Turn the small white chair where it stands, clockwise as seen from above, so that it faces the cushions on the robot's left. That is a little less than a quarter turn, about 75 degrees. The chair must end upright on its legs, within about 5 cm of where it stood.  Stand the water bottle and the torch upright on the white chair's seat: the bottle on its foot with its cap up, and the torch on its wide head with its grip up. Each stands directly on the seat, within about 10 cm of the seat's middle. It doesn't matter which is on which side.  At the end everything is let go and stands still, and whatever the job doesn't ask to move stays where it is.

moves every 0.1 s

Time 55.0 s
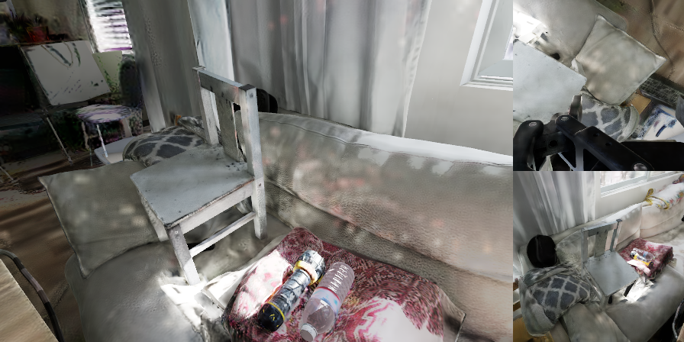C527 R394486379486596525407479529088e377410246

R511503507500499500467
R523507515500499499467
R535510523500496498469
R543512529500493497479
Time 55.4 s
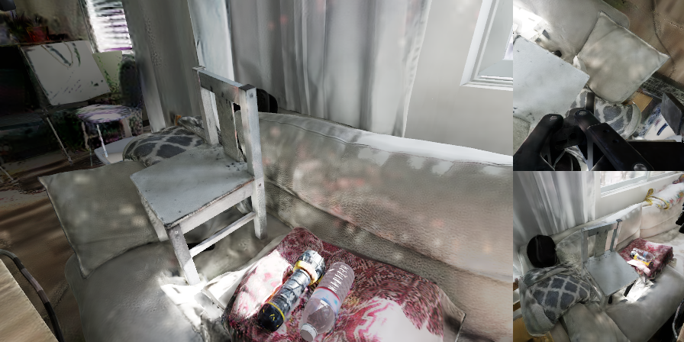C527 R398488381487596525406480528061e378408250

R546512532499490496489
R536509527499492497500
R536509528499490496500
R538509529499487495500
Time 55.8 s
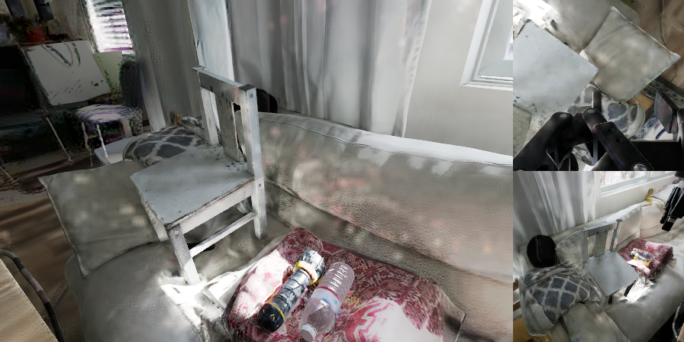C527 R408492387487596523404482521054e382403260

R543509532499484493500
R535507527499487495500
R537509528499487494500
R539510529499486494500
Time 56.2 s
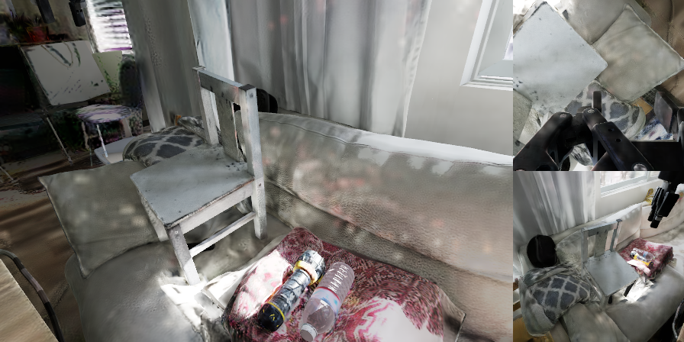C527 R417495394488597521401486509054e387399271

R544511532500484493500
R536508527500487494500
R538510528500487494500
R539511529499485494500
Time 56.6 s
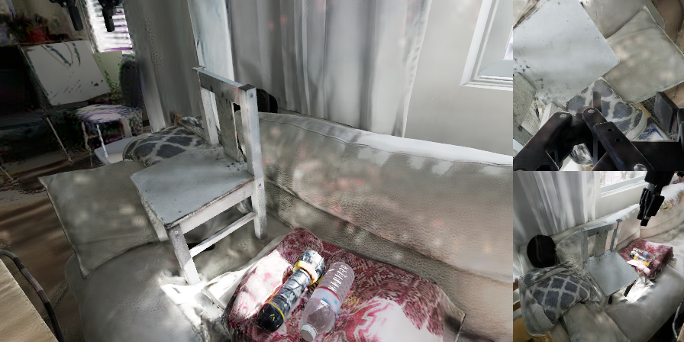C527 R427498400490598519401491496054e392398281

R544512531499484493500
R537509526500487494500
R539511528500487494500
R540511529500485493500
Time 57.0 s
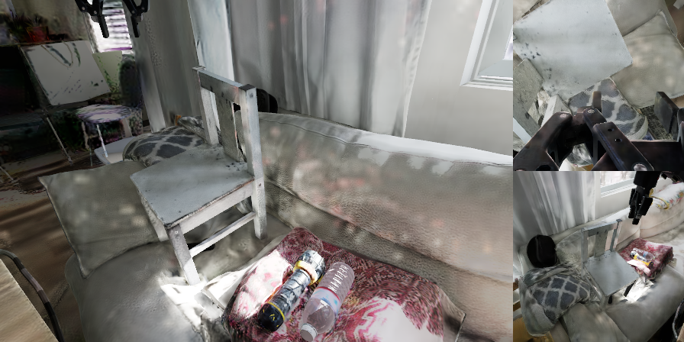C527 R436501406492598518402495483054e396398291

R544512531500484492500
R537510526500487494500
R538512527500487494500
R540513529500485493500
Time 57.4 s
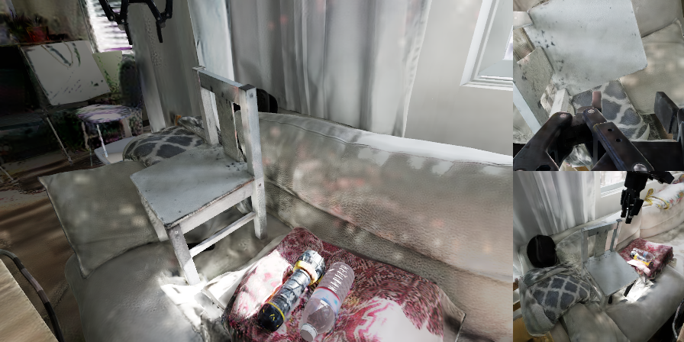C527 R445505412494598517404500470054e401399300

R545514532500484492500
R537511526500487494500
R538513527500487494500
R540514529500485493500
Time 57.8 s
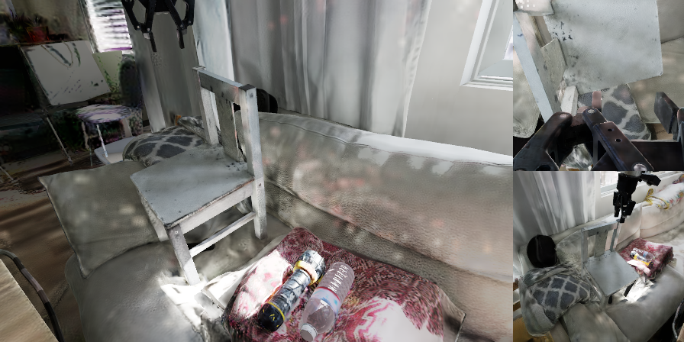C527 R454509418497599516409504458054e405401309

R544515532500484492500
R536512526500487493500
R536515527500489494500
R535515526500490495500
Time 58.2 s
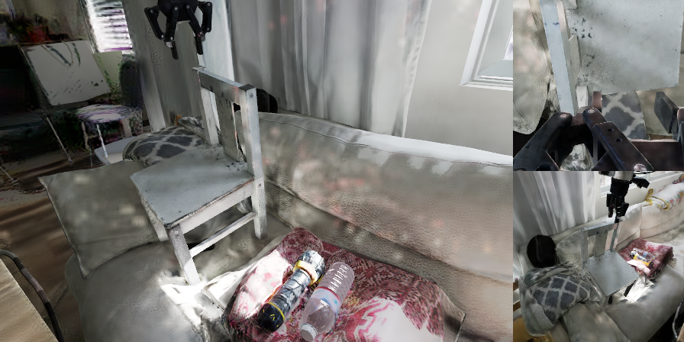C527 R462514424499599515415507448054e410405317

R535514526500491495500
R534513524500492495500
R528510521500494496500
R524509518501495496500
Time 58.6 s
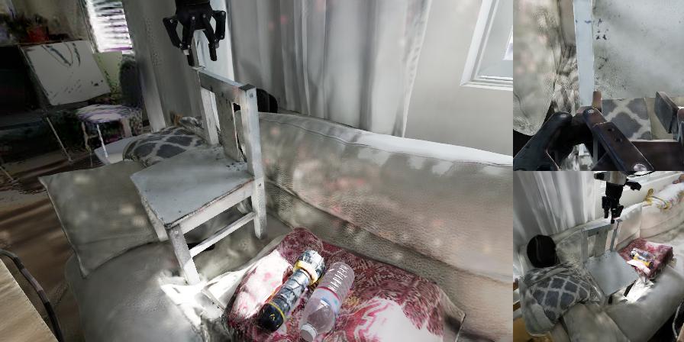C527 R469518429500599515418509443054e413409323

R521507516501496497500
R519506514501497497500
R517504512501497497500
R516504512501498497500
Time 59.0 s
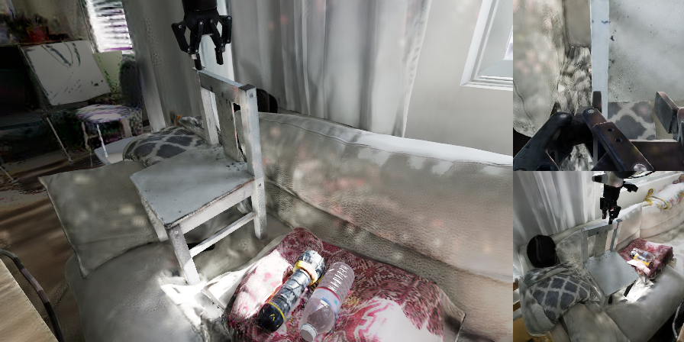C527 R472520431501599515419509442054e415411326

R515504511501498497500
R515504511501498497500
R515503510501498497500
R513501508501498498500
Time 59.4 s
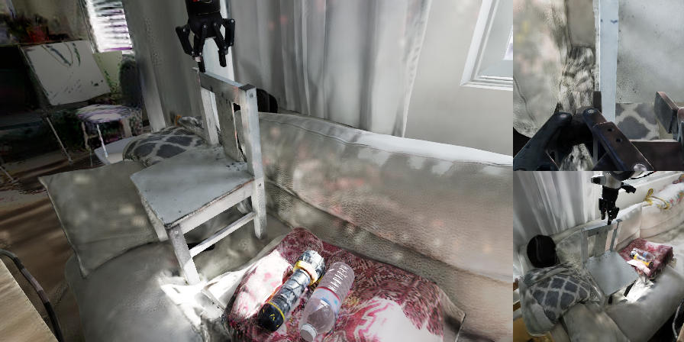C527 R474522433501599515419510442054e416413328

R512500507501498498500
R510498506501498498500
R509498505501498498500
R508498505501498498500
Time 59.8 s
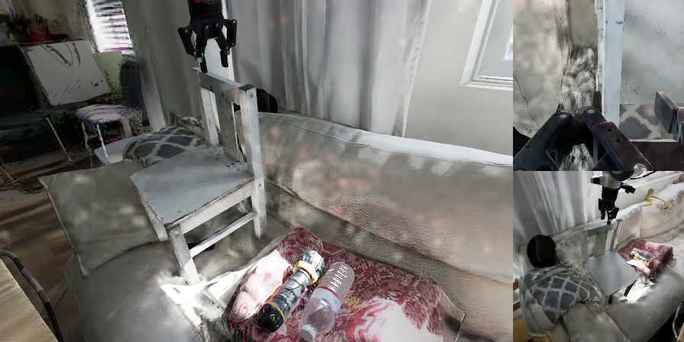C527 R475522434501599515420510442054e417413329

R507498505
R507499504
R505499503
R503500501
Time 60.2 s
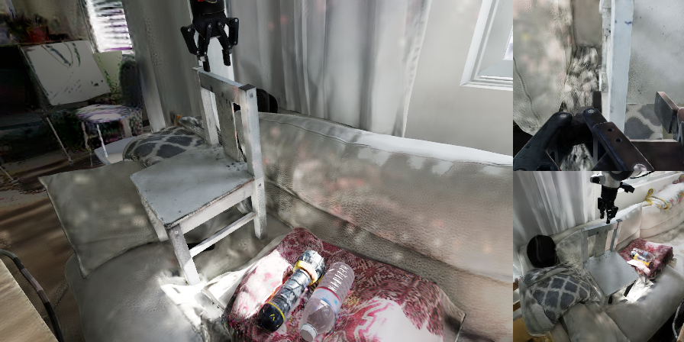C527 R476522435502599516420511441054e417414329

hold
hold
hold
hold
R503513501
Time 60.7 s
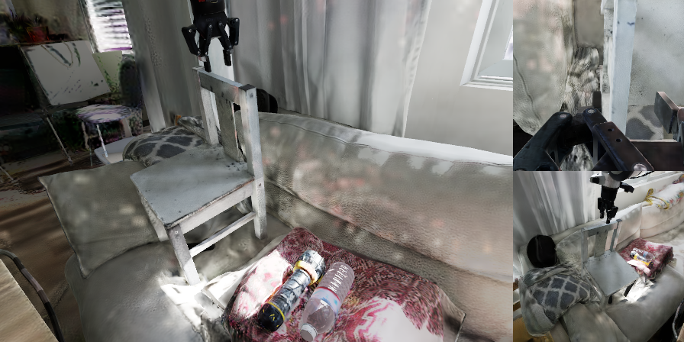C527 R476522435503599516421512440054e417414329

R506526503499501501500
R507536504
R506539505
R504535507
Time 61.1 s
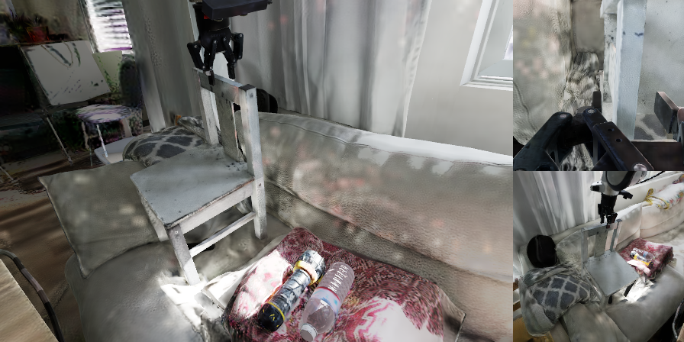C527 R478530435503599515420511441054e419417333

R502527507
R500519507
R499514506
R499511506
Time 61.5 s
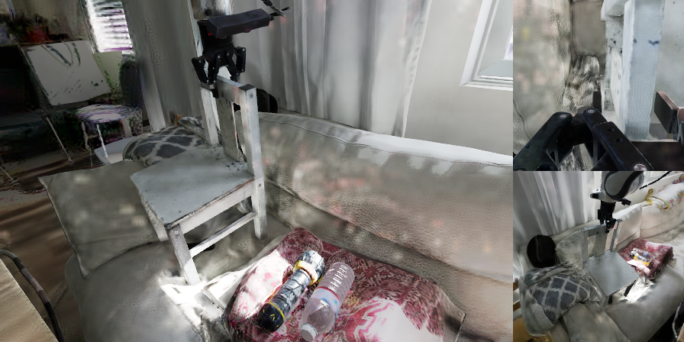C527 R479538436503599514420511441054e421421336

R498509506
R498509505
R497509505
R497510505
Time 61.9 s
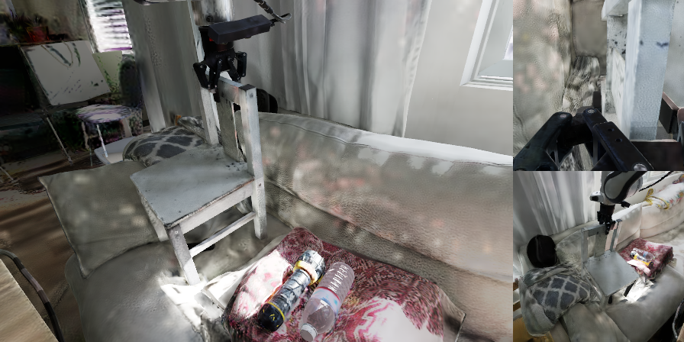C527 R480541436504599514420511440054e422422338

R497507504
R497504504
R497501504
R497500503
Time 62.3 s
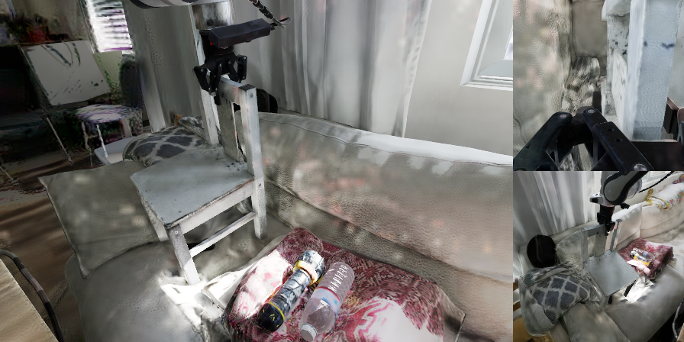C527 R480543437504599514420511440054e422423338

R497499503
R497500503
R497500502
R497500502
R498500501
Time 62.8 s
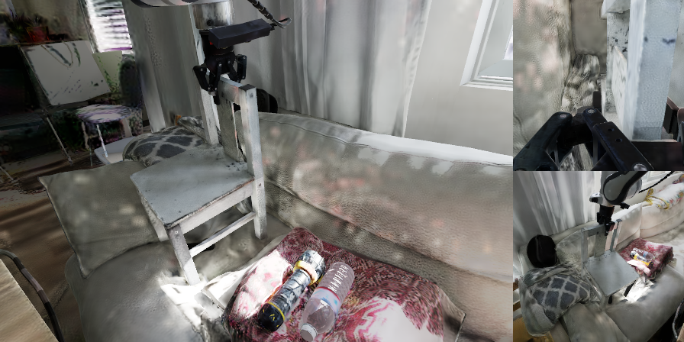C527 R479542437503599515420511441054e423423338

hold
hold
hold
hold
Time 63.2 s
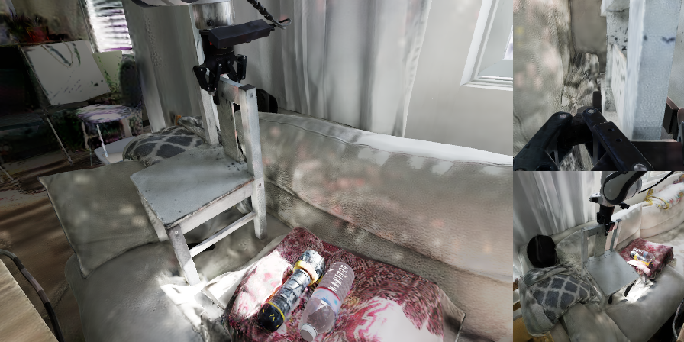C527 R479542437502599515420511441054e423423338

R500500500500500500460
R500500500500500500460
R500500500500500500460
R500500500500500500460
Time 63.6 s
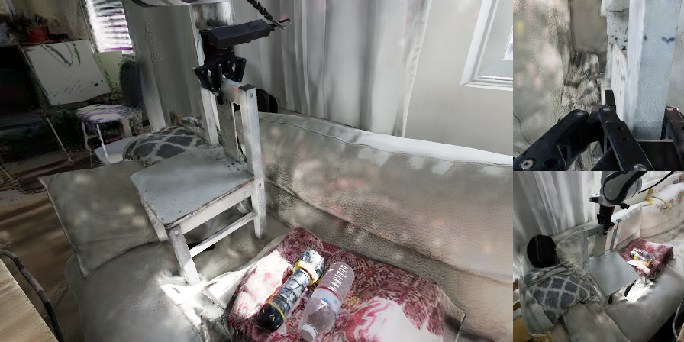C527 R479542438502599515420511441032e423423338

R500500500500500500468
R500500500500500500478
R501500499500500500480
R501500499500500500480
R501500499500500500480
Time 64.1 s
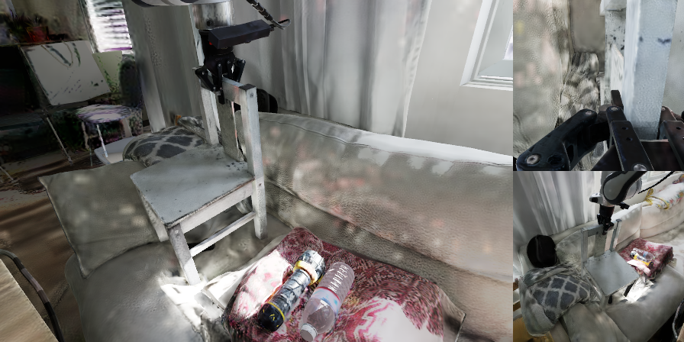C527 R479542438502599515420510441021e423423338

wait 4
R501493498500500501490
R501485497500500502490
R501474495
R501464494500500502490
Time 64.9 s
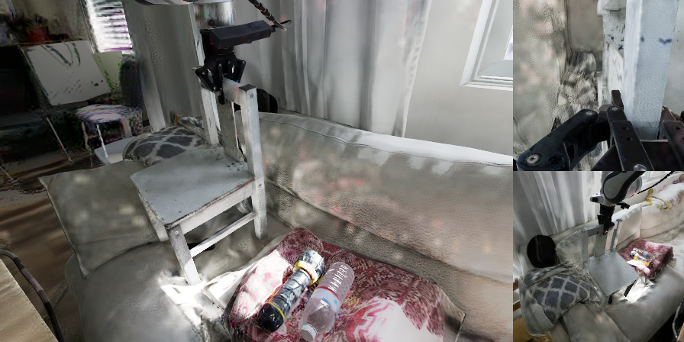C527 R478543437500599515420509440020e423423338

R502449493
R501434491500501501490
R502416488499502501490
R500421488
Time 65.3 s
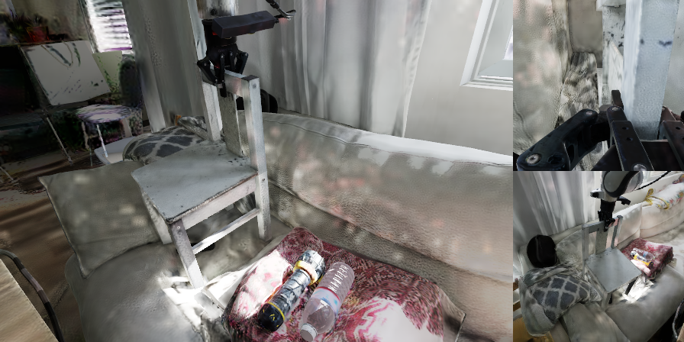C527 R480538436499599514420508440020e423421336

R501414485499503500490
R500431486499503499490
R505429478498507499490
R510425471498512499490
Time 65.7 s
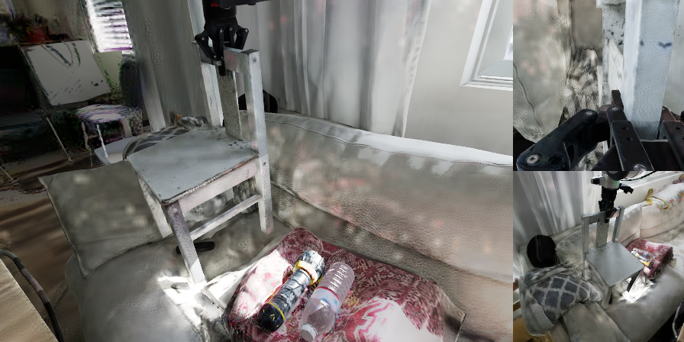C527 R481525435499599515420508441020e421417331

R509435473497511499490
R510437467498517499490
R509441463498522499490
R506448459499527499490
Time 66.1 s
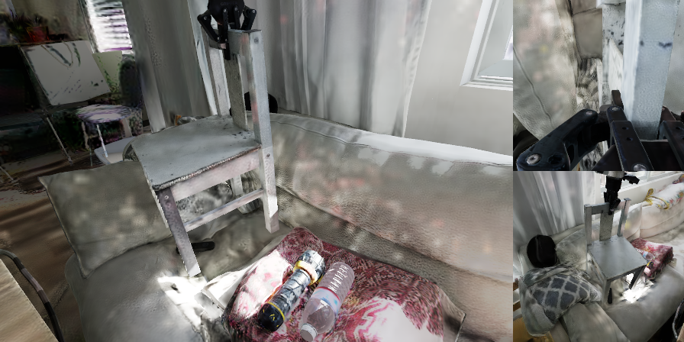C527 R487515428501599514411507454020e419413326

R503452456499529499490
R498457456499529500490
R495460457500530500490
R491462460500530500490
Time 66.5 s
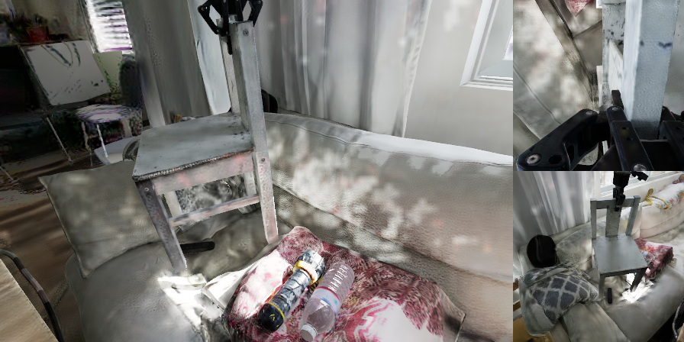C527 R489512418503599511402505479020e417409321

R489462463501530499490
R487463467501530499490
R485462471502530498490
R484463475502530498490
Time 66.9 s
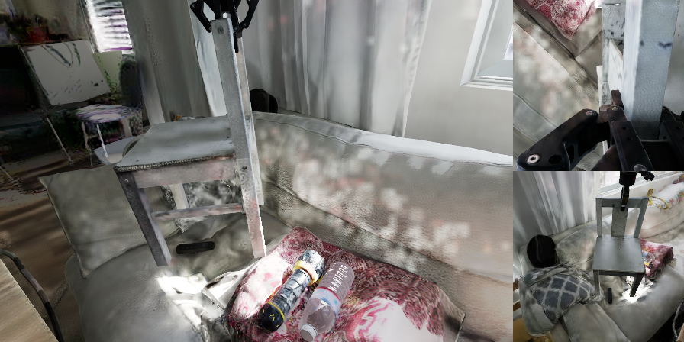C527 R487511411504600508400504506020e414406316

R483463478503530498490
R482464483503530498490
R481464486503530498490
R480466492502530497490
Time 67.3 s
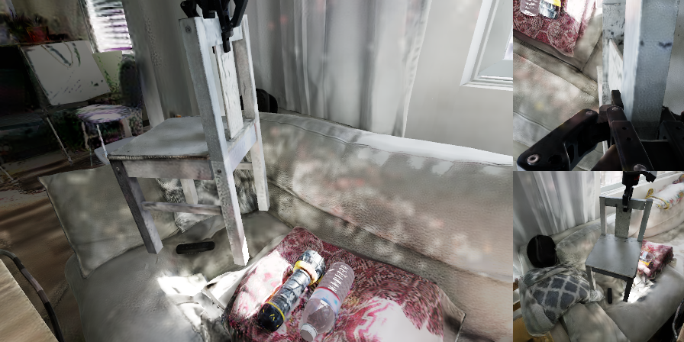C527 R482510407506600506406504533020e412404313

R479467496502530498490
R476476506502529498490
R474484514502528498490
R479494516501522498490
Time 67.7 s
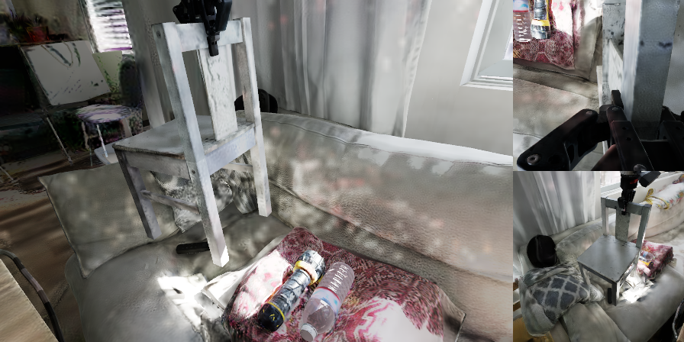C527 R475512409506600503417503556020e410404314

R486499516501515497490
R495500514502510497490
R502496513503507496490
R505488511504505496490
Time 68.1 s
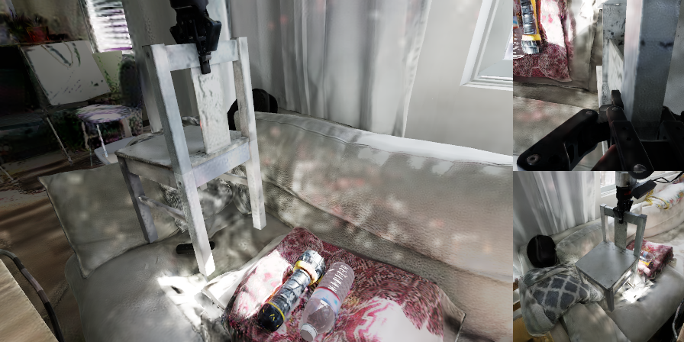C527 R471521412505600500422504563020e411406318

R506482510504504495490
R505478509505504496490
R505477509505503496490
R504477508505503496490
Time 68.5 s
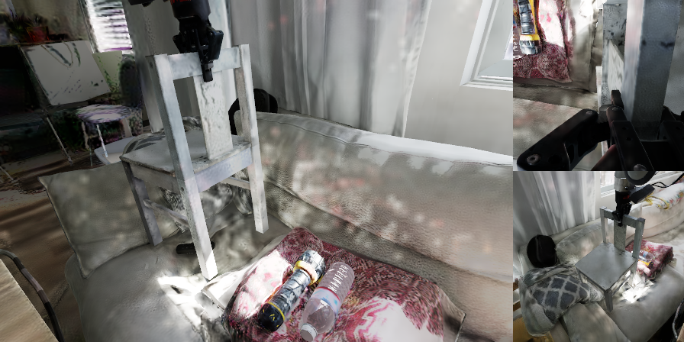C527 R471525413505600500423504563020e412407320

R503478508504503496490
R503479507504503496490
R503479507504503496490
R503476507505503496490
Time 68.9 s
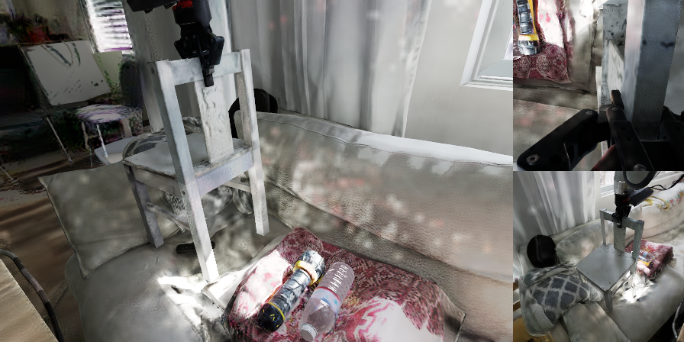C527 R471528413506600500423504563020e413408322

R503473507505503496490
R502470507505503496490
R502469506505503496490
R502468506504503496490
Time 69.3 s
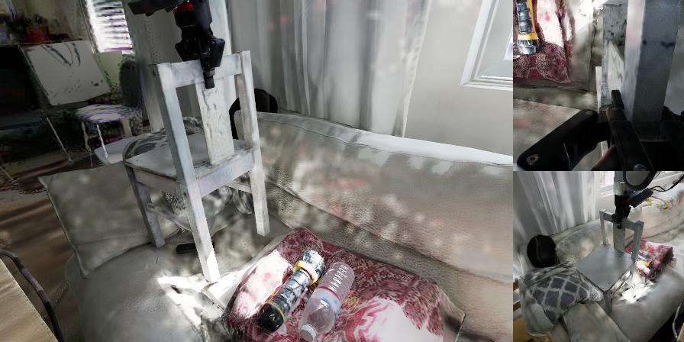C527 R472528413506600500423504563020e413408322

R502468506504503496490
R502469505504503496490
R502473503504502497490
R501480501503501498490
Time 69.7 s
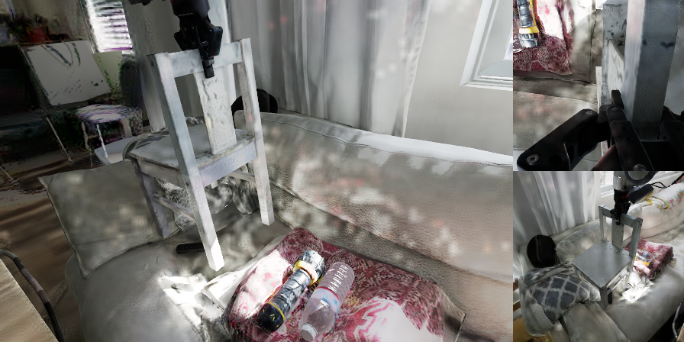C527 R472522416509600504425504565020e411407320

R501490498
R499500495
R499506495
R499508496
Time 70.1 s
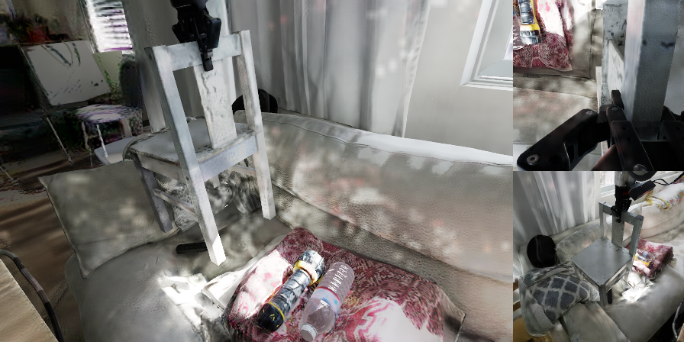C527 R472519415510599505425504566020e411406318

R500505499
R502501503
R503499505
R503498505
R503498505
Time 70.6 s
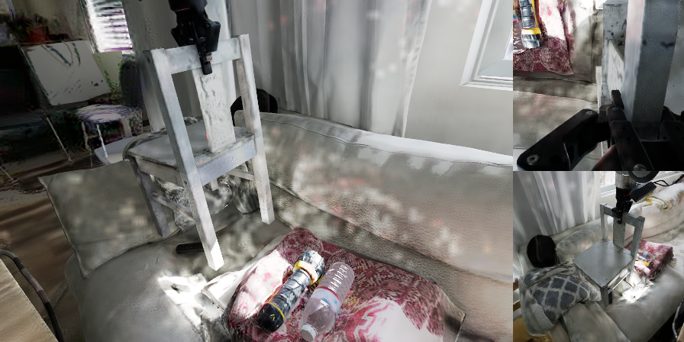C527 R471521413509600503425505566020e410406318

R503498505
R502499504
R502501503
R501502502
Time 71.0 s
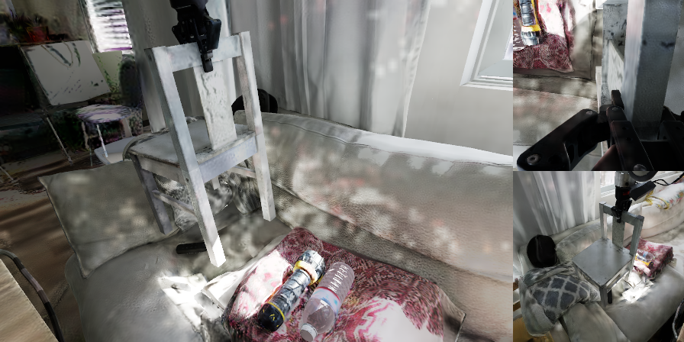C527 R472520414510599504425505566020e411406318

R501503501
R500503501
R500502501
hold
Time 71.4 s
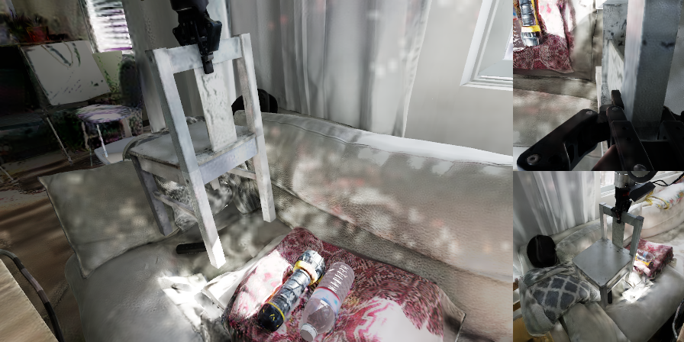C527 R472521414510599504425505566020e411406319

hold
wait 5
R497509501
R496519504
R495530503500500501490
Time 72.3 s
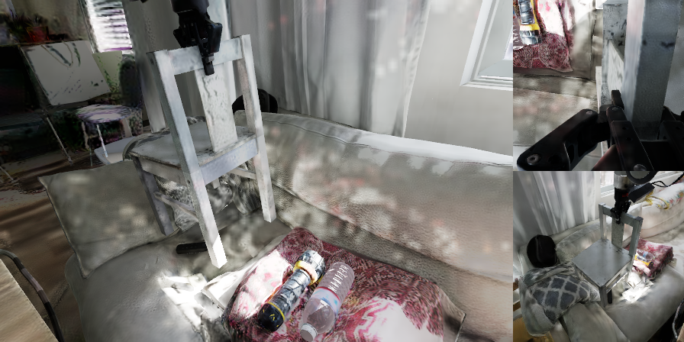C527 R472522416510599504424505565020e411407320

R494539502501500502490
R495539497502500502490
R497536492503500503490
R499529489503499503490
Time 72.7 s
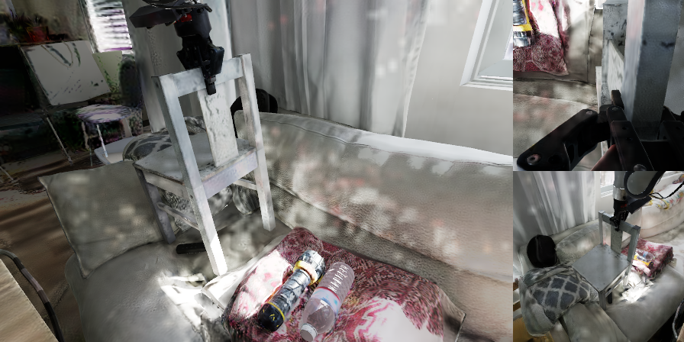C527 R472532416510599505424504565020e413409324

R502522487503499503490
R503517486503499503490
R503514486503499503490
R503514485504499504490
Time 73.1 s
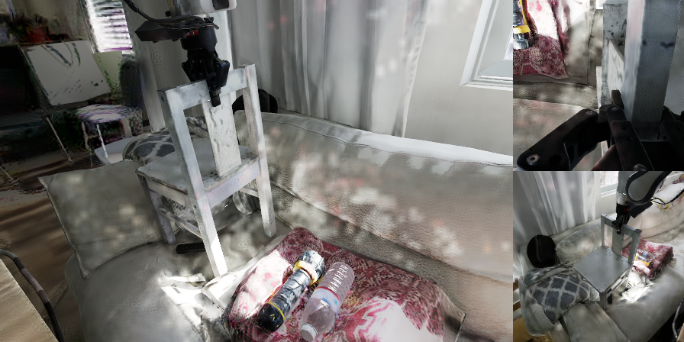C527 R474539413508599507424501565020e415410325

R502514485504499504490
R502516483504499504490
R501517482504498504490
R501518480505498504490
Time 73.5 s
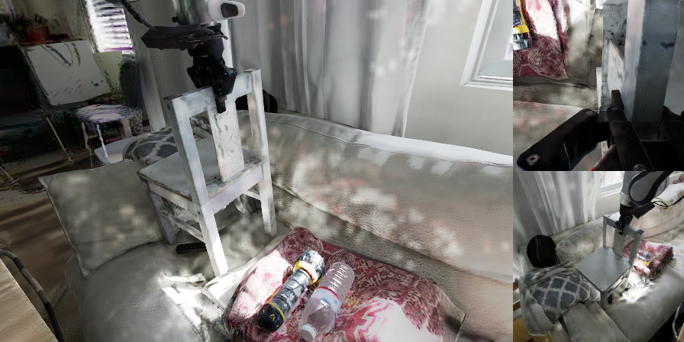C527 R477541410506599510424498565020e417411325

R501519478505498504490
R498515482504499504490
R497514483503499503490
R495513484503499503490
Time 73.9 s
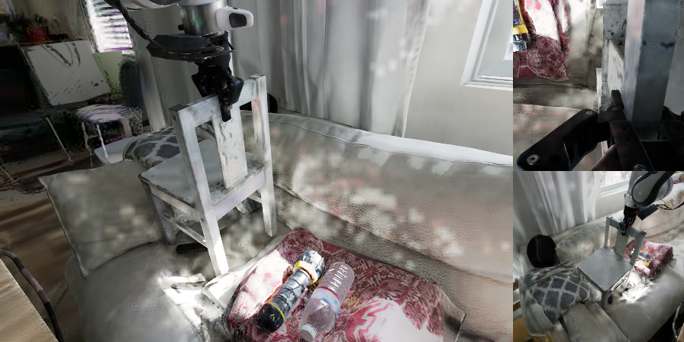C527 R480545406504599515423494564020e419411324

R495512483503499503490
R494511485503499503490
R494510486502499503490
R493510487502499503490
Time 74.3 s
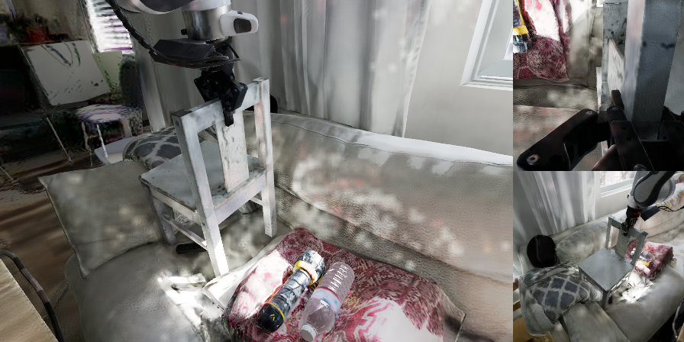C527 R482547403503598517423491564020e420411323

R493511486502499503490
R492512485502499503490
R492513485502500503490
R490512488502500503490
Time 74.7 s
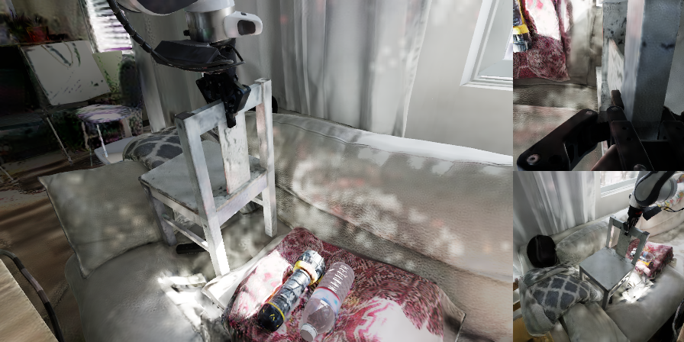C527 R483547402503598519423490563020e421411322

R489512490
R488511492
R487511492
R487511493
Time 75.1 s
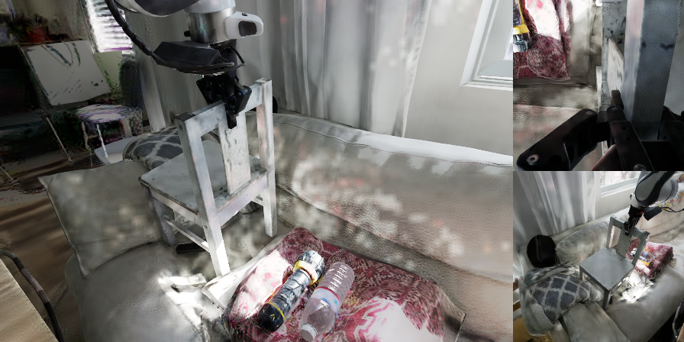C527 R483547401503598520423489563020e421411321

R487511493
R489511493
R491510493
R493509494
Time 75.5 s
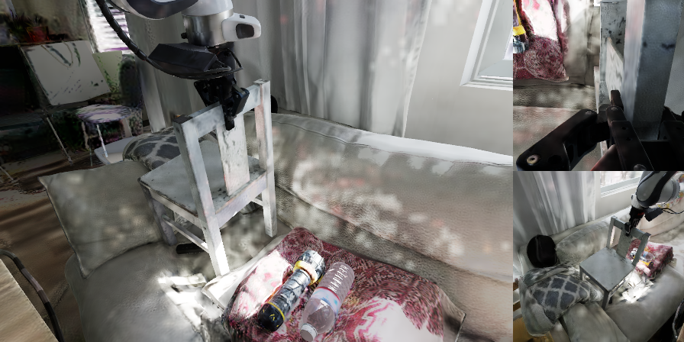C527 R482548400502598522423488563021e421410320

R492509495498500502490
R492508496497500502490
R492508497498500502490
R492508497498500502490
R492508497498500502540
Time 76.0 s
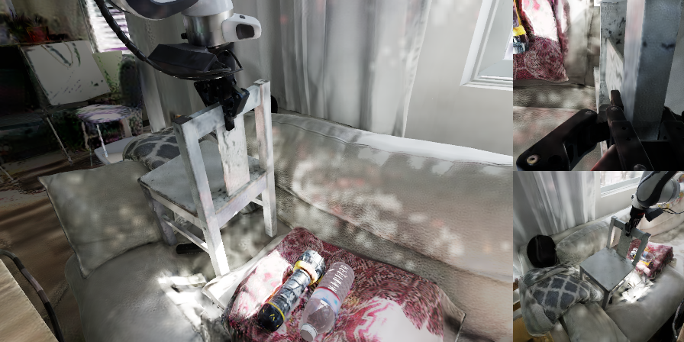C527 R482548400502598522423487563021e422410320

R492508497498500502540
R492508497498500502540
R495507496497499501540
R498506497498499501532
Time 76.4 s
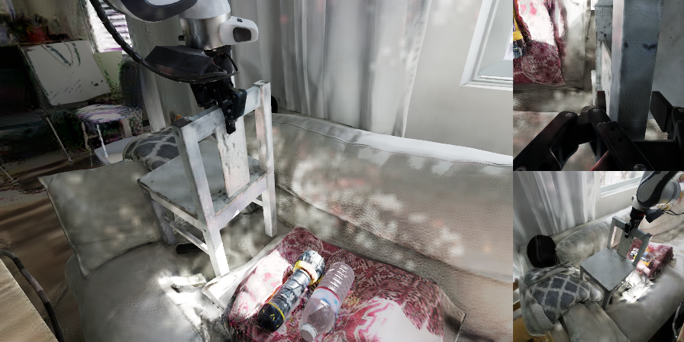C527 R480549400501598522424487563047e421410320

R500504498498499500522
R504502498498500500513
R505500498
R506499499
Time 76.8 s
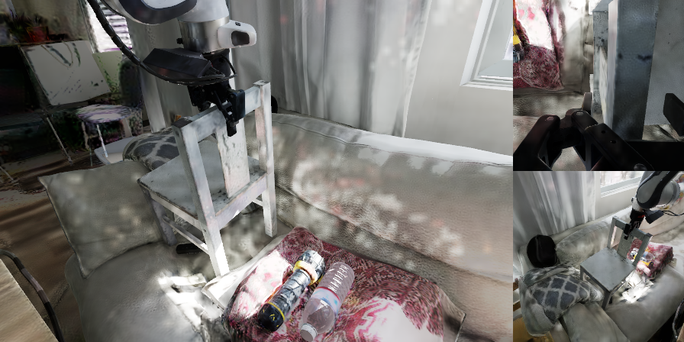C527 R478550399499598520423486563070e422410321

R506499500
R505499500
R503500501
hold
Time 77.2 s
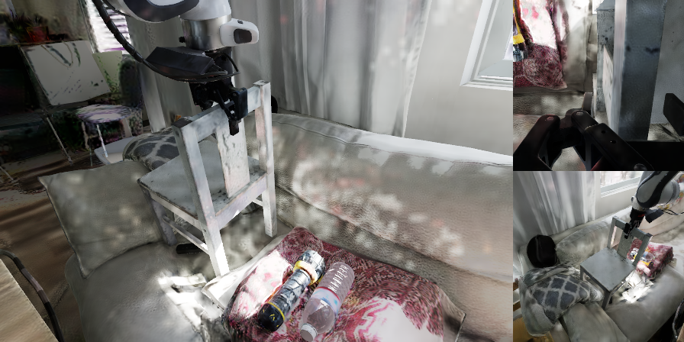C527 R480550399500598520423487563070e422411321

hold
hold
R500487497
R500473495
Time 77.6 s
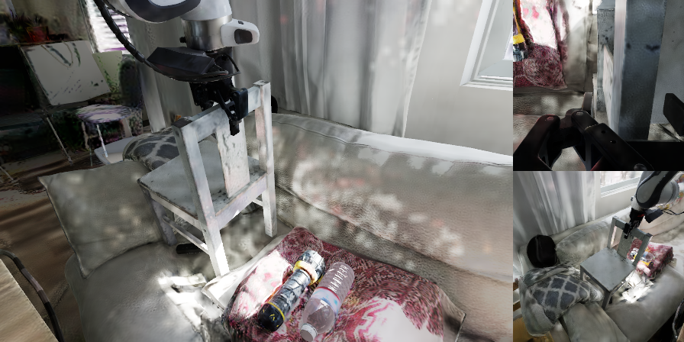C527 R480549399500598519423488563070e421410320

R505452487
R508434479
R516441470
R522455464
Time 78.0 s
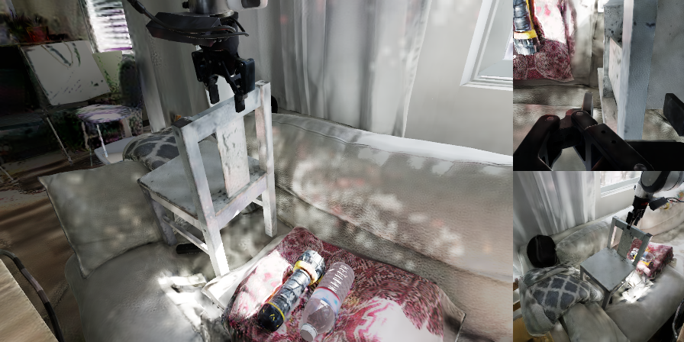C527 R484537396500598519424488563070e418406315

R526472461500499499500
R519487468
R520497469499496499500
R522502470499496499500
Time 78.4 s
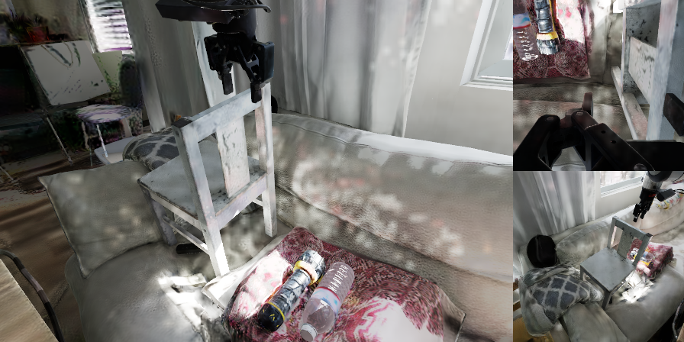C527 R493531386501598518425489565070e417404309

R527504467499496499500
R523504472499496499500
R525508473499496499500
R527511474499495499500
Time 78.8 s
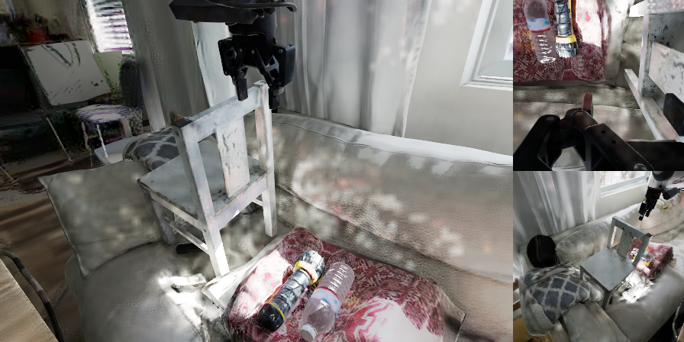C527 R501532377502599516424491564070e419405308

R532514472498495498500
R527513478499496499500
R528516478499496498500
R529518478499496498500
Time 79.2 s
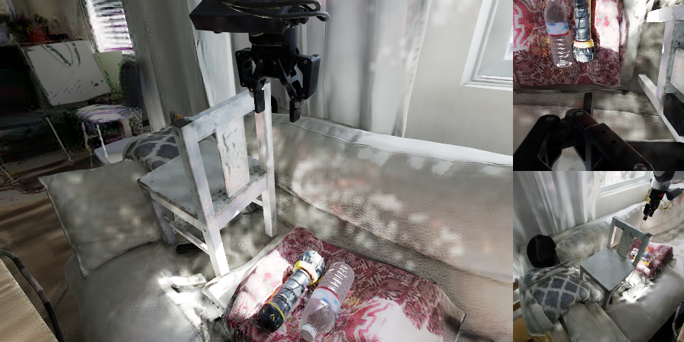C527 R509536369502599514423493564070e423406309

R532521476499495498500
R528518481499496498500
R528522481499496497500
R528527482500496497500
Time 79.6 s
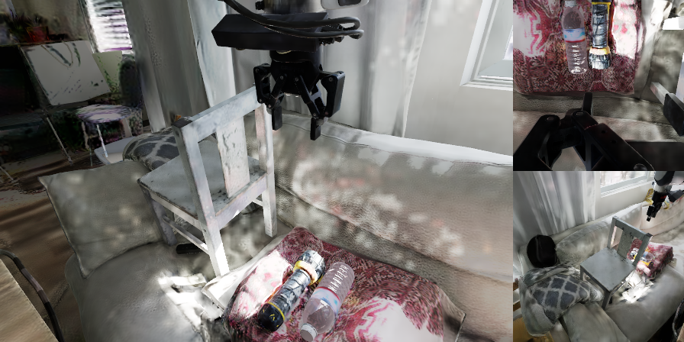C527 R516542361502599511422495563070e428409311

R529531481500496496500
R525527485500496496500
R523531487500497496500
R522535488500497496500
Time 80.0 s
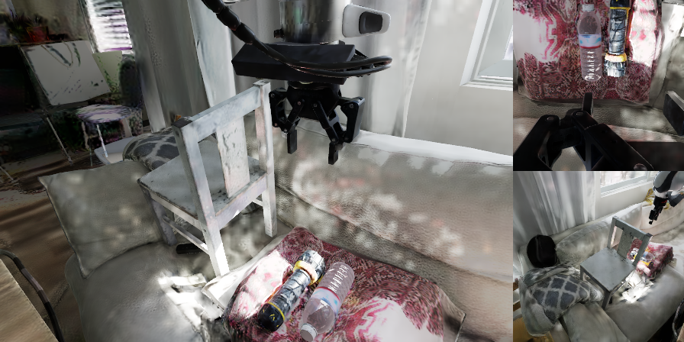C527 R521550355503600508421498561070e434414313

R522540487500496496500
R519533490501497497500
R517536492501497497500
R516539494502497497500
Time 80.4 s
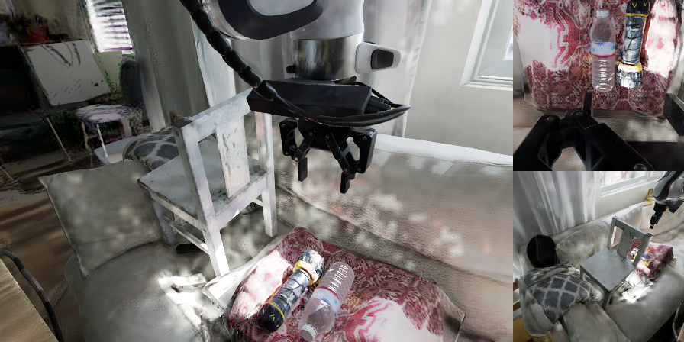C527 R525561351504600505420501560070e441419316

R514544495502497496500
R512537498502498497500
R510540499502498497500
R509541501502498497500
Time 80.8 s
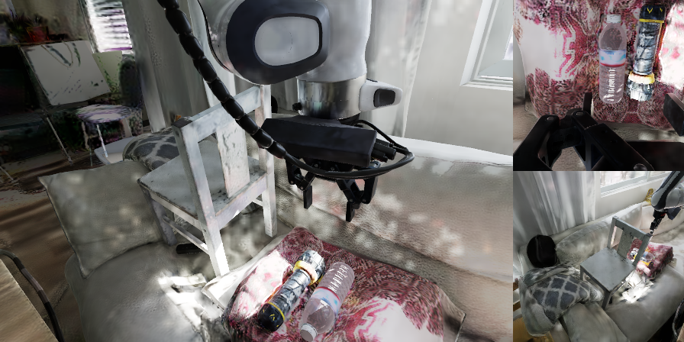C527 R527573348505600502419503559070e446426319

R508545501502498496500
R507538502503498497500
R506540502503498497500
R506542503504498497500
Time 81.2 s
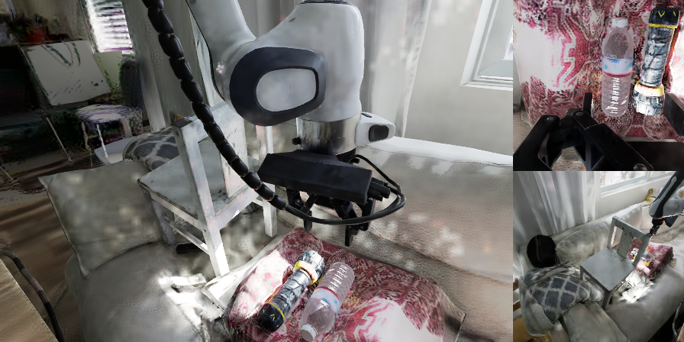C527 R527585347506600501418505557070e452434322

R505546502504499497500
R505538503504499497500
R504540503503499498500
R504538504504500498500
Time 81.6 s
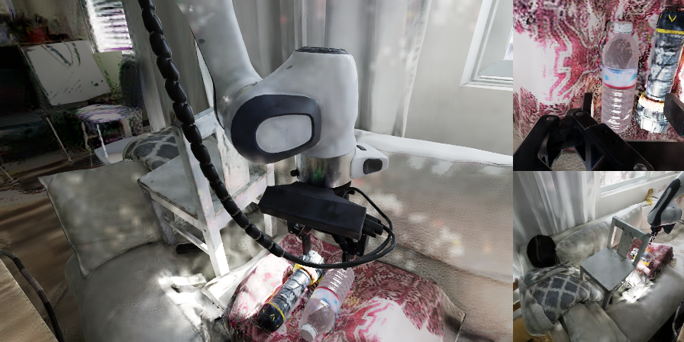C527 R527597346507600500418505557070e456442324

R503537505504500497500
R503534505504500497500
R504526505504500497500
R504521505504500498500
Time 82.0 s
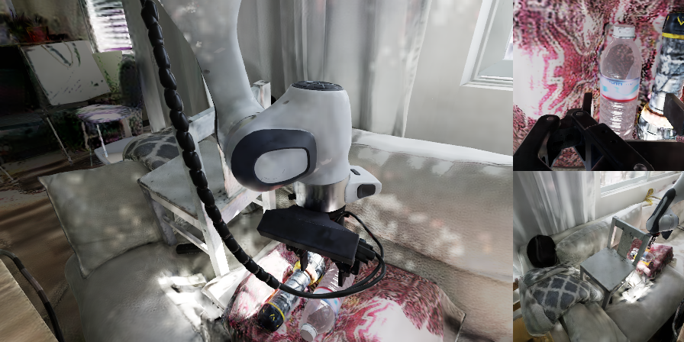C527 R526607346507600500418506556070e459450326

R504516505504500498500
R504513505505500498500
R504512505505500497500
R503511504504500497500
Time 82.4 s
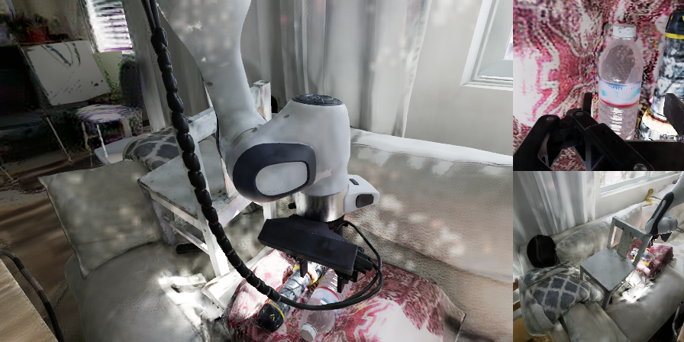C527 R526611346507600500418505556070e461454326

R503511504504500498500
R502510504504500498500
R503509505504500498500
R503506504504500497500
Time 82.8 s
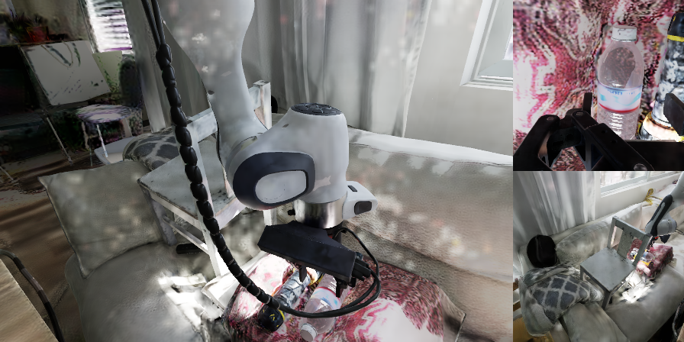C527 R526614346507600500417505556070e461456326

R504503504504500497500
R503501504504500498500
R503500504504500498500
R503499504504500498500
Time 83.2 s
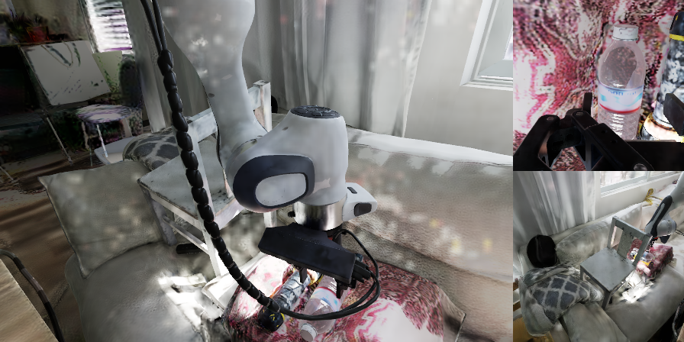C527 R526614347507600501418506556070e462457326

R502499503504501498500
R502500502503500498500
hold
hold
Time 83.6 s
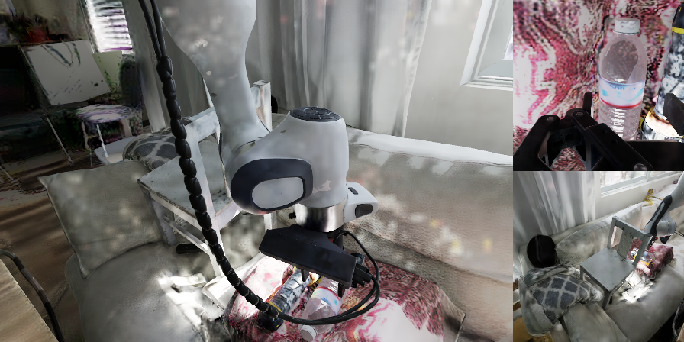C527 R527614347509600503418505557070e462457325

hold
R498499500
R498499500
R498499499
R498499499
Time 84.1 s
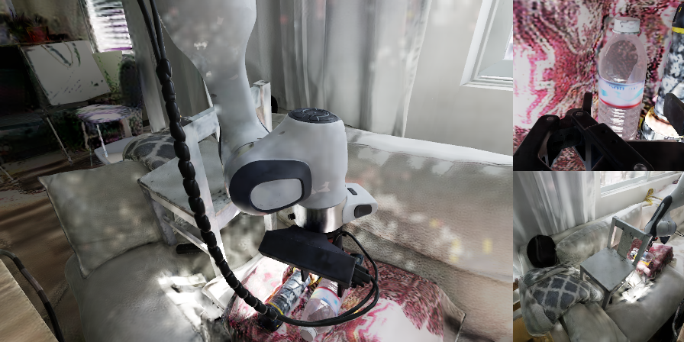C527 R527615347509600504418505557070e463457325

R499498499
R499498500
R499498500
R499498500
R499498500
R500498500
R500498500
R500498500
R500498500
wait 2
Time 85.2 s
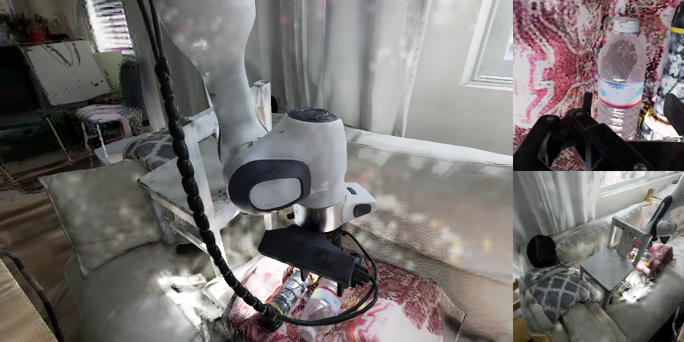C527 R527614347509599504418506556070e462457325

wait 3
R502511502
R505521505
R508534509
R512544512
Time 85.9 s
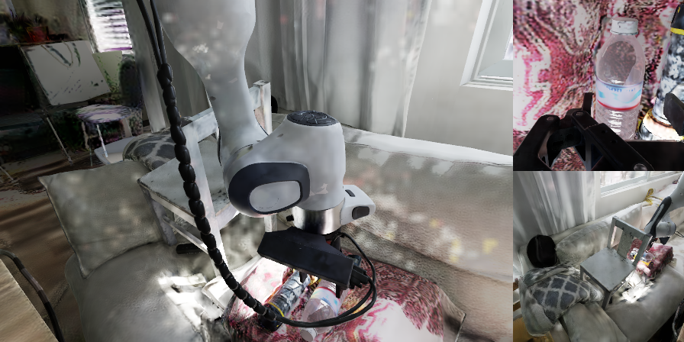C527 R526617348509600504417505556070e463459326

R512540511
R513540511
R513537510
R514534510
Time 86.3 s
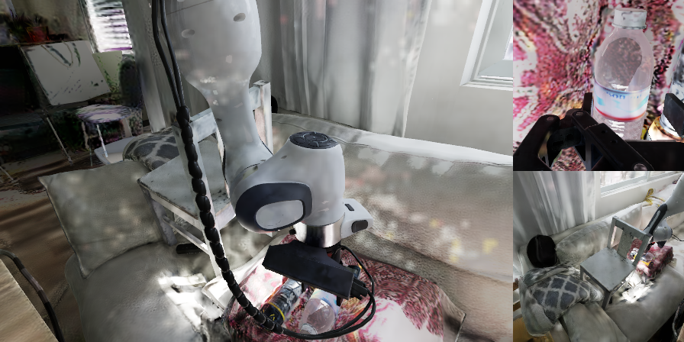C527 R528625350509599504417506555070e464468327

R512531509
R510525507
R509523506
R508520506
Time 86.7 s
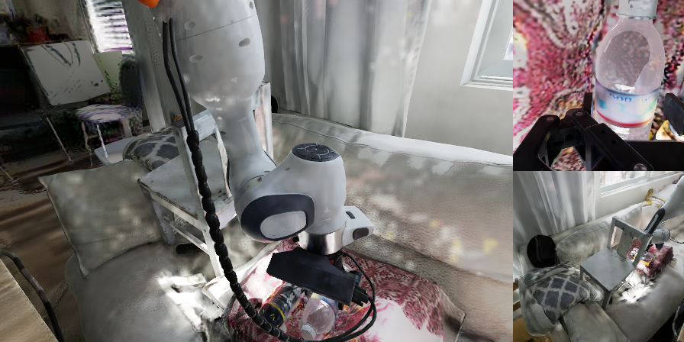C527 R530630352510599504417506555070e464473327

R507520505
R507520505
R506521504
R506521504
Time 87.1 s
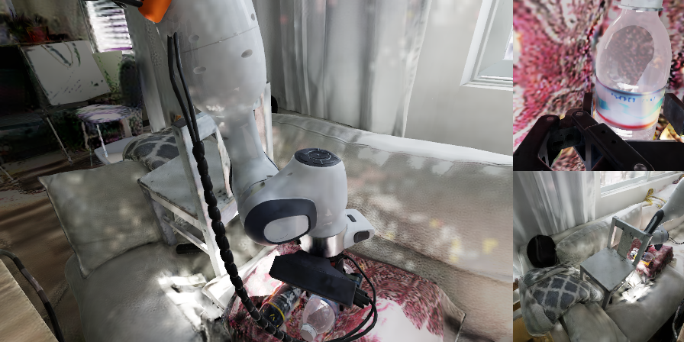C527 R531633353510599504417506555070e464476328

R505518503
R505515502
R504512502
R503511501
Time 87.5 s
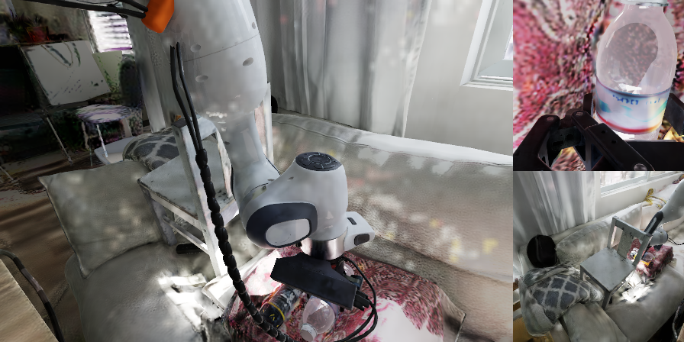C527 R531634353510599504417506555070e464478328

R503510501
R502510501
R503509501
R503507499
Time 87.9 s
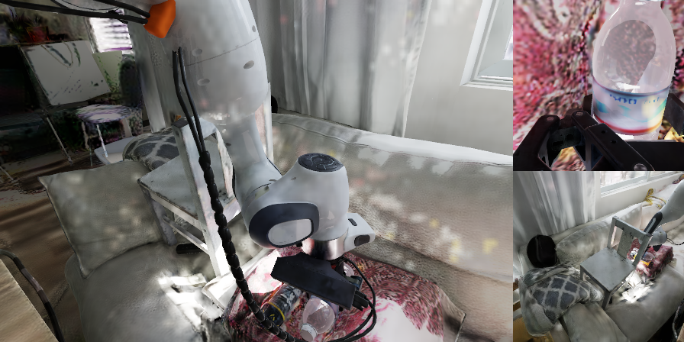C527 R531635354509600504418505556070e464480328

R503506498
R503504497
R503504497
R503504497
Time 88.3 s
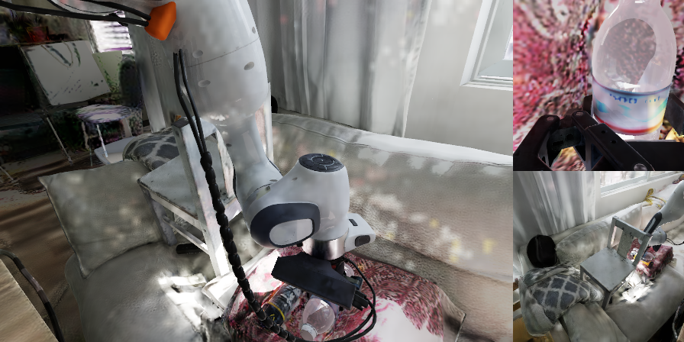C527 R531636354509600504418505557070e464480329

R502504497500499500460
R502504497500499499460
R502504497500499500460
R499505498500499500460
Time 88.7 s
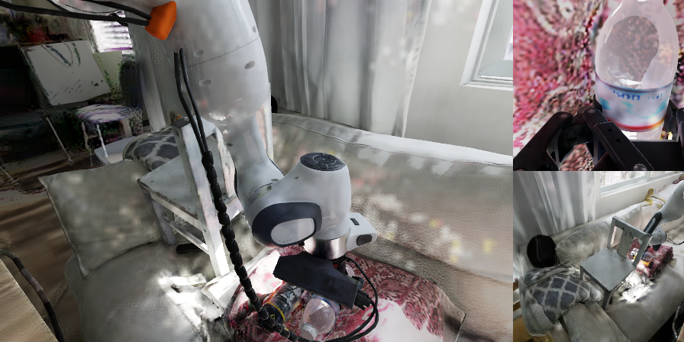C527 R532635354509600504418505557053e464480329

R499505497500499500460
R499505497500499500460
R499505497500499500460
R499505497
R499505497
R499505497
R499505497
R499491496
R499478494
R500454493
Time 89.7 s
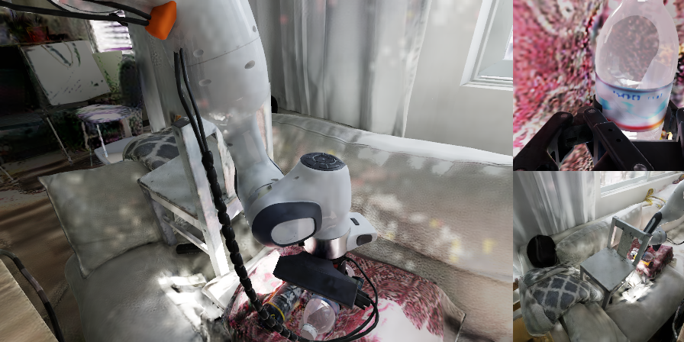C527 R532635354509600504418505557053e464480329

R501431491
R500410492
R495422495
R489417495500497502490
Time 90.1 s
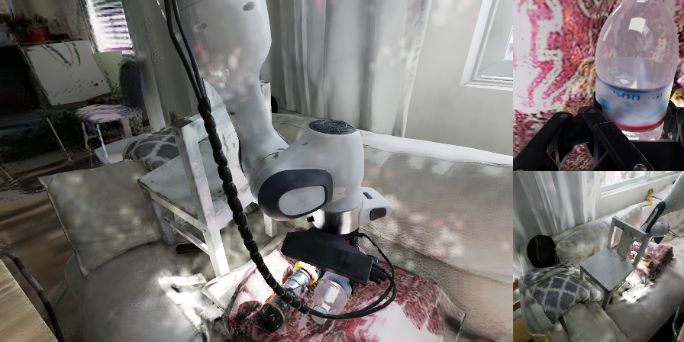C527 R537621353511599504419507558053e463468328

R486416495497494501490
R486409495494492500490
R485427496495494500490
R484423499493492499490
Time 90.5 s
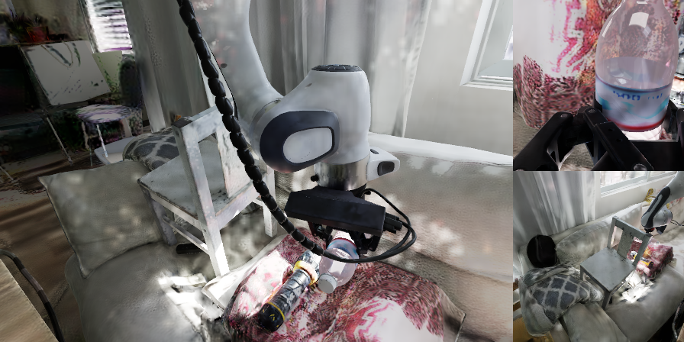C527 R538599354512599500416510553053e457451329

R484421499490490498490
R486413499486488496490
R485430499490491497490
R484428501489490497490
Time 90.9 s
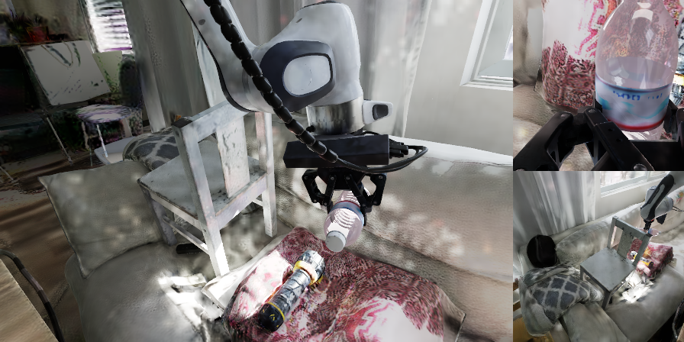C527 R538580356517598489411520542053e446439334

R484426501487488497490
R486418501485486496490
R485412506484485495490
R482410509484485495490
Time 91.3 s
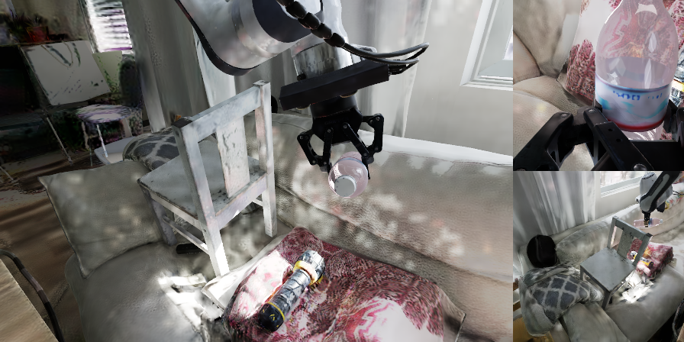C527 R539559359525593475408531525053e435430336

R479411511484485496490
R478414512484485496490
R476418515484484496490
R476420518484484496490
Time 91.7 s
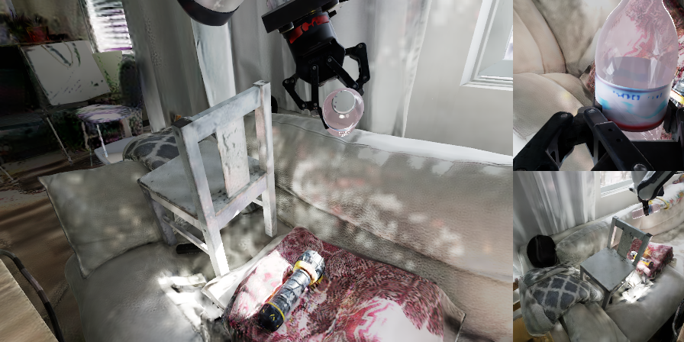C527 R535534365536586463408540504053e423420335

R473424523484484496490
R471426527484484496490
R466432532483484495490
R462437535483484495490
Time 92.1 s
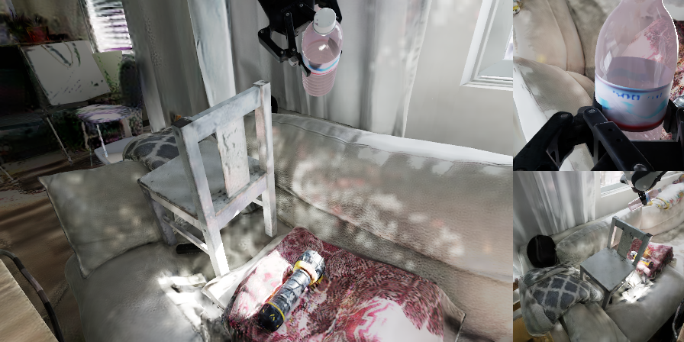C527 R527513375547576455412544482053e414415333

R463449533485485496490
R465460530486487497490
R468468526487488497490
R477477517490491499490
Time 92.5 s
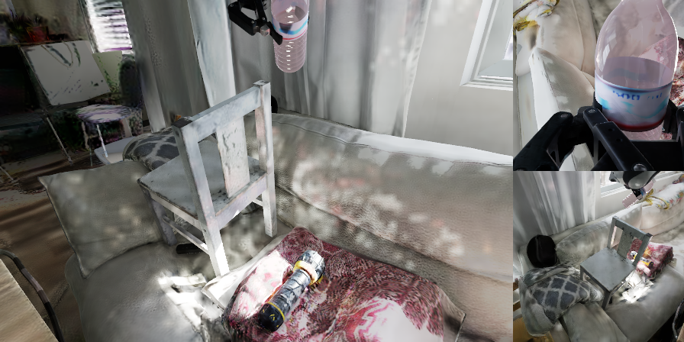C527 R518503386556567451417546467053e407414333

R476481518490490499490
R474482520489490499490
R470482525488489499490
R474485521489490500490
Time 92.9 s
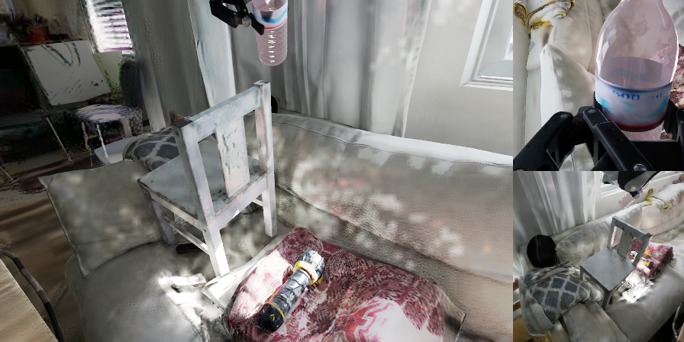C527 R510498392562561450421545458053e404414334

R474488523489490499490
R474490525487489499490
R471492528486488498490
R476493523487490499490
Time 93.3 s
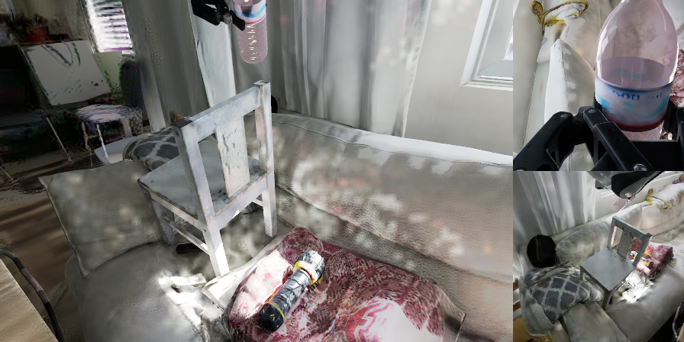C527 R500496402568554451427543446053e399416337

R474496524487490499490
R474498525486490498490
R471499528485489498490
R477499523487490499490
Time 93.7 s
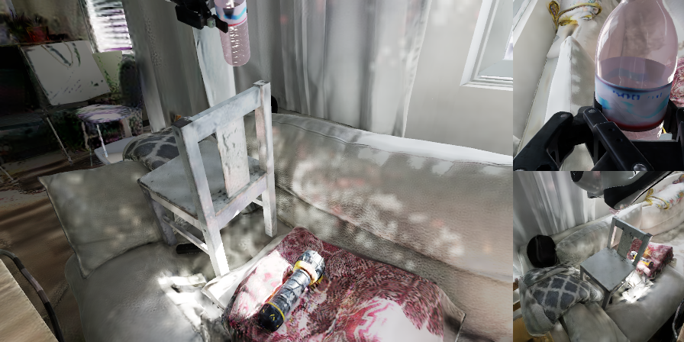C527 R491497410574547452434540437053e395419341

R476503523487490498490
R475506523486490498490
R472509525485489498490
R477507521487491498490
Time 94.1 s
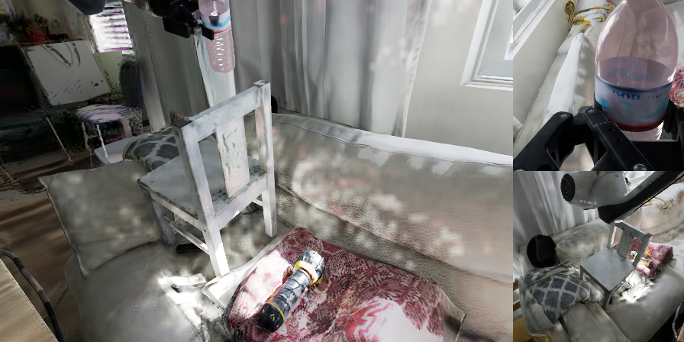C527 R482501417580540455441536428053e391423346

R478513520486491498490
R480518519485491498490
R479523520484490498490
R484518515486492498490
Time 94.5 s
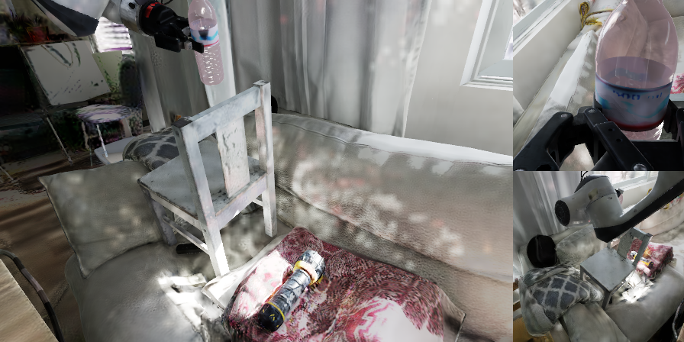C527 R475508424584533458448531420053e387429350

R487523513487492498490
R489527511487492498490
R490533511487492498490
R493527509488493499490
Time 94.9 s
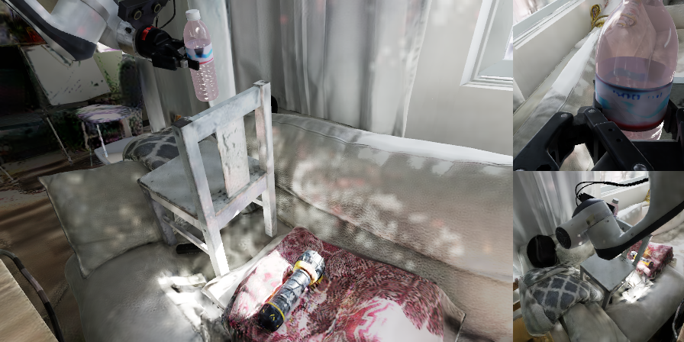C527 R471517427588527461454525415053e384436355

R495531508490494499490
R497534508491494500490
R498539509491494500490
R499533508493495500490
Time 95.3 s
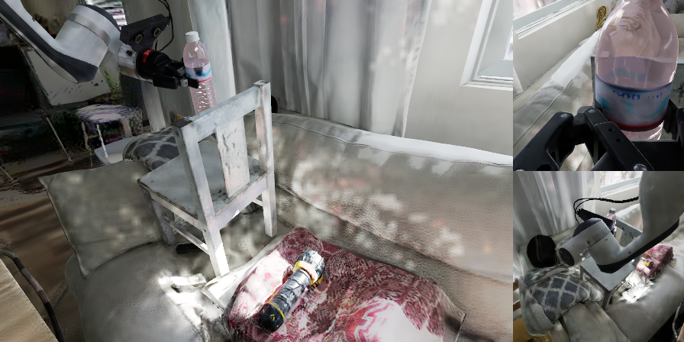C527 R469528428590522463459520411053e382444359

R501537508495496501490
R502540509496497502490
R503545509497497502490
R504538507498498502490
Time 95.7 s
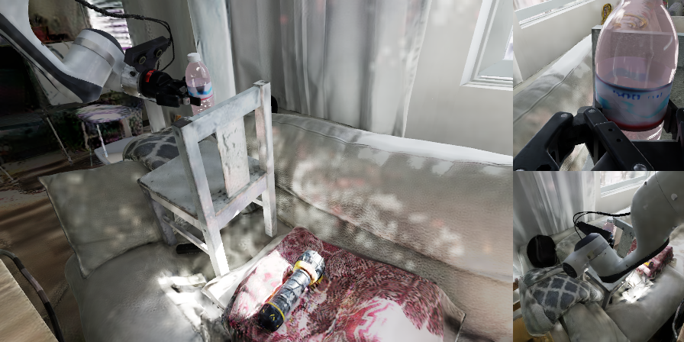C527 R468539430592519465461518409053e382452362

R504541507498499503490
R504542507499499503490
R504541507499500504490
R503539506499500504490
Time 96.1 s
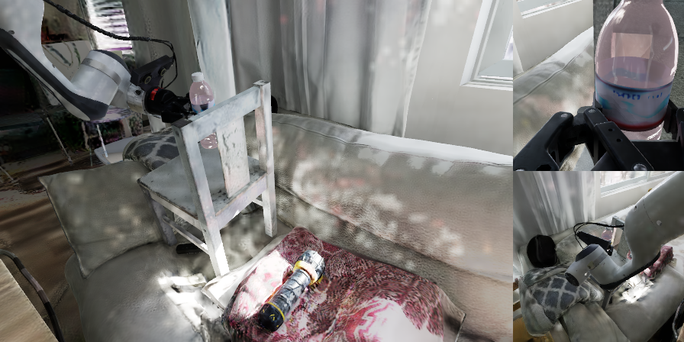C527 R468550432592518466463517409053e383461365

R503535505499501504490
R502530504500501504490
R502525502500502505490
R502522501500502505490
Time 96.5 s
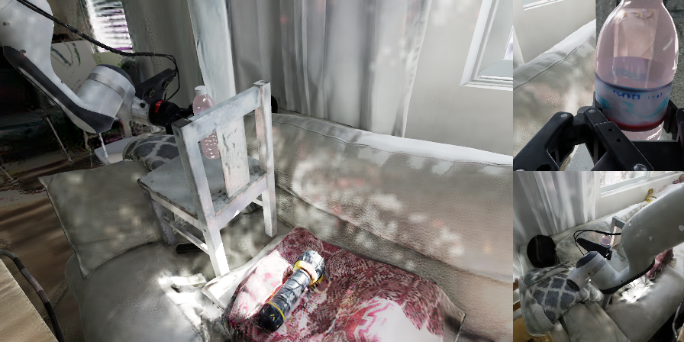C527 R469557434593517467464518408053e384468367

R502518500499502505490
R502515499499502505490
R501514498499503505490
R501514497499503505490
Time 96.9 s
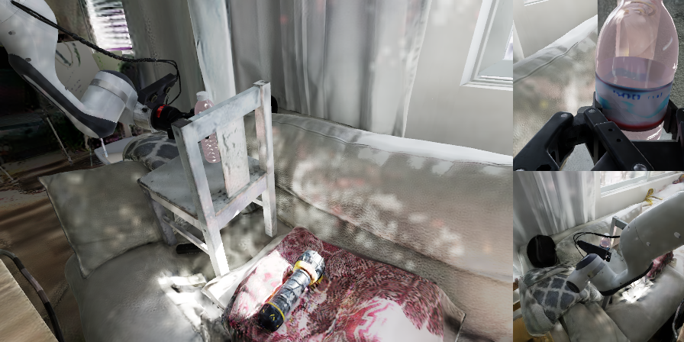C527 R469561435593518468465518408053e384472367

R501514497499503505490
R501513496499503505490
R501510495499503505490
R501507495499503505490
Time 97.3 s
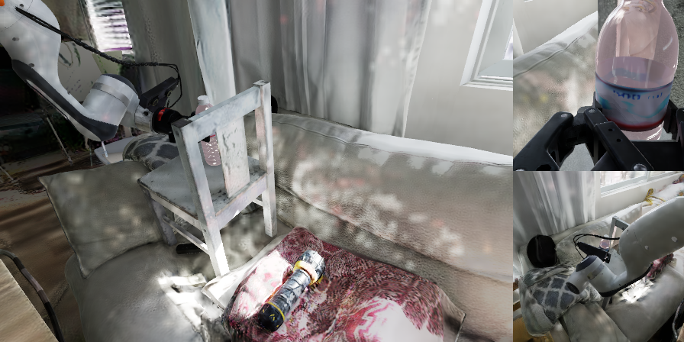C527 R469563435593518468465518408053e385475367

R501505495498503505490
R501505494498503505490
R501505494498503505490
R500505493498503505490
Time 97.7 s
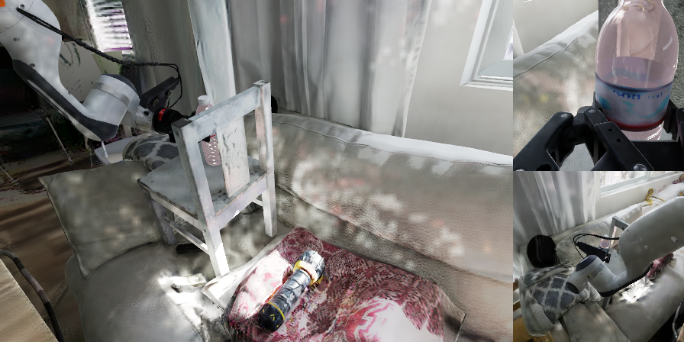C527 R469563436593518467464518408053e385475368

R500505493498503504490
R500505494498502504490
R499505494498501503490
R498505494498501503490
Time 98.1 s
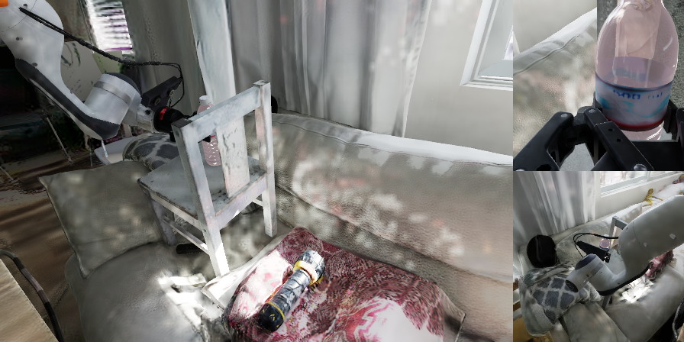C527 R470563435592519466463517409053e386475368

R498504495499501503490
R498504495
R498504496
R497504496
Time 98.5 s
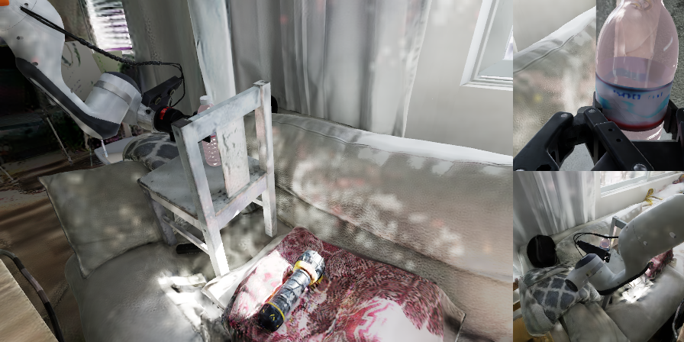C527 R470564435592520465462517409053e387475368

R497504496
R497504496
R498504497
R498504497
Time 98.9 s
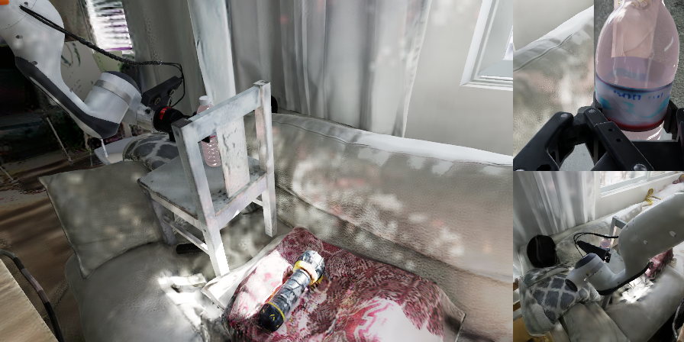C527 R470564435591521465461516409053e387474368

R499503498
R499503499
R499503499
R500503500
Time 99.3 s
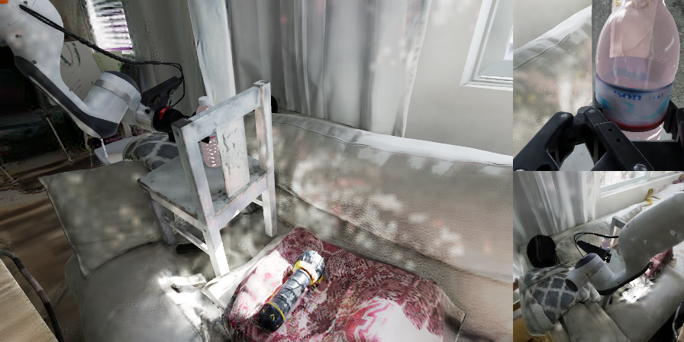C527 R469564434591521464461515409053e387474368

R500503500
R500503501
R500503501
R500503501500499500531
R500503501500499500531
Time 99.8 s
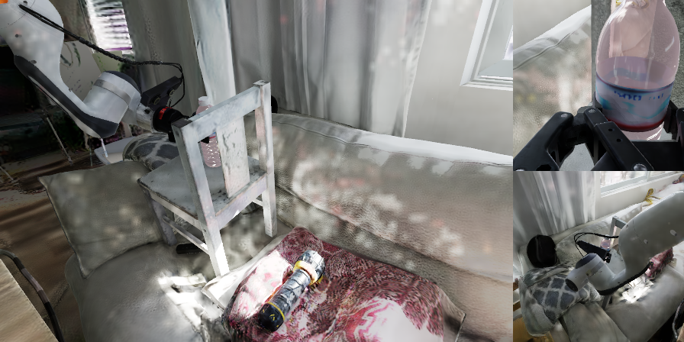C527 R469564434591521464461515409053e387473368

R500503501500499500531
R502500503500499499524
R504496505501499498515
R504495506501499498506
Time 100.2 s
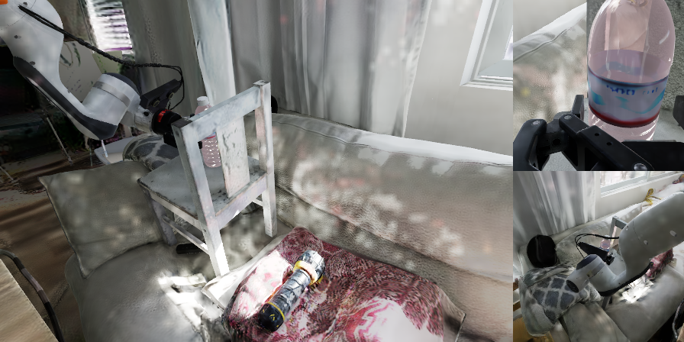C527 R468566433591522464460514409084e387474368

R504495506
R503495506
R503496505
R501497504
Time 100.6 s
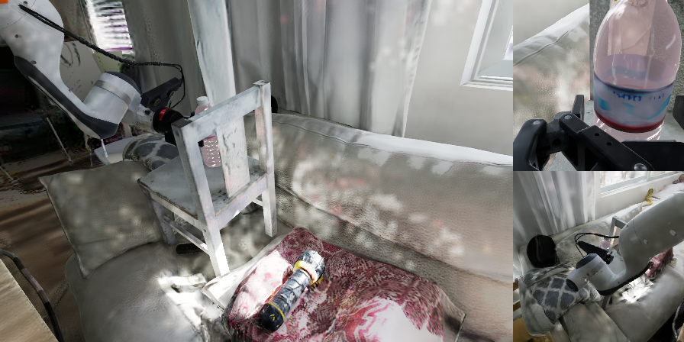C527 R469565433591522464461515409084e387473368

R501499503
hold
hold
R491490503
R482480505
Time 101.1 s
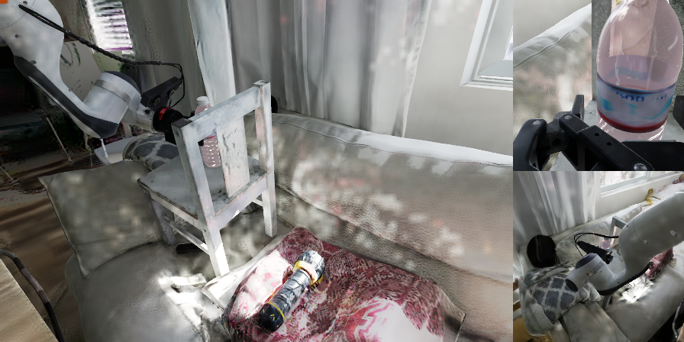C527 R469564435591522465461516409084e386473367

R471459507
R463441505
R468424499500502501500
R476415492501504502500
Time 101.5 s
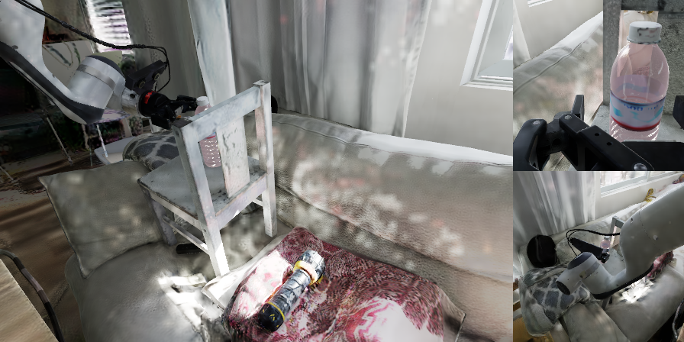C527 R460550440592521467463519409084e382466366

R495415478504508505500
R511418467506511507500
R527430455510514509500
R536441446513517511500
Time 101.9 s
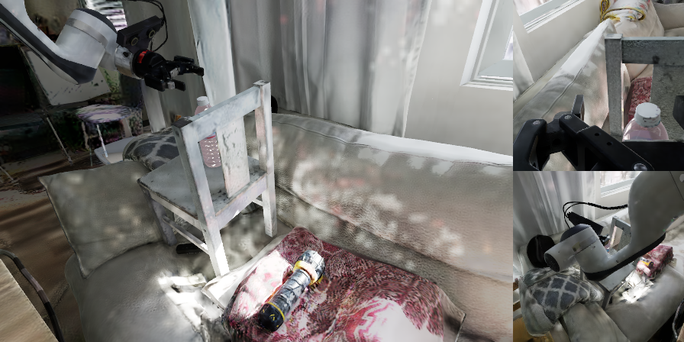C527 R464525437589526462456526414084e383449361

R535459444515517512500
R532474448516516513500
R523485455515513512500
R520492457515513511500
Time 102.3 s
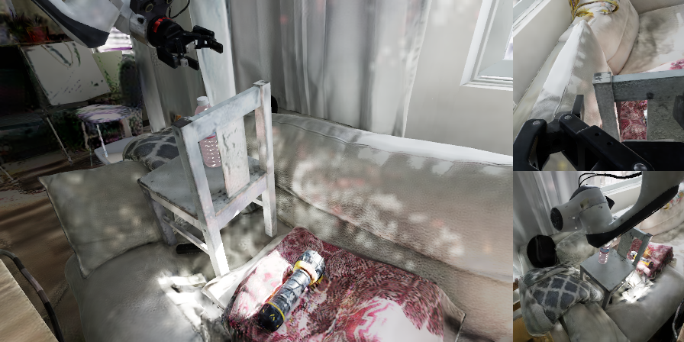C527 R476515427581537454442531424084e391436355

R519494458516513510500
R517496460515512509500
R519497459516513510500
R519498458517513510500
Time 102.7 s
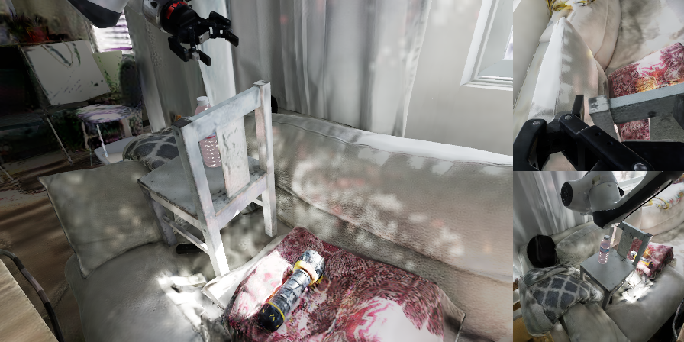C527 R486512416571550451431538438084e397427349

R517500460516512510500
R517501459517513510500
R517503458517513510500
R514504460516512509500
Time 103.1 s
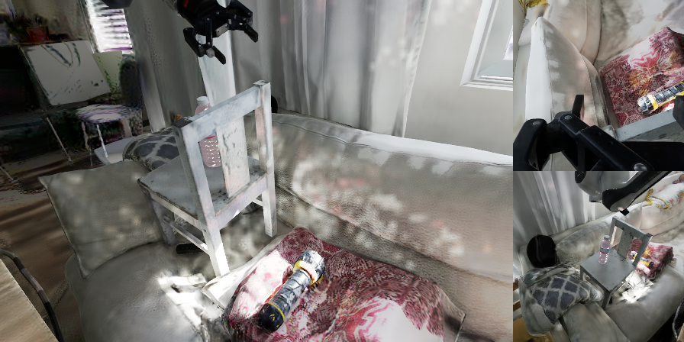C527 R496511406562561451422541452084e403421343

R515507459516513509500
R514509459517513510500
R512510462516512509500
R512511461517513509500
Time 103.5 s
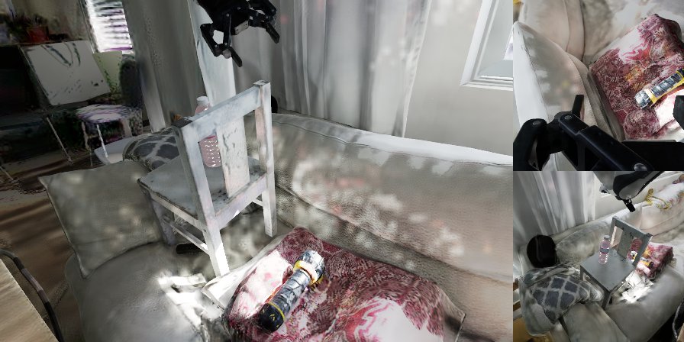C527 R505513396552572453415541468084e408416337

R511513460517513509500
R508514463516513509500
R507517463517513509500
R506520463517513509500
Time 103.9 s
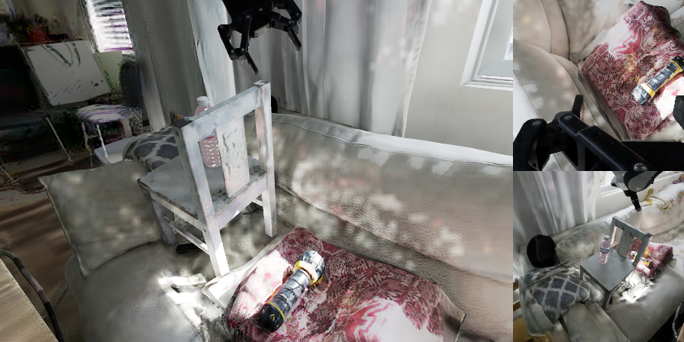C527 R512517385542581458409539484084e413413331

R504520466516512509500
R503523465517512509500
R502525466517512509500
R499525468516511509500
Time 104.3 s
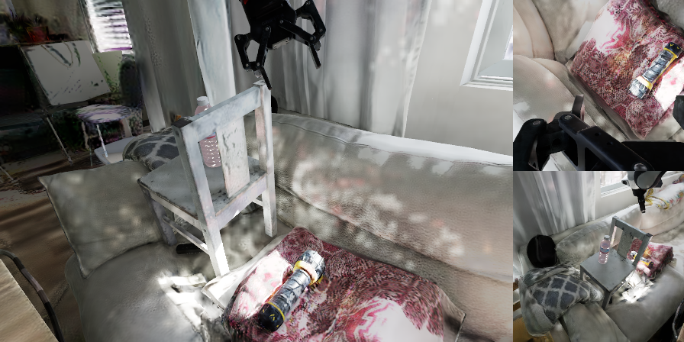C527 R517523376533588465406535500084e416412327

R497528468516511509500
R495531470517511509500
R493530473516510508500
R491532474516510509500
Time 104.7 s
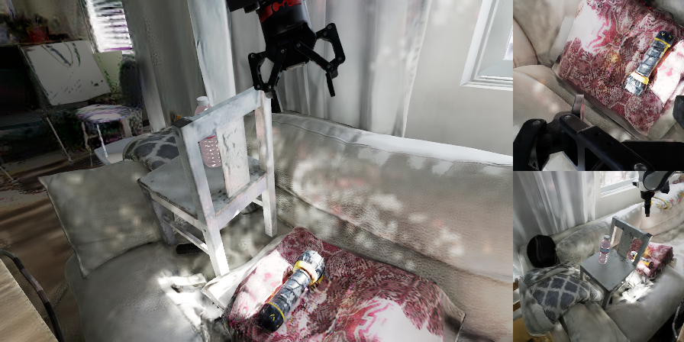C527 R521533365522594476406527519084e421412323

R489535476516510509500
R489534480516510508500
R488537481516510508500
R488541483516511508500
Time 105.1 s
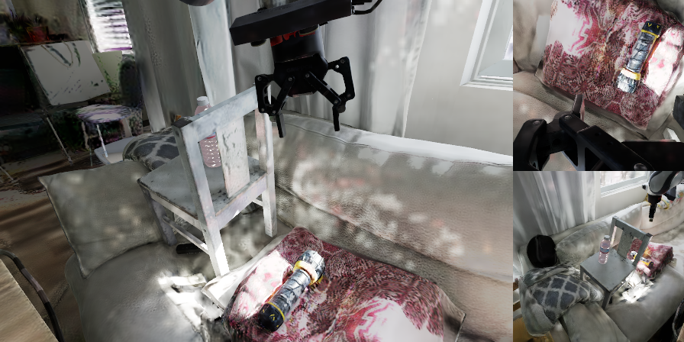C527 R520543358513598488407517533084e425412321

R488540485515510507500
R488542486515510507500
R488544488515510507500
R488541490514510507500
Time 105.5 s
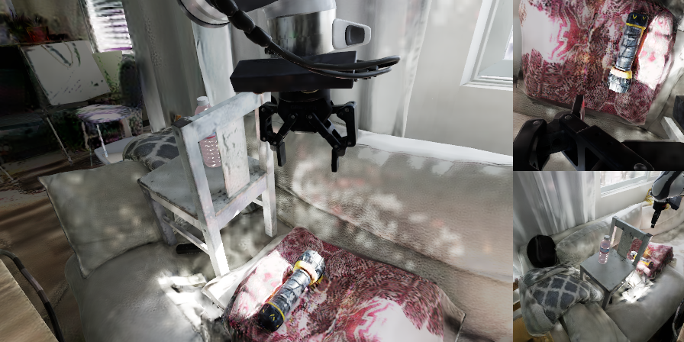C527 R519555353506600501411505546084e432415320

R488542491514509506500
R488544493514509506500
R487546494515510506500
R490533496511507504500
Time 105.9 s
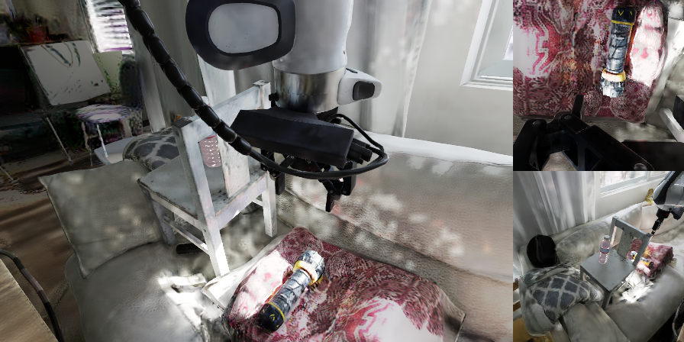C527 R517568349501599514417493555084e440420318

R490534498509506503500
R491535501509505503500
R490541504510506503500
R493536503508504503500
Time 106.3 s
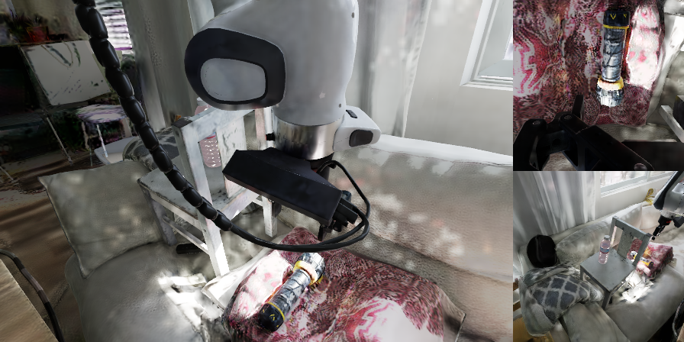C527 R514579347498598522421485560084e448425315

R494539504507504502500
R496541507506503501500
R495545509506503501500
R496538509505502501500
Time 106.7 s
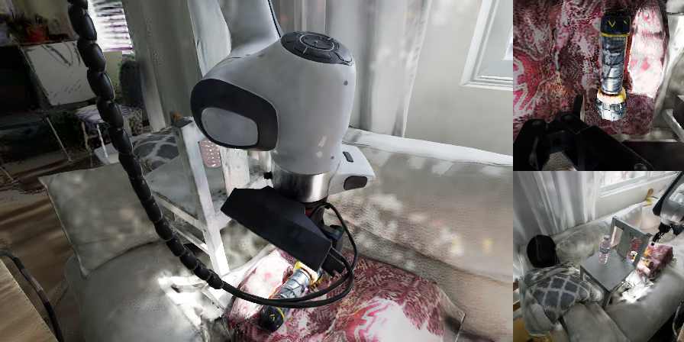C527 R512591346497597526424481562084e456433313

R497539511504501500500
R498538513503501500500
R498536514
R498533514
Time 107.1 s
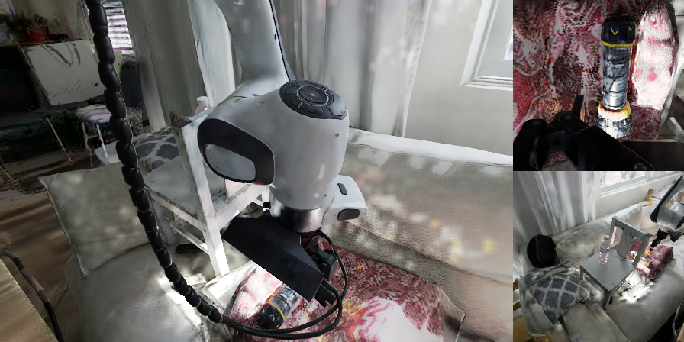C527 R511602347496596527425480563084e462442313

R499525512
R500520512
R501516511503500499500
R501513511503500499500
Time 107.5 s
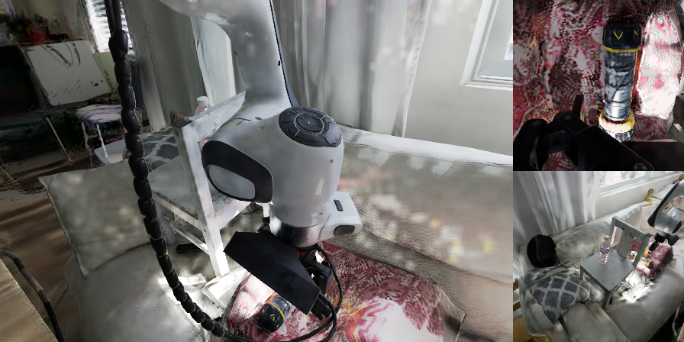C527 R511609348496596527425480563084e465448313

R500511511
R499509510
R499508510
R499508510
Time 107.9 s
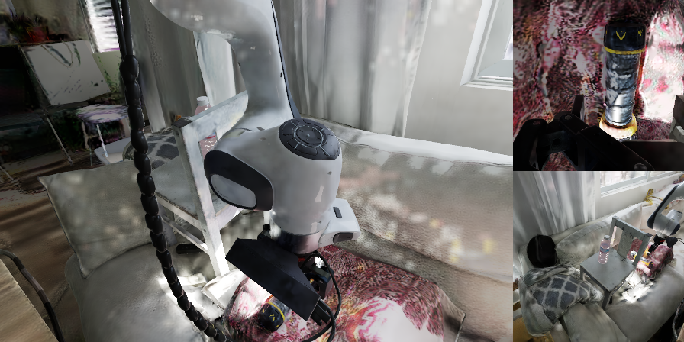C527 R511613349496596527425480562084e466452313

R499507510
R499504509
R499502508
R499499508
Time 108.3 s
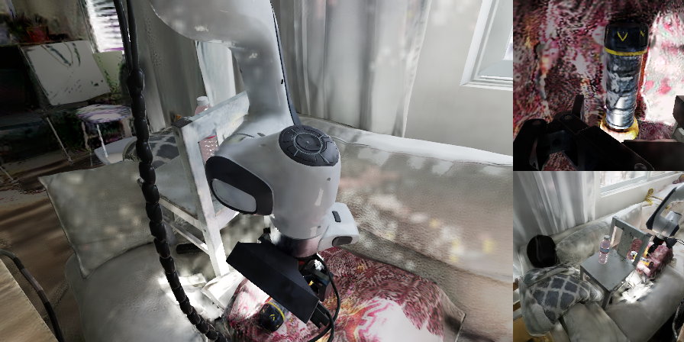C527 R511615350496596527425480562084e467453314

R499498507
R498498507
R498498507
R498498506
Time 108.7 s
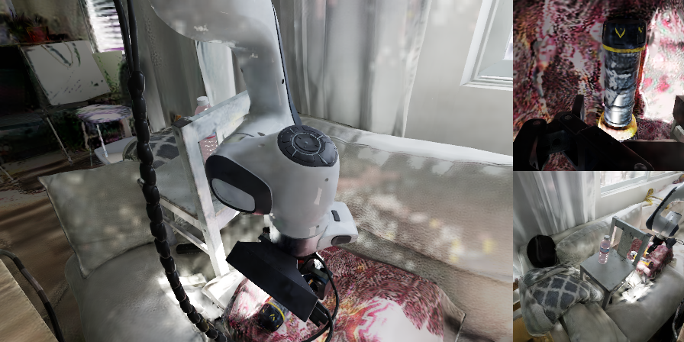C527 R511615351497596528425479562084e467454313

R499499503
hold
hold
hold
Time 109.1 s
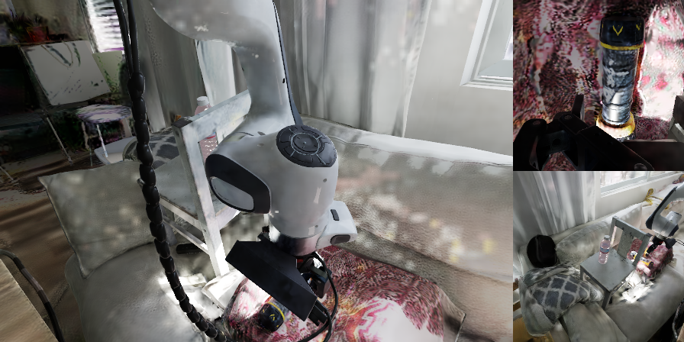C527 R511614352497596529425479562084e467454313

hold
hold
R501508505500500500484
R503517509500499500484
R505528515500499500486
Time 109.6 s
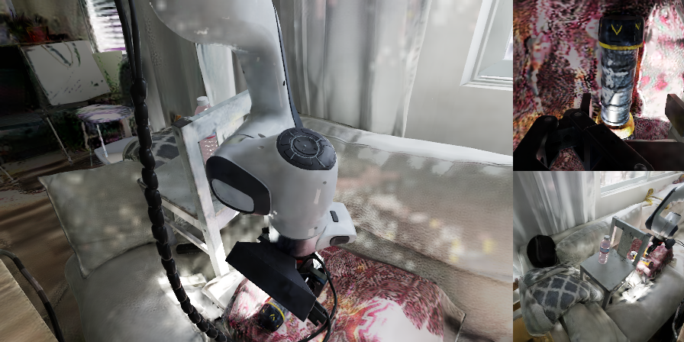C527 R511616353497595530425478562070e467456313

R507534518
R507530515
R508528514
R509525512
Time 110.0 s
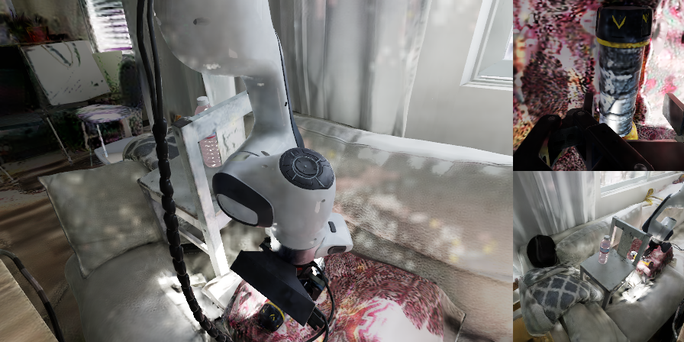C527 R511623357496595530424477561068e469463315

R510522511
R509520509
R507515506
R506513504
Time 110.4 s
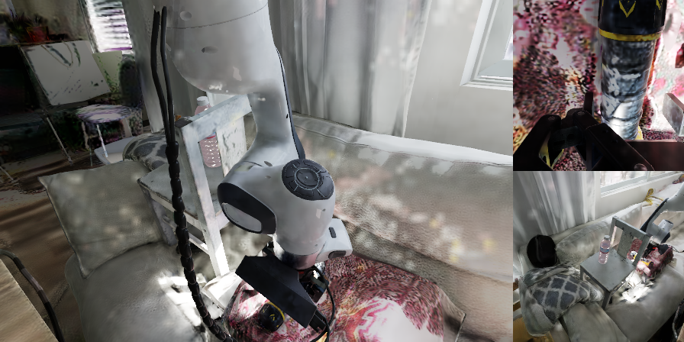C527 R513629360497595531424478561068e469469317

R506511503
R506511503
R505511504
R504512504
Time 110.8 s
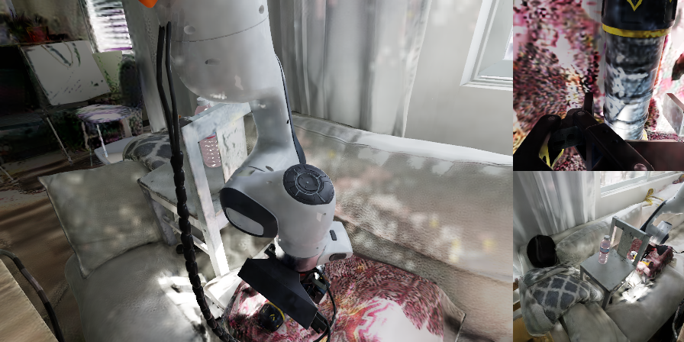C527 R513631361497595531424478561068e469471318

R503510504
R503508502
R503505501
R503503500
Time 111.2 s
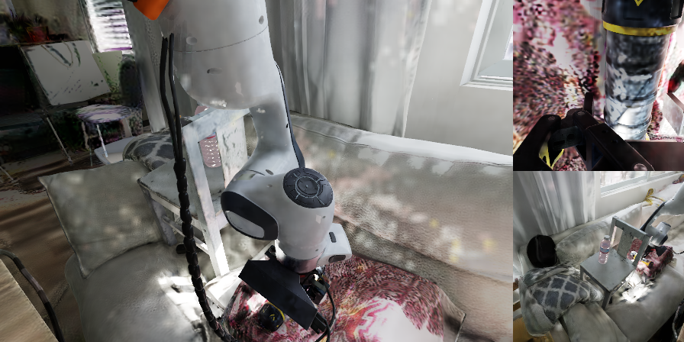C527 R514633362498595531424478561068e469474319

R502502499
R502502499
hold
hold
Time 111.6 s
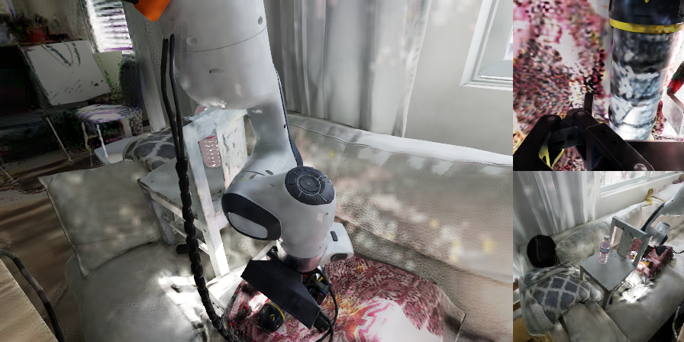C527 R515633362498596529424480561068e468474320

R498500501
hold
hold
hold
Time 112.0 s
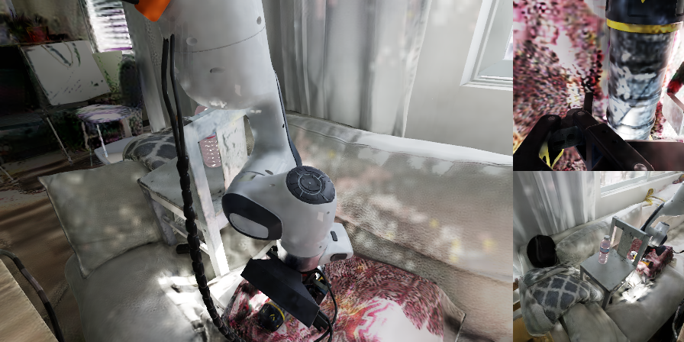C527 R514634362497596529424479561068e468474321

hold
hold
hold
R500499500500500500460
R500499500500500500460
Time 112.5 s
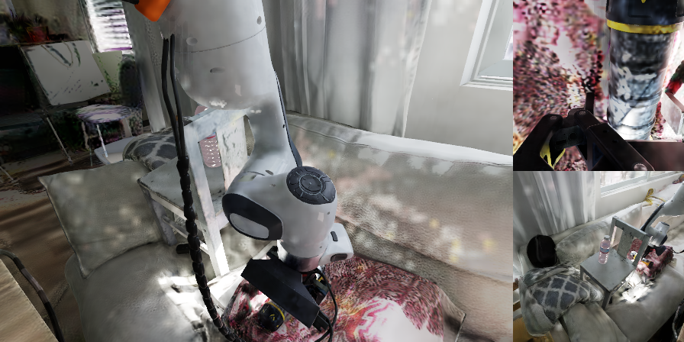C527 R514634362497596529424479561066e468474321

R500499500500500500460
R500499500500500500460
R500499500500500500460
R501499499500500499460
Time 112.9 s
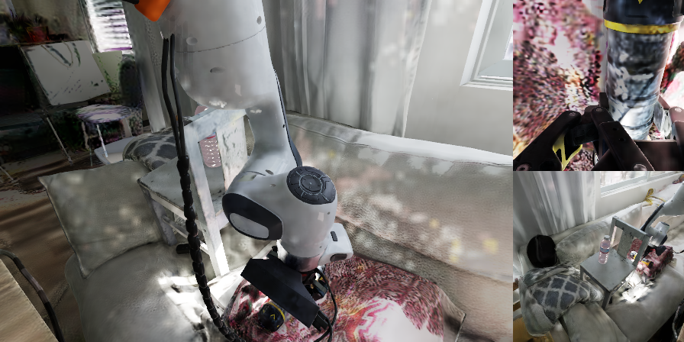C527 R514634362496596529424479561043e468474321

R501499499500500499460
R501499499500500499460
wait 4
R502486496
R502472492
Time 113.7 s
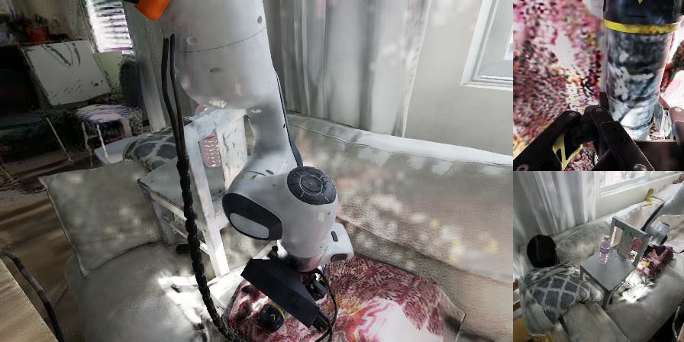C527 R514634362496596529424478562043e468474320

R503449488
R502429487
R501413489
R496428492
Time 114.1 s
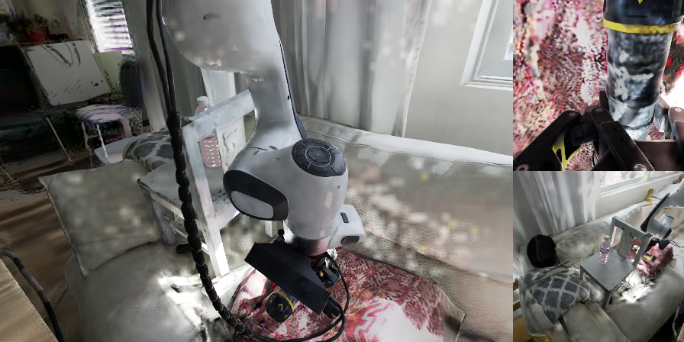C527 R519619358500596529424481562043e467461318

R492426493499497502490
R489424494496495502490
R490417494493494501490
R491409498488491498490
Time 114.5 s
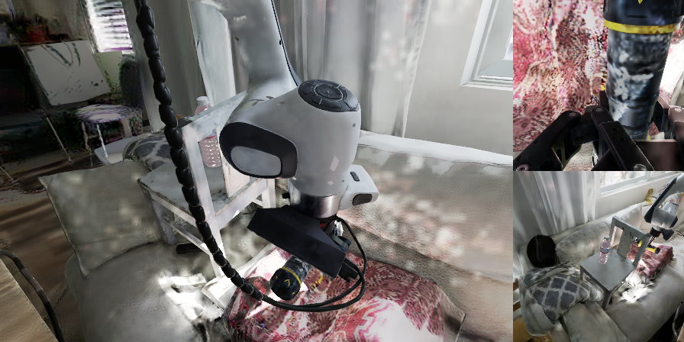C527 R521600356500597525420485559043e460445318

R489428502491493499490
R488427504489492498490
R488427504486490497490
R491422502482487495490
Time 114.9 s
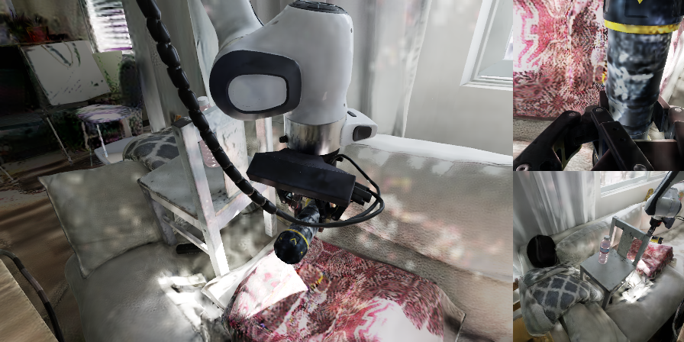C527 R521580356503599512414497550043e447430324

R492415506481486494490
R491411510482486493490
R489411512482486493490
R489412511482486493490
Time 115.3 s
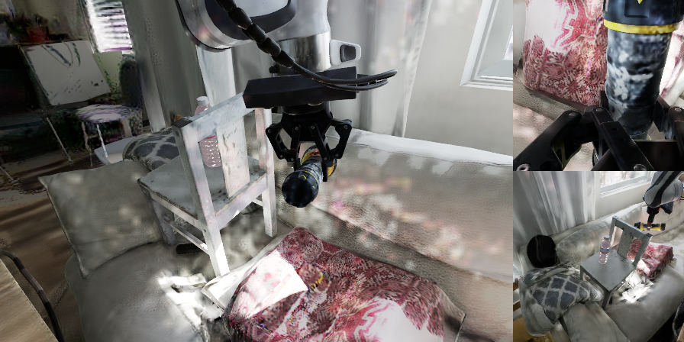C527 R522557359512599492407514533043e431419328

R487414513481486493490
R487415514481486492490
R485416518481486492490
R485416522481486491490
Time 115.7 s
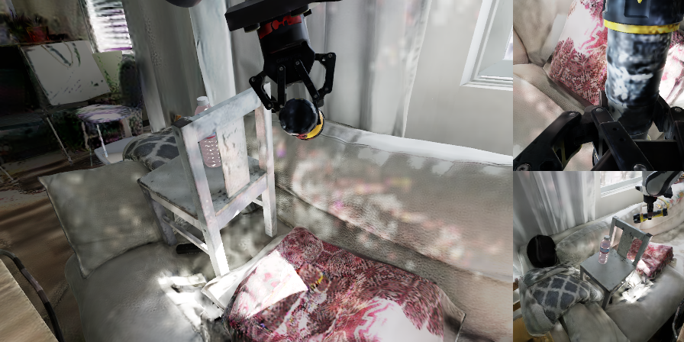C527 R519538363521595477404525515043e420412325

R482418526481486491490
R478419528481486491490
R471424532481485490490
R466428534481485490490
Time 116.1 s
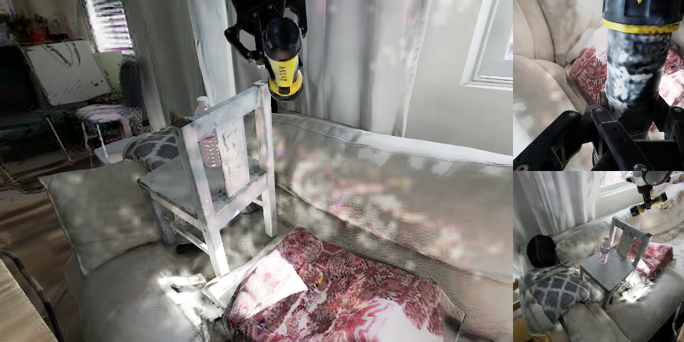C527 R513517371535587464406534492043e412407321

R464441532483487491490
R464451530485489492490
R466458527486491492490
R477468518490494494490
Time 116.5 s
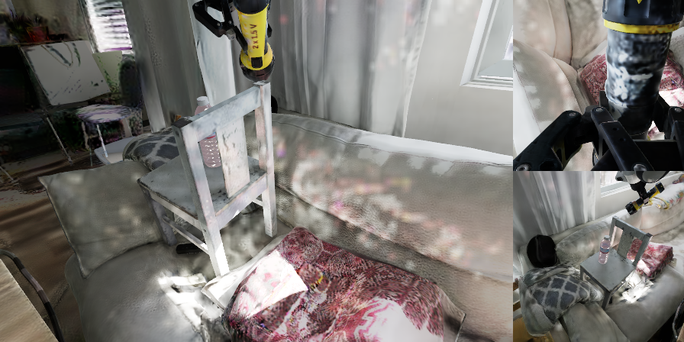C527 R501504381548576457412538470043e406406320

R475471519490494493490
R472472520489494493490
R465472524488492492490
R471475521491494493490
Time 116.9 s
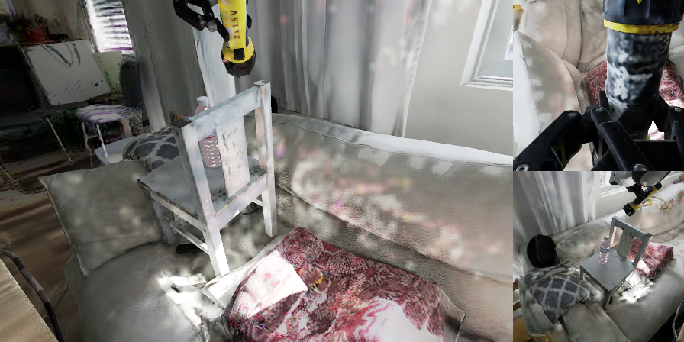C527 R492501387555569454418538458043e403406321

R470479523490494493490
R469481523489494492490
R465483526487493491490
R472485522489494492490
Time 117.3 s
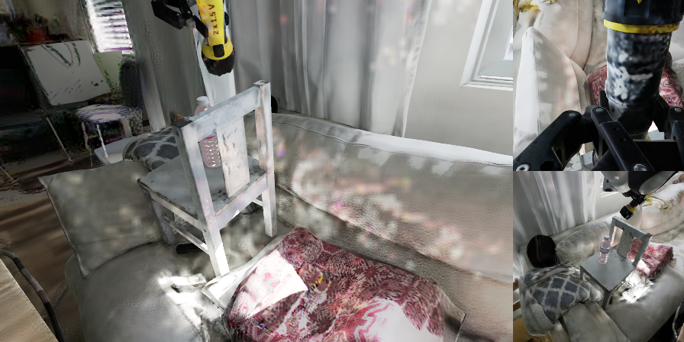C527 R484499392562563453423538449043e400406323

R470488523489494492490
R469491523488493492490
R465492525487492491490
R472491521489494492490
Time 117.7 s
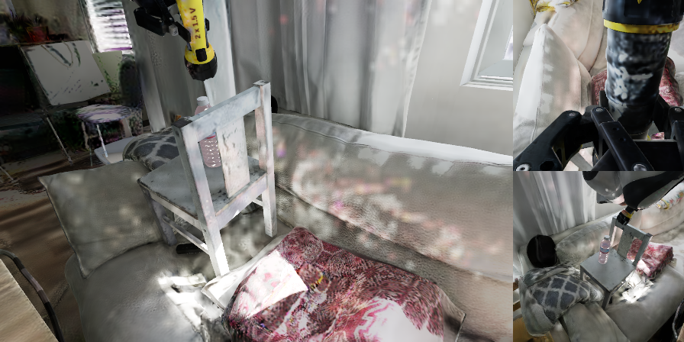C527 R473501399570555454431535437043e395409328

R471495522489494492490
R471499522488493491490
R467502523487492491490
R473499519489494492490
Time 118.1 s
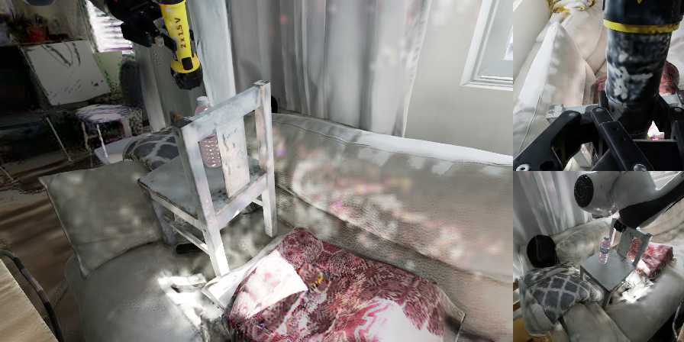C527 R464505404576547455438532428043e391412333

R474505518488494491490
R476510517487493491490
R475516518486492490490
R480509515489494492490
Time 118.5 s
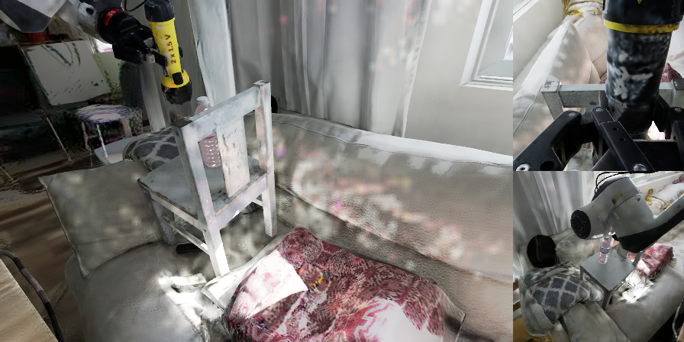C527 R457513408582539458447527420043e386417339

R483513514489494491490
R486516513489494491490
R486522512489493491490
R488517511490495492490
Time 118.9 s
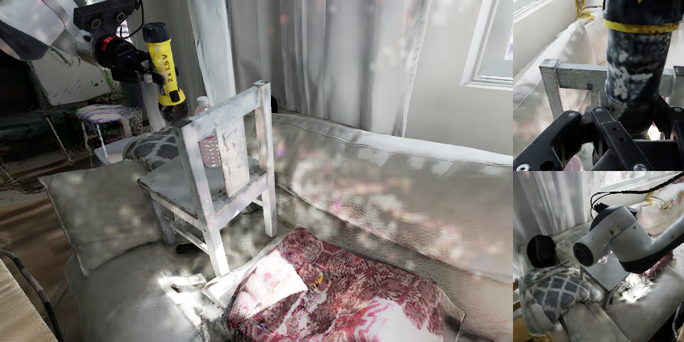C527 R454522410587531461454521414043e383424345

R490521511492495492490
R492524513494496493490
R493529513494496493490
R494523513496497494490
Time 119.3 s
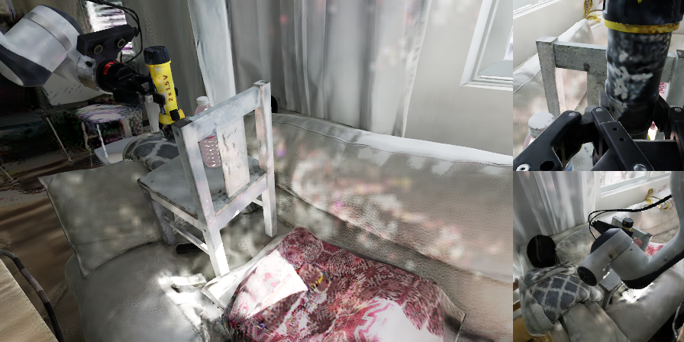C527 R452532410589526463458516410043e380430350

R495527514498497494490
R496530514499498495490
R497534515500499495490
R497527513500500496490
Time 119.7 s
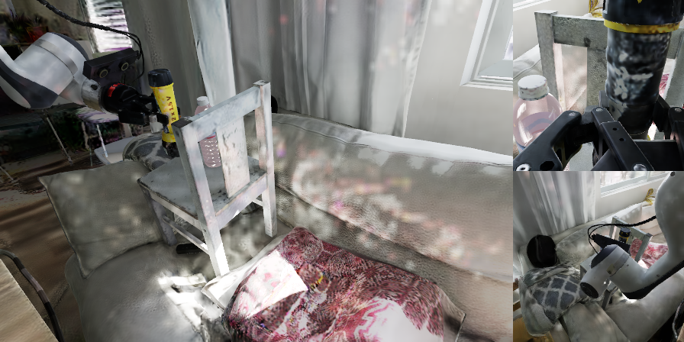C527 R451545412591522465462513409043e378440356

R498529514501500496490
R498531514502501497490
R498531513502501497490
R498529512502502497490
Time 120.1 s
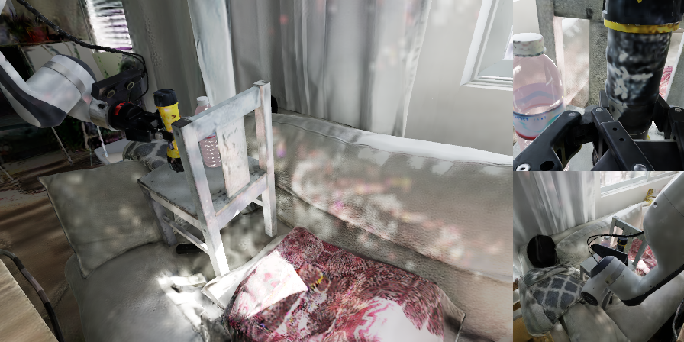C527 R451555414592522466463513408043e378449360

R498525510502502497490
R497519510502502498490
R496514509502503498490
R496510508502503498490
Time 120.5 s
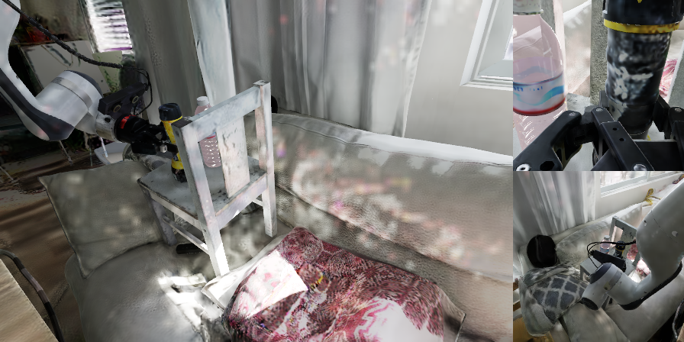C527 R452563416592521467464514408043e378456363

R496507506502503498490
R495504504501503498490
R495503503501503499490
R495503503502503499490
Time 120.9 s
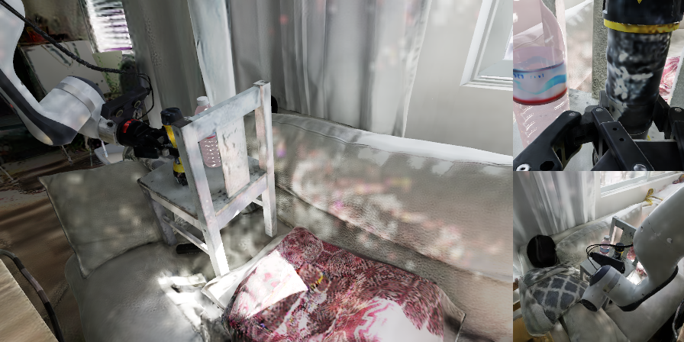C527 R452566416592520467464514408043e378459364

R495505504502503499490
R495507504502503499490
R495507504502503499490
R495507503502503499490
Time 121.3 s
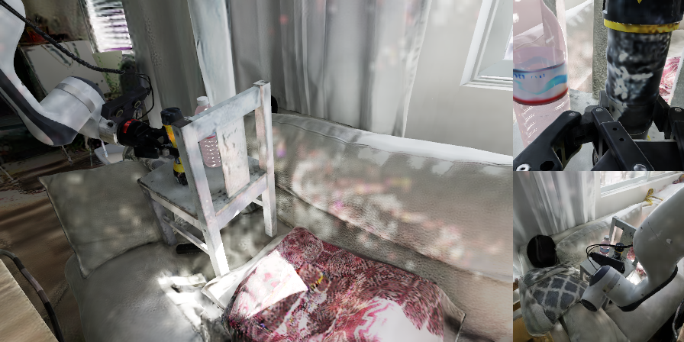C527 R452566417592520467464514408043e378459364

R495508503502503499490
R495508503502503499490
R495508503502503500490
R494508503502503500490
R495507503
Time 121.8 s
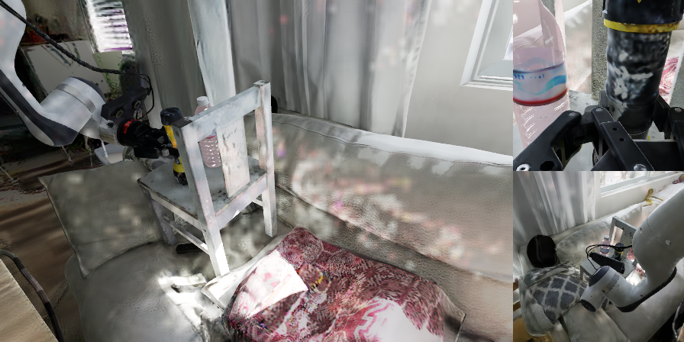C527 R452566417592519466463515408043e378460364

R495507503
R495507503
R495507504
R495507504501502500537
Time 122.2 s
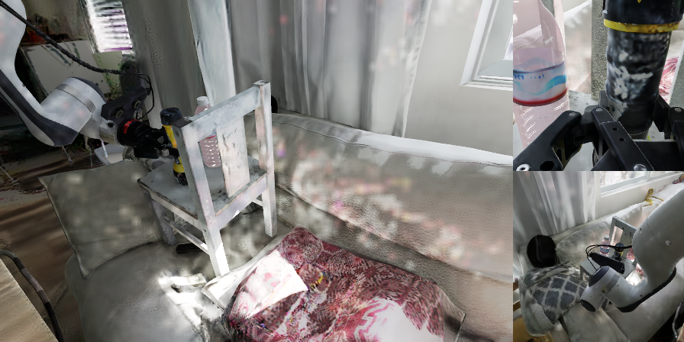C527 R452566416592519466463515408043e378460364

R496507504501502500537
R496507504501501500537
R496506502501501500530
R496503500501502501521
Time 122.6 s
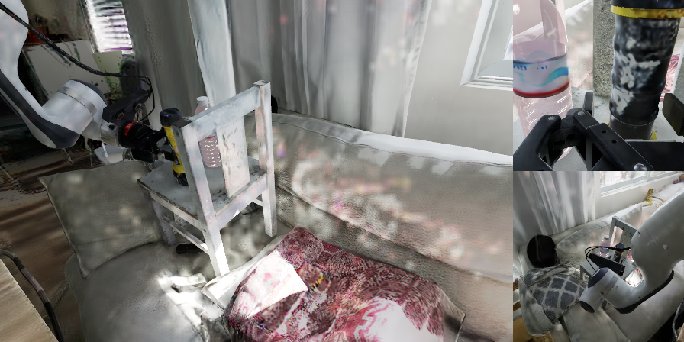C527 R451568418592520466463515408073e378462365

R497500499500501500512
R498498498
R499497498
R499497497
R499497497
R499497497
R499497497
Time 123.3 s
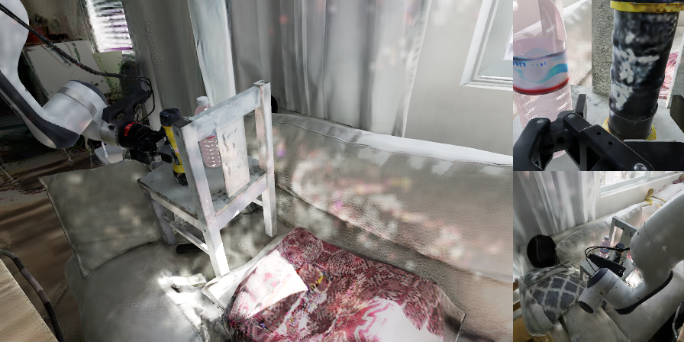C527 R451568418592520465462516409080e378463365

R499497498
R499498498
R490491502
R481485504
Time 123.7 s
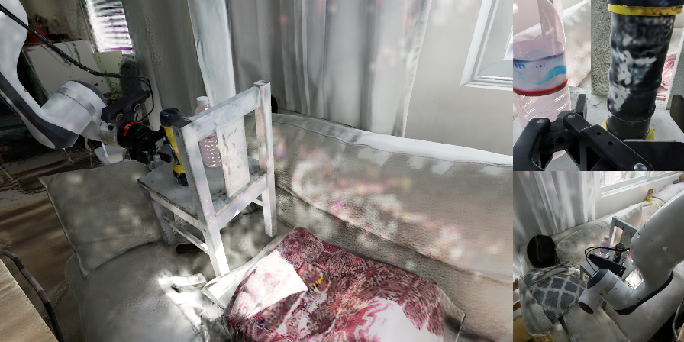C527 R450567418592519465462516409080e377463365

R465475509
R454466514
R447460517
R445458519
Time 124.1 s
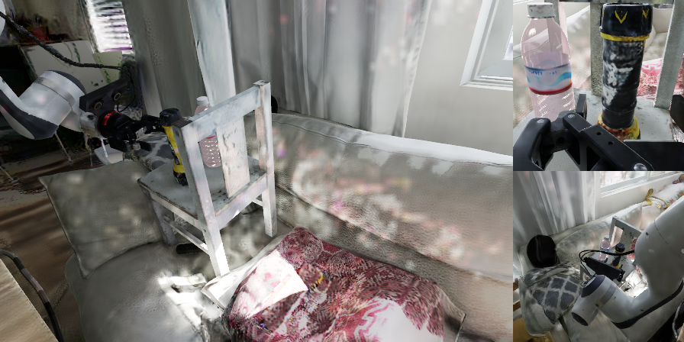C527 R436559421592518466463517409080e372460363

R454463516
R463470514
R480482509
R493492506
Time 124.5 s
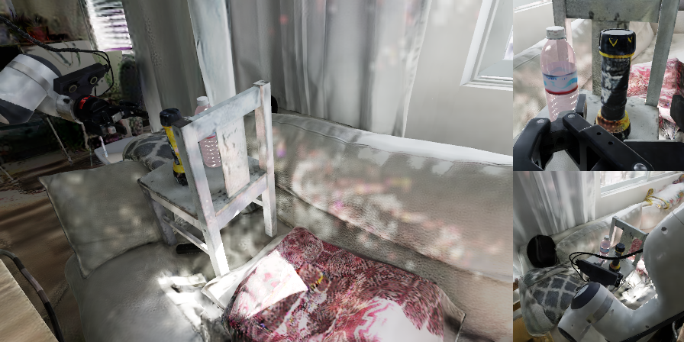C527 R424550424592519466463517409080e368456360

R501497503
R503499502
R503499503
R503500503
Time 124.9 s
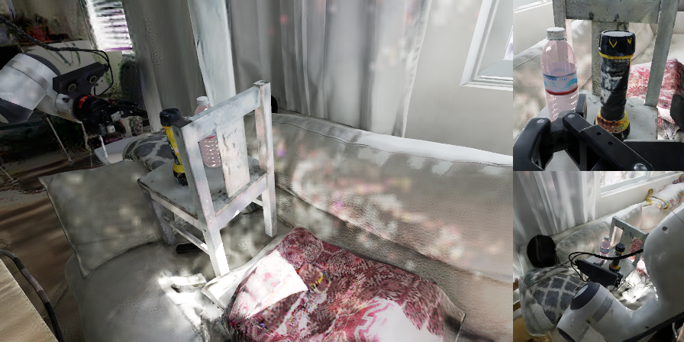C527 R424550424592519466463516409080e368456360

R503500503
R502500503
R501500502
hold
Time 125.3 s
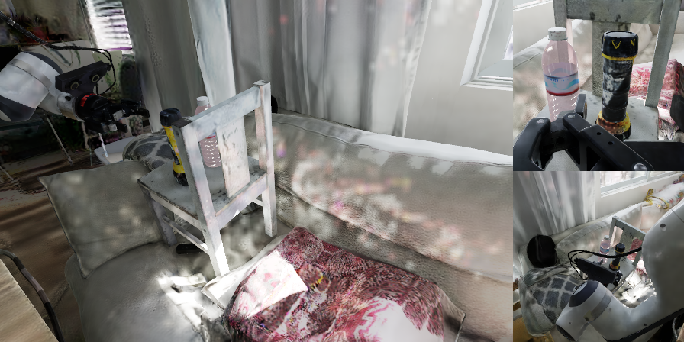C527 R425549425592519465462515409080e369456361

hold
hold
hold
hold
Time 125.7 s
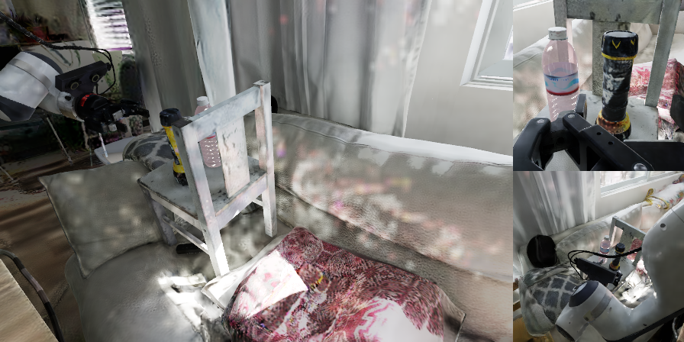C527 R425549425592519465462515409080e369456361

hold
hold
hold
hold
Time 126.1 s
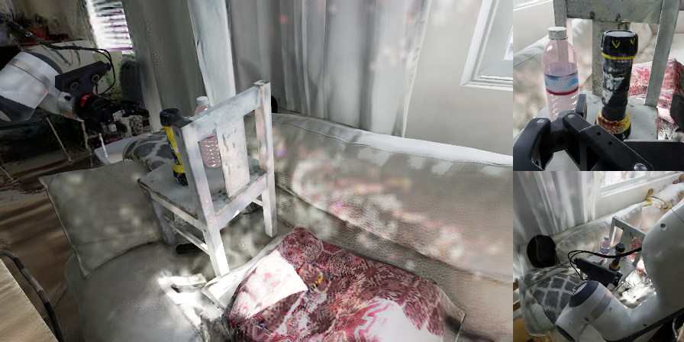C527 R425549425592520465462515409080e369456361

hold
hold
hold
hold
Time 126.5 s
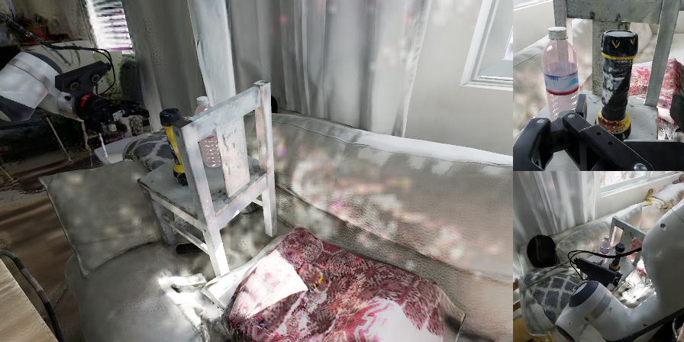C527 R425549425592520465462515409080e369456361

done
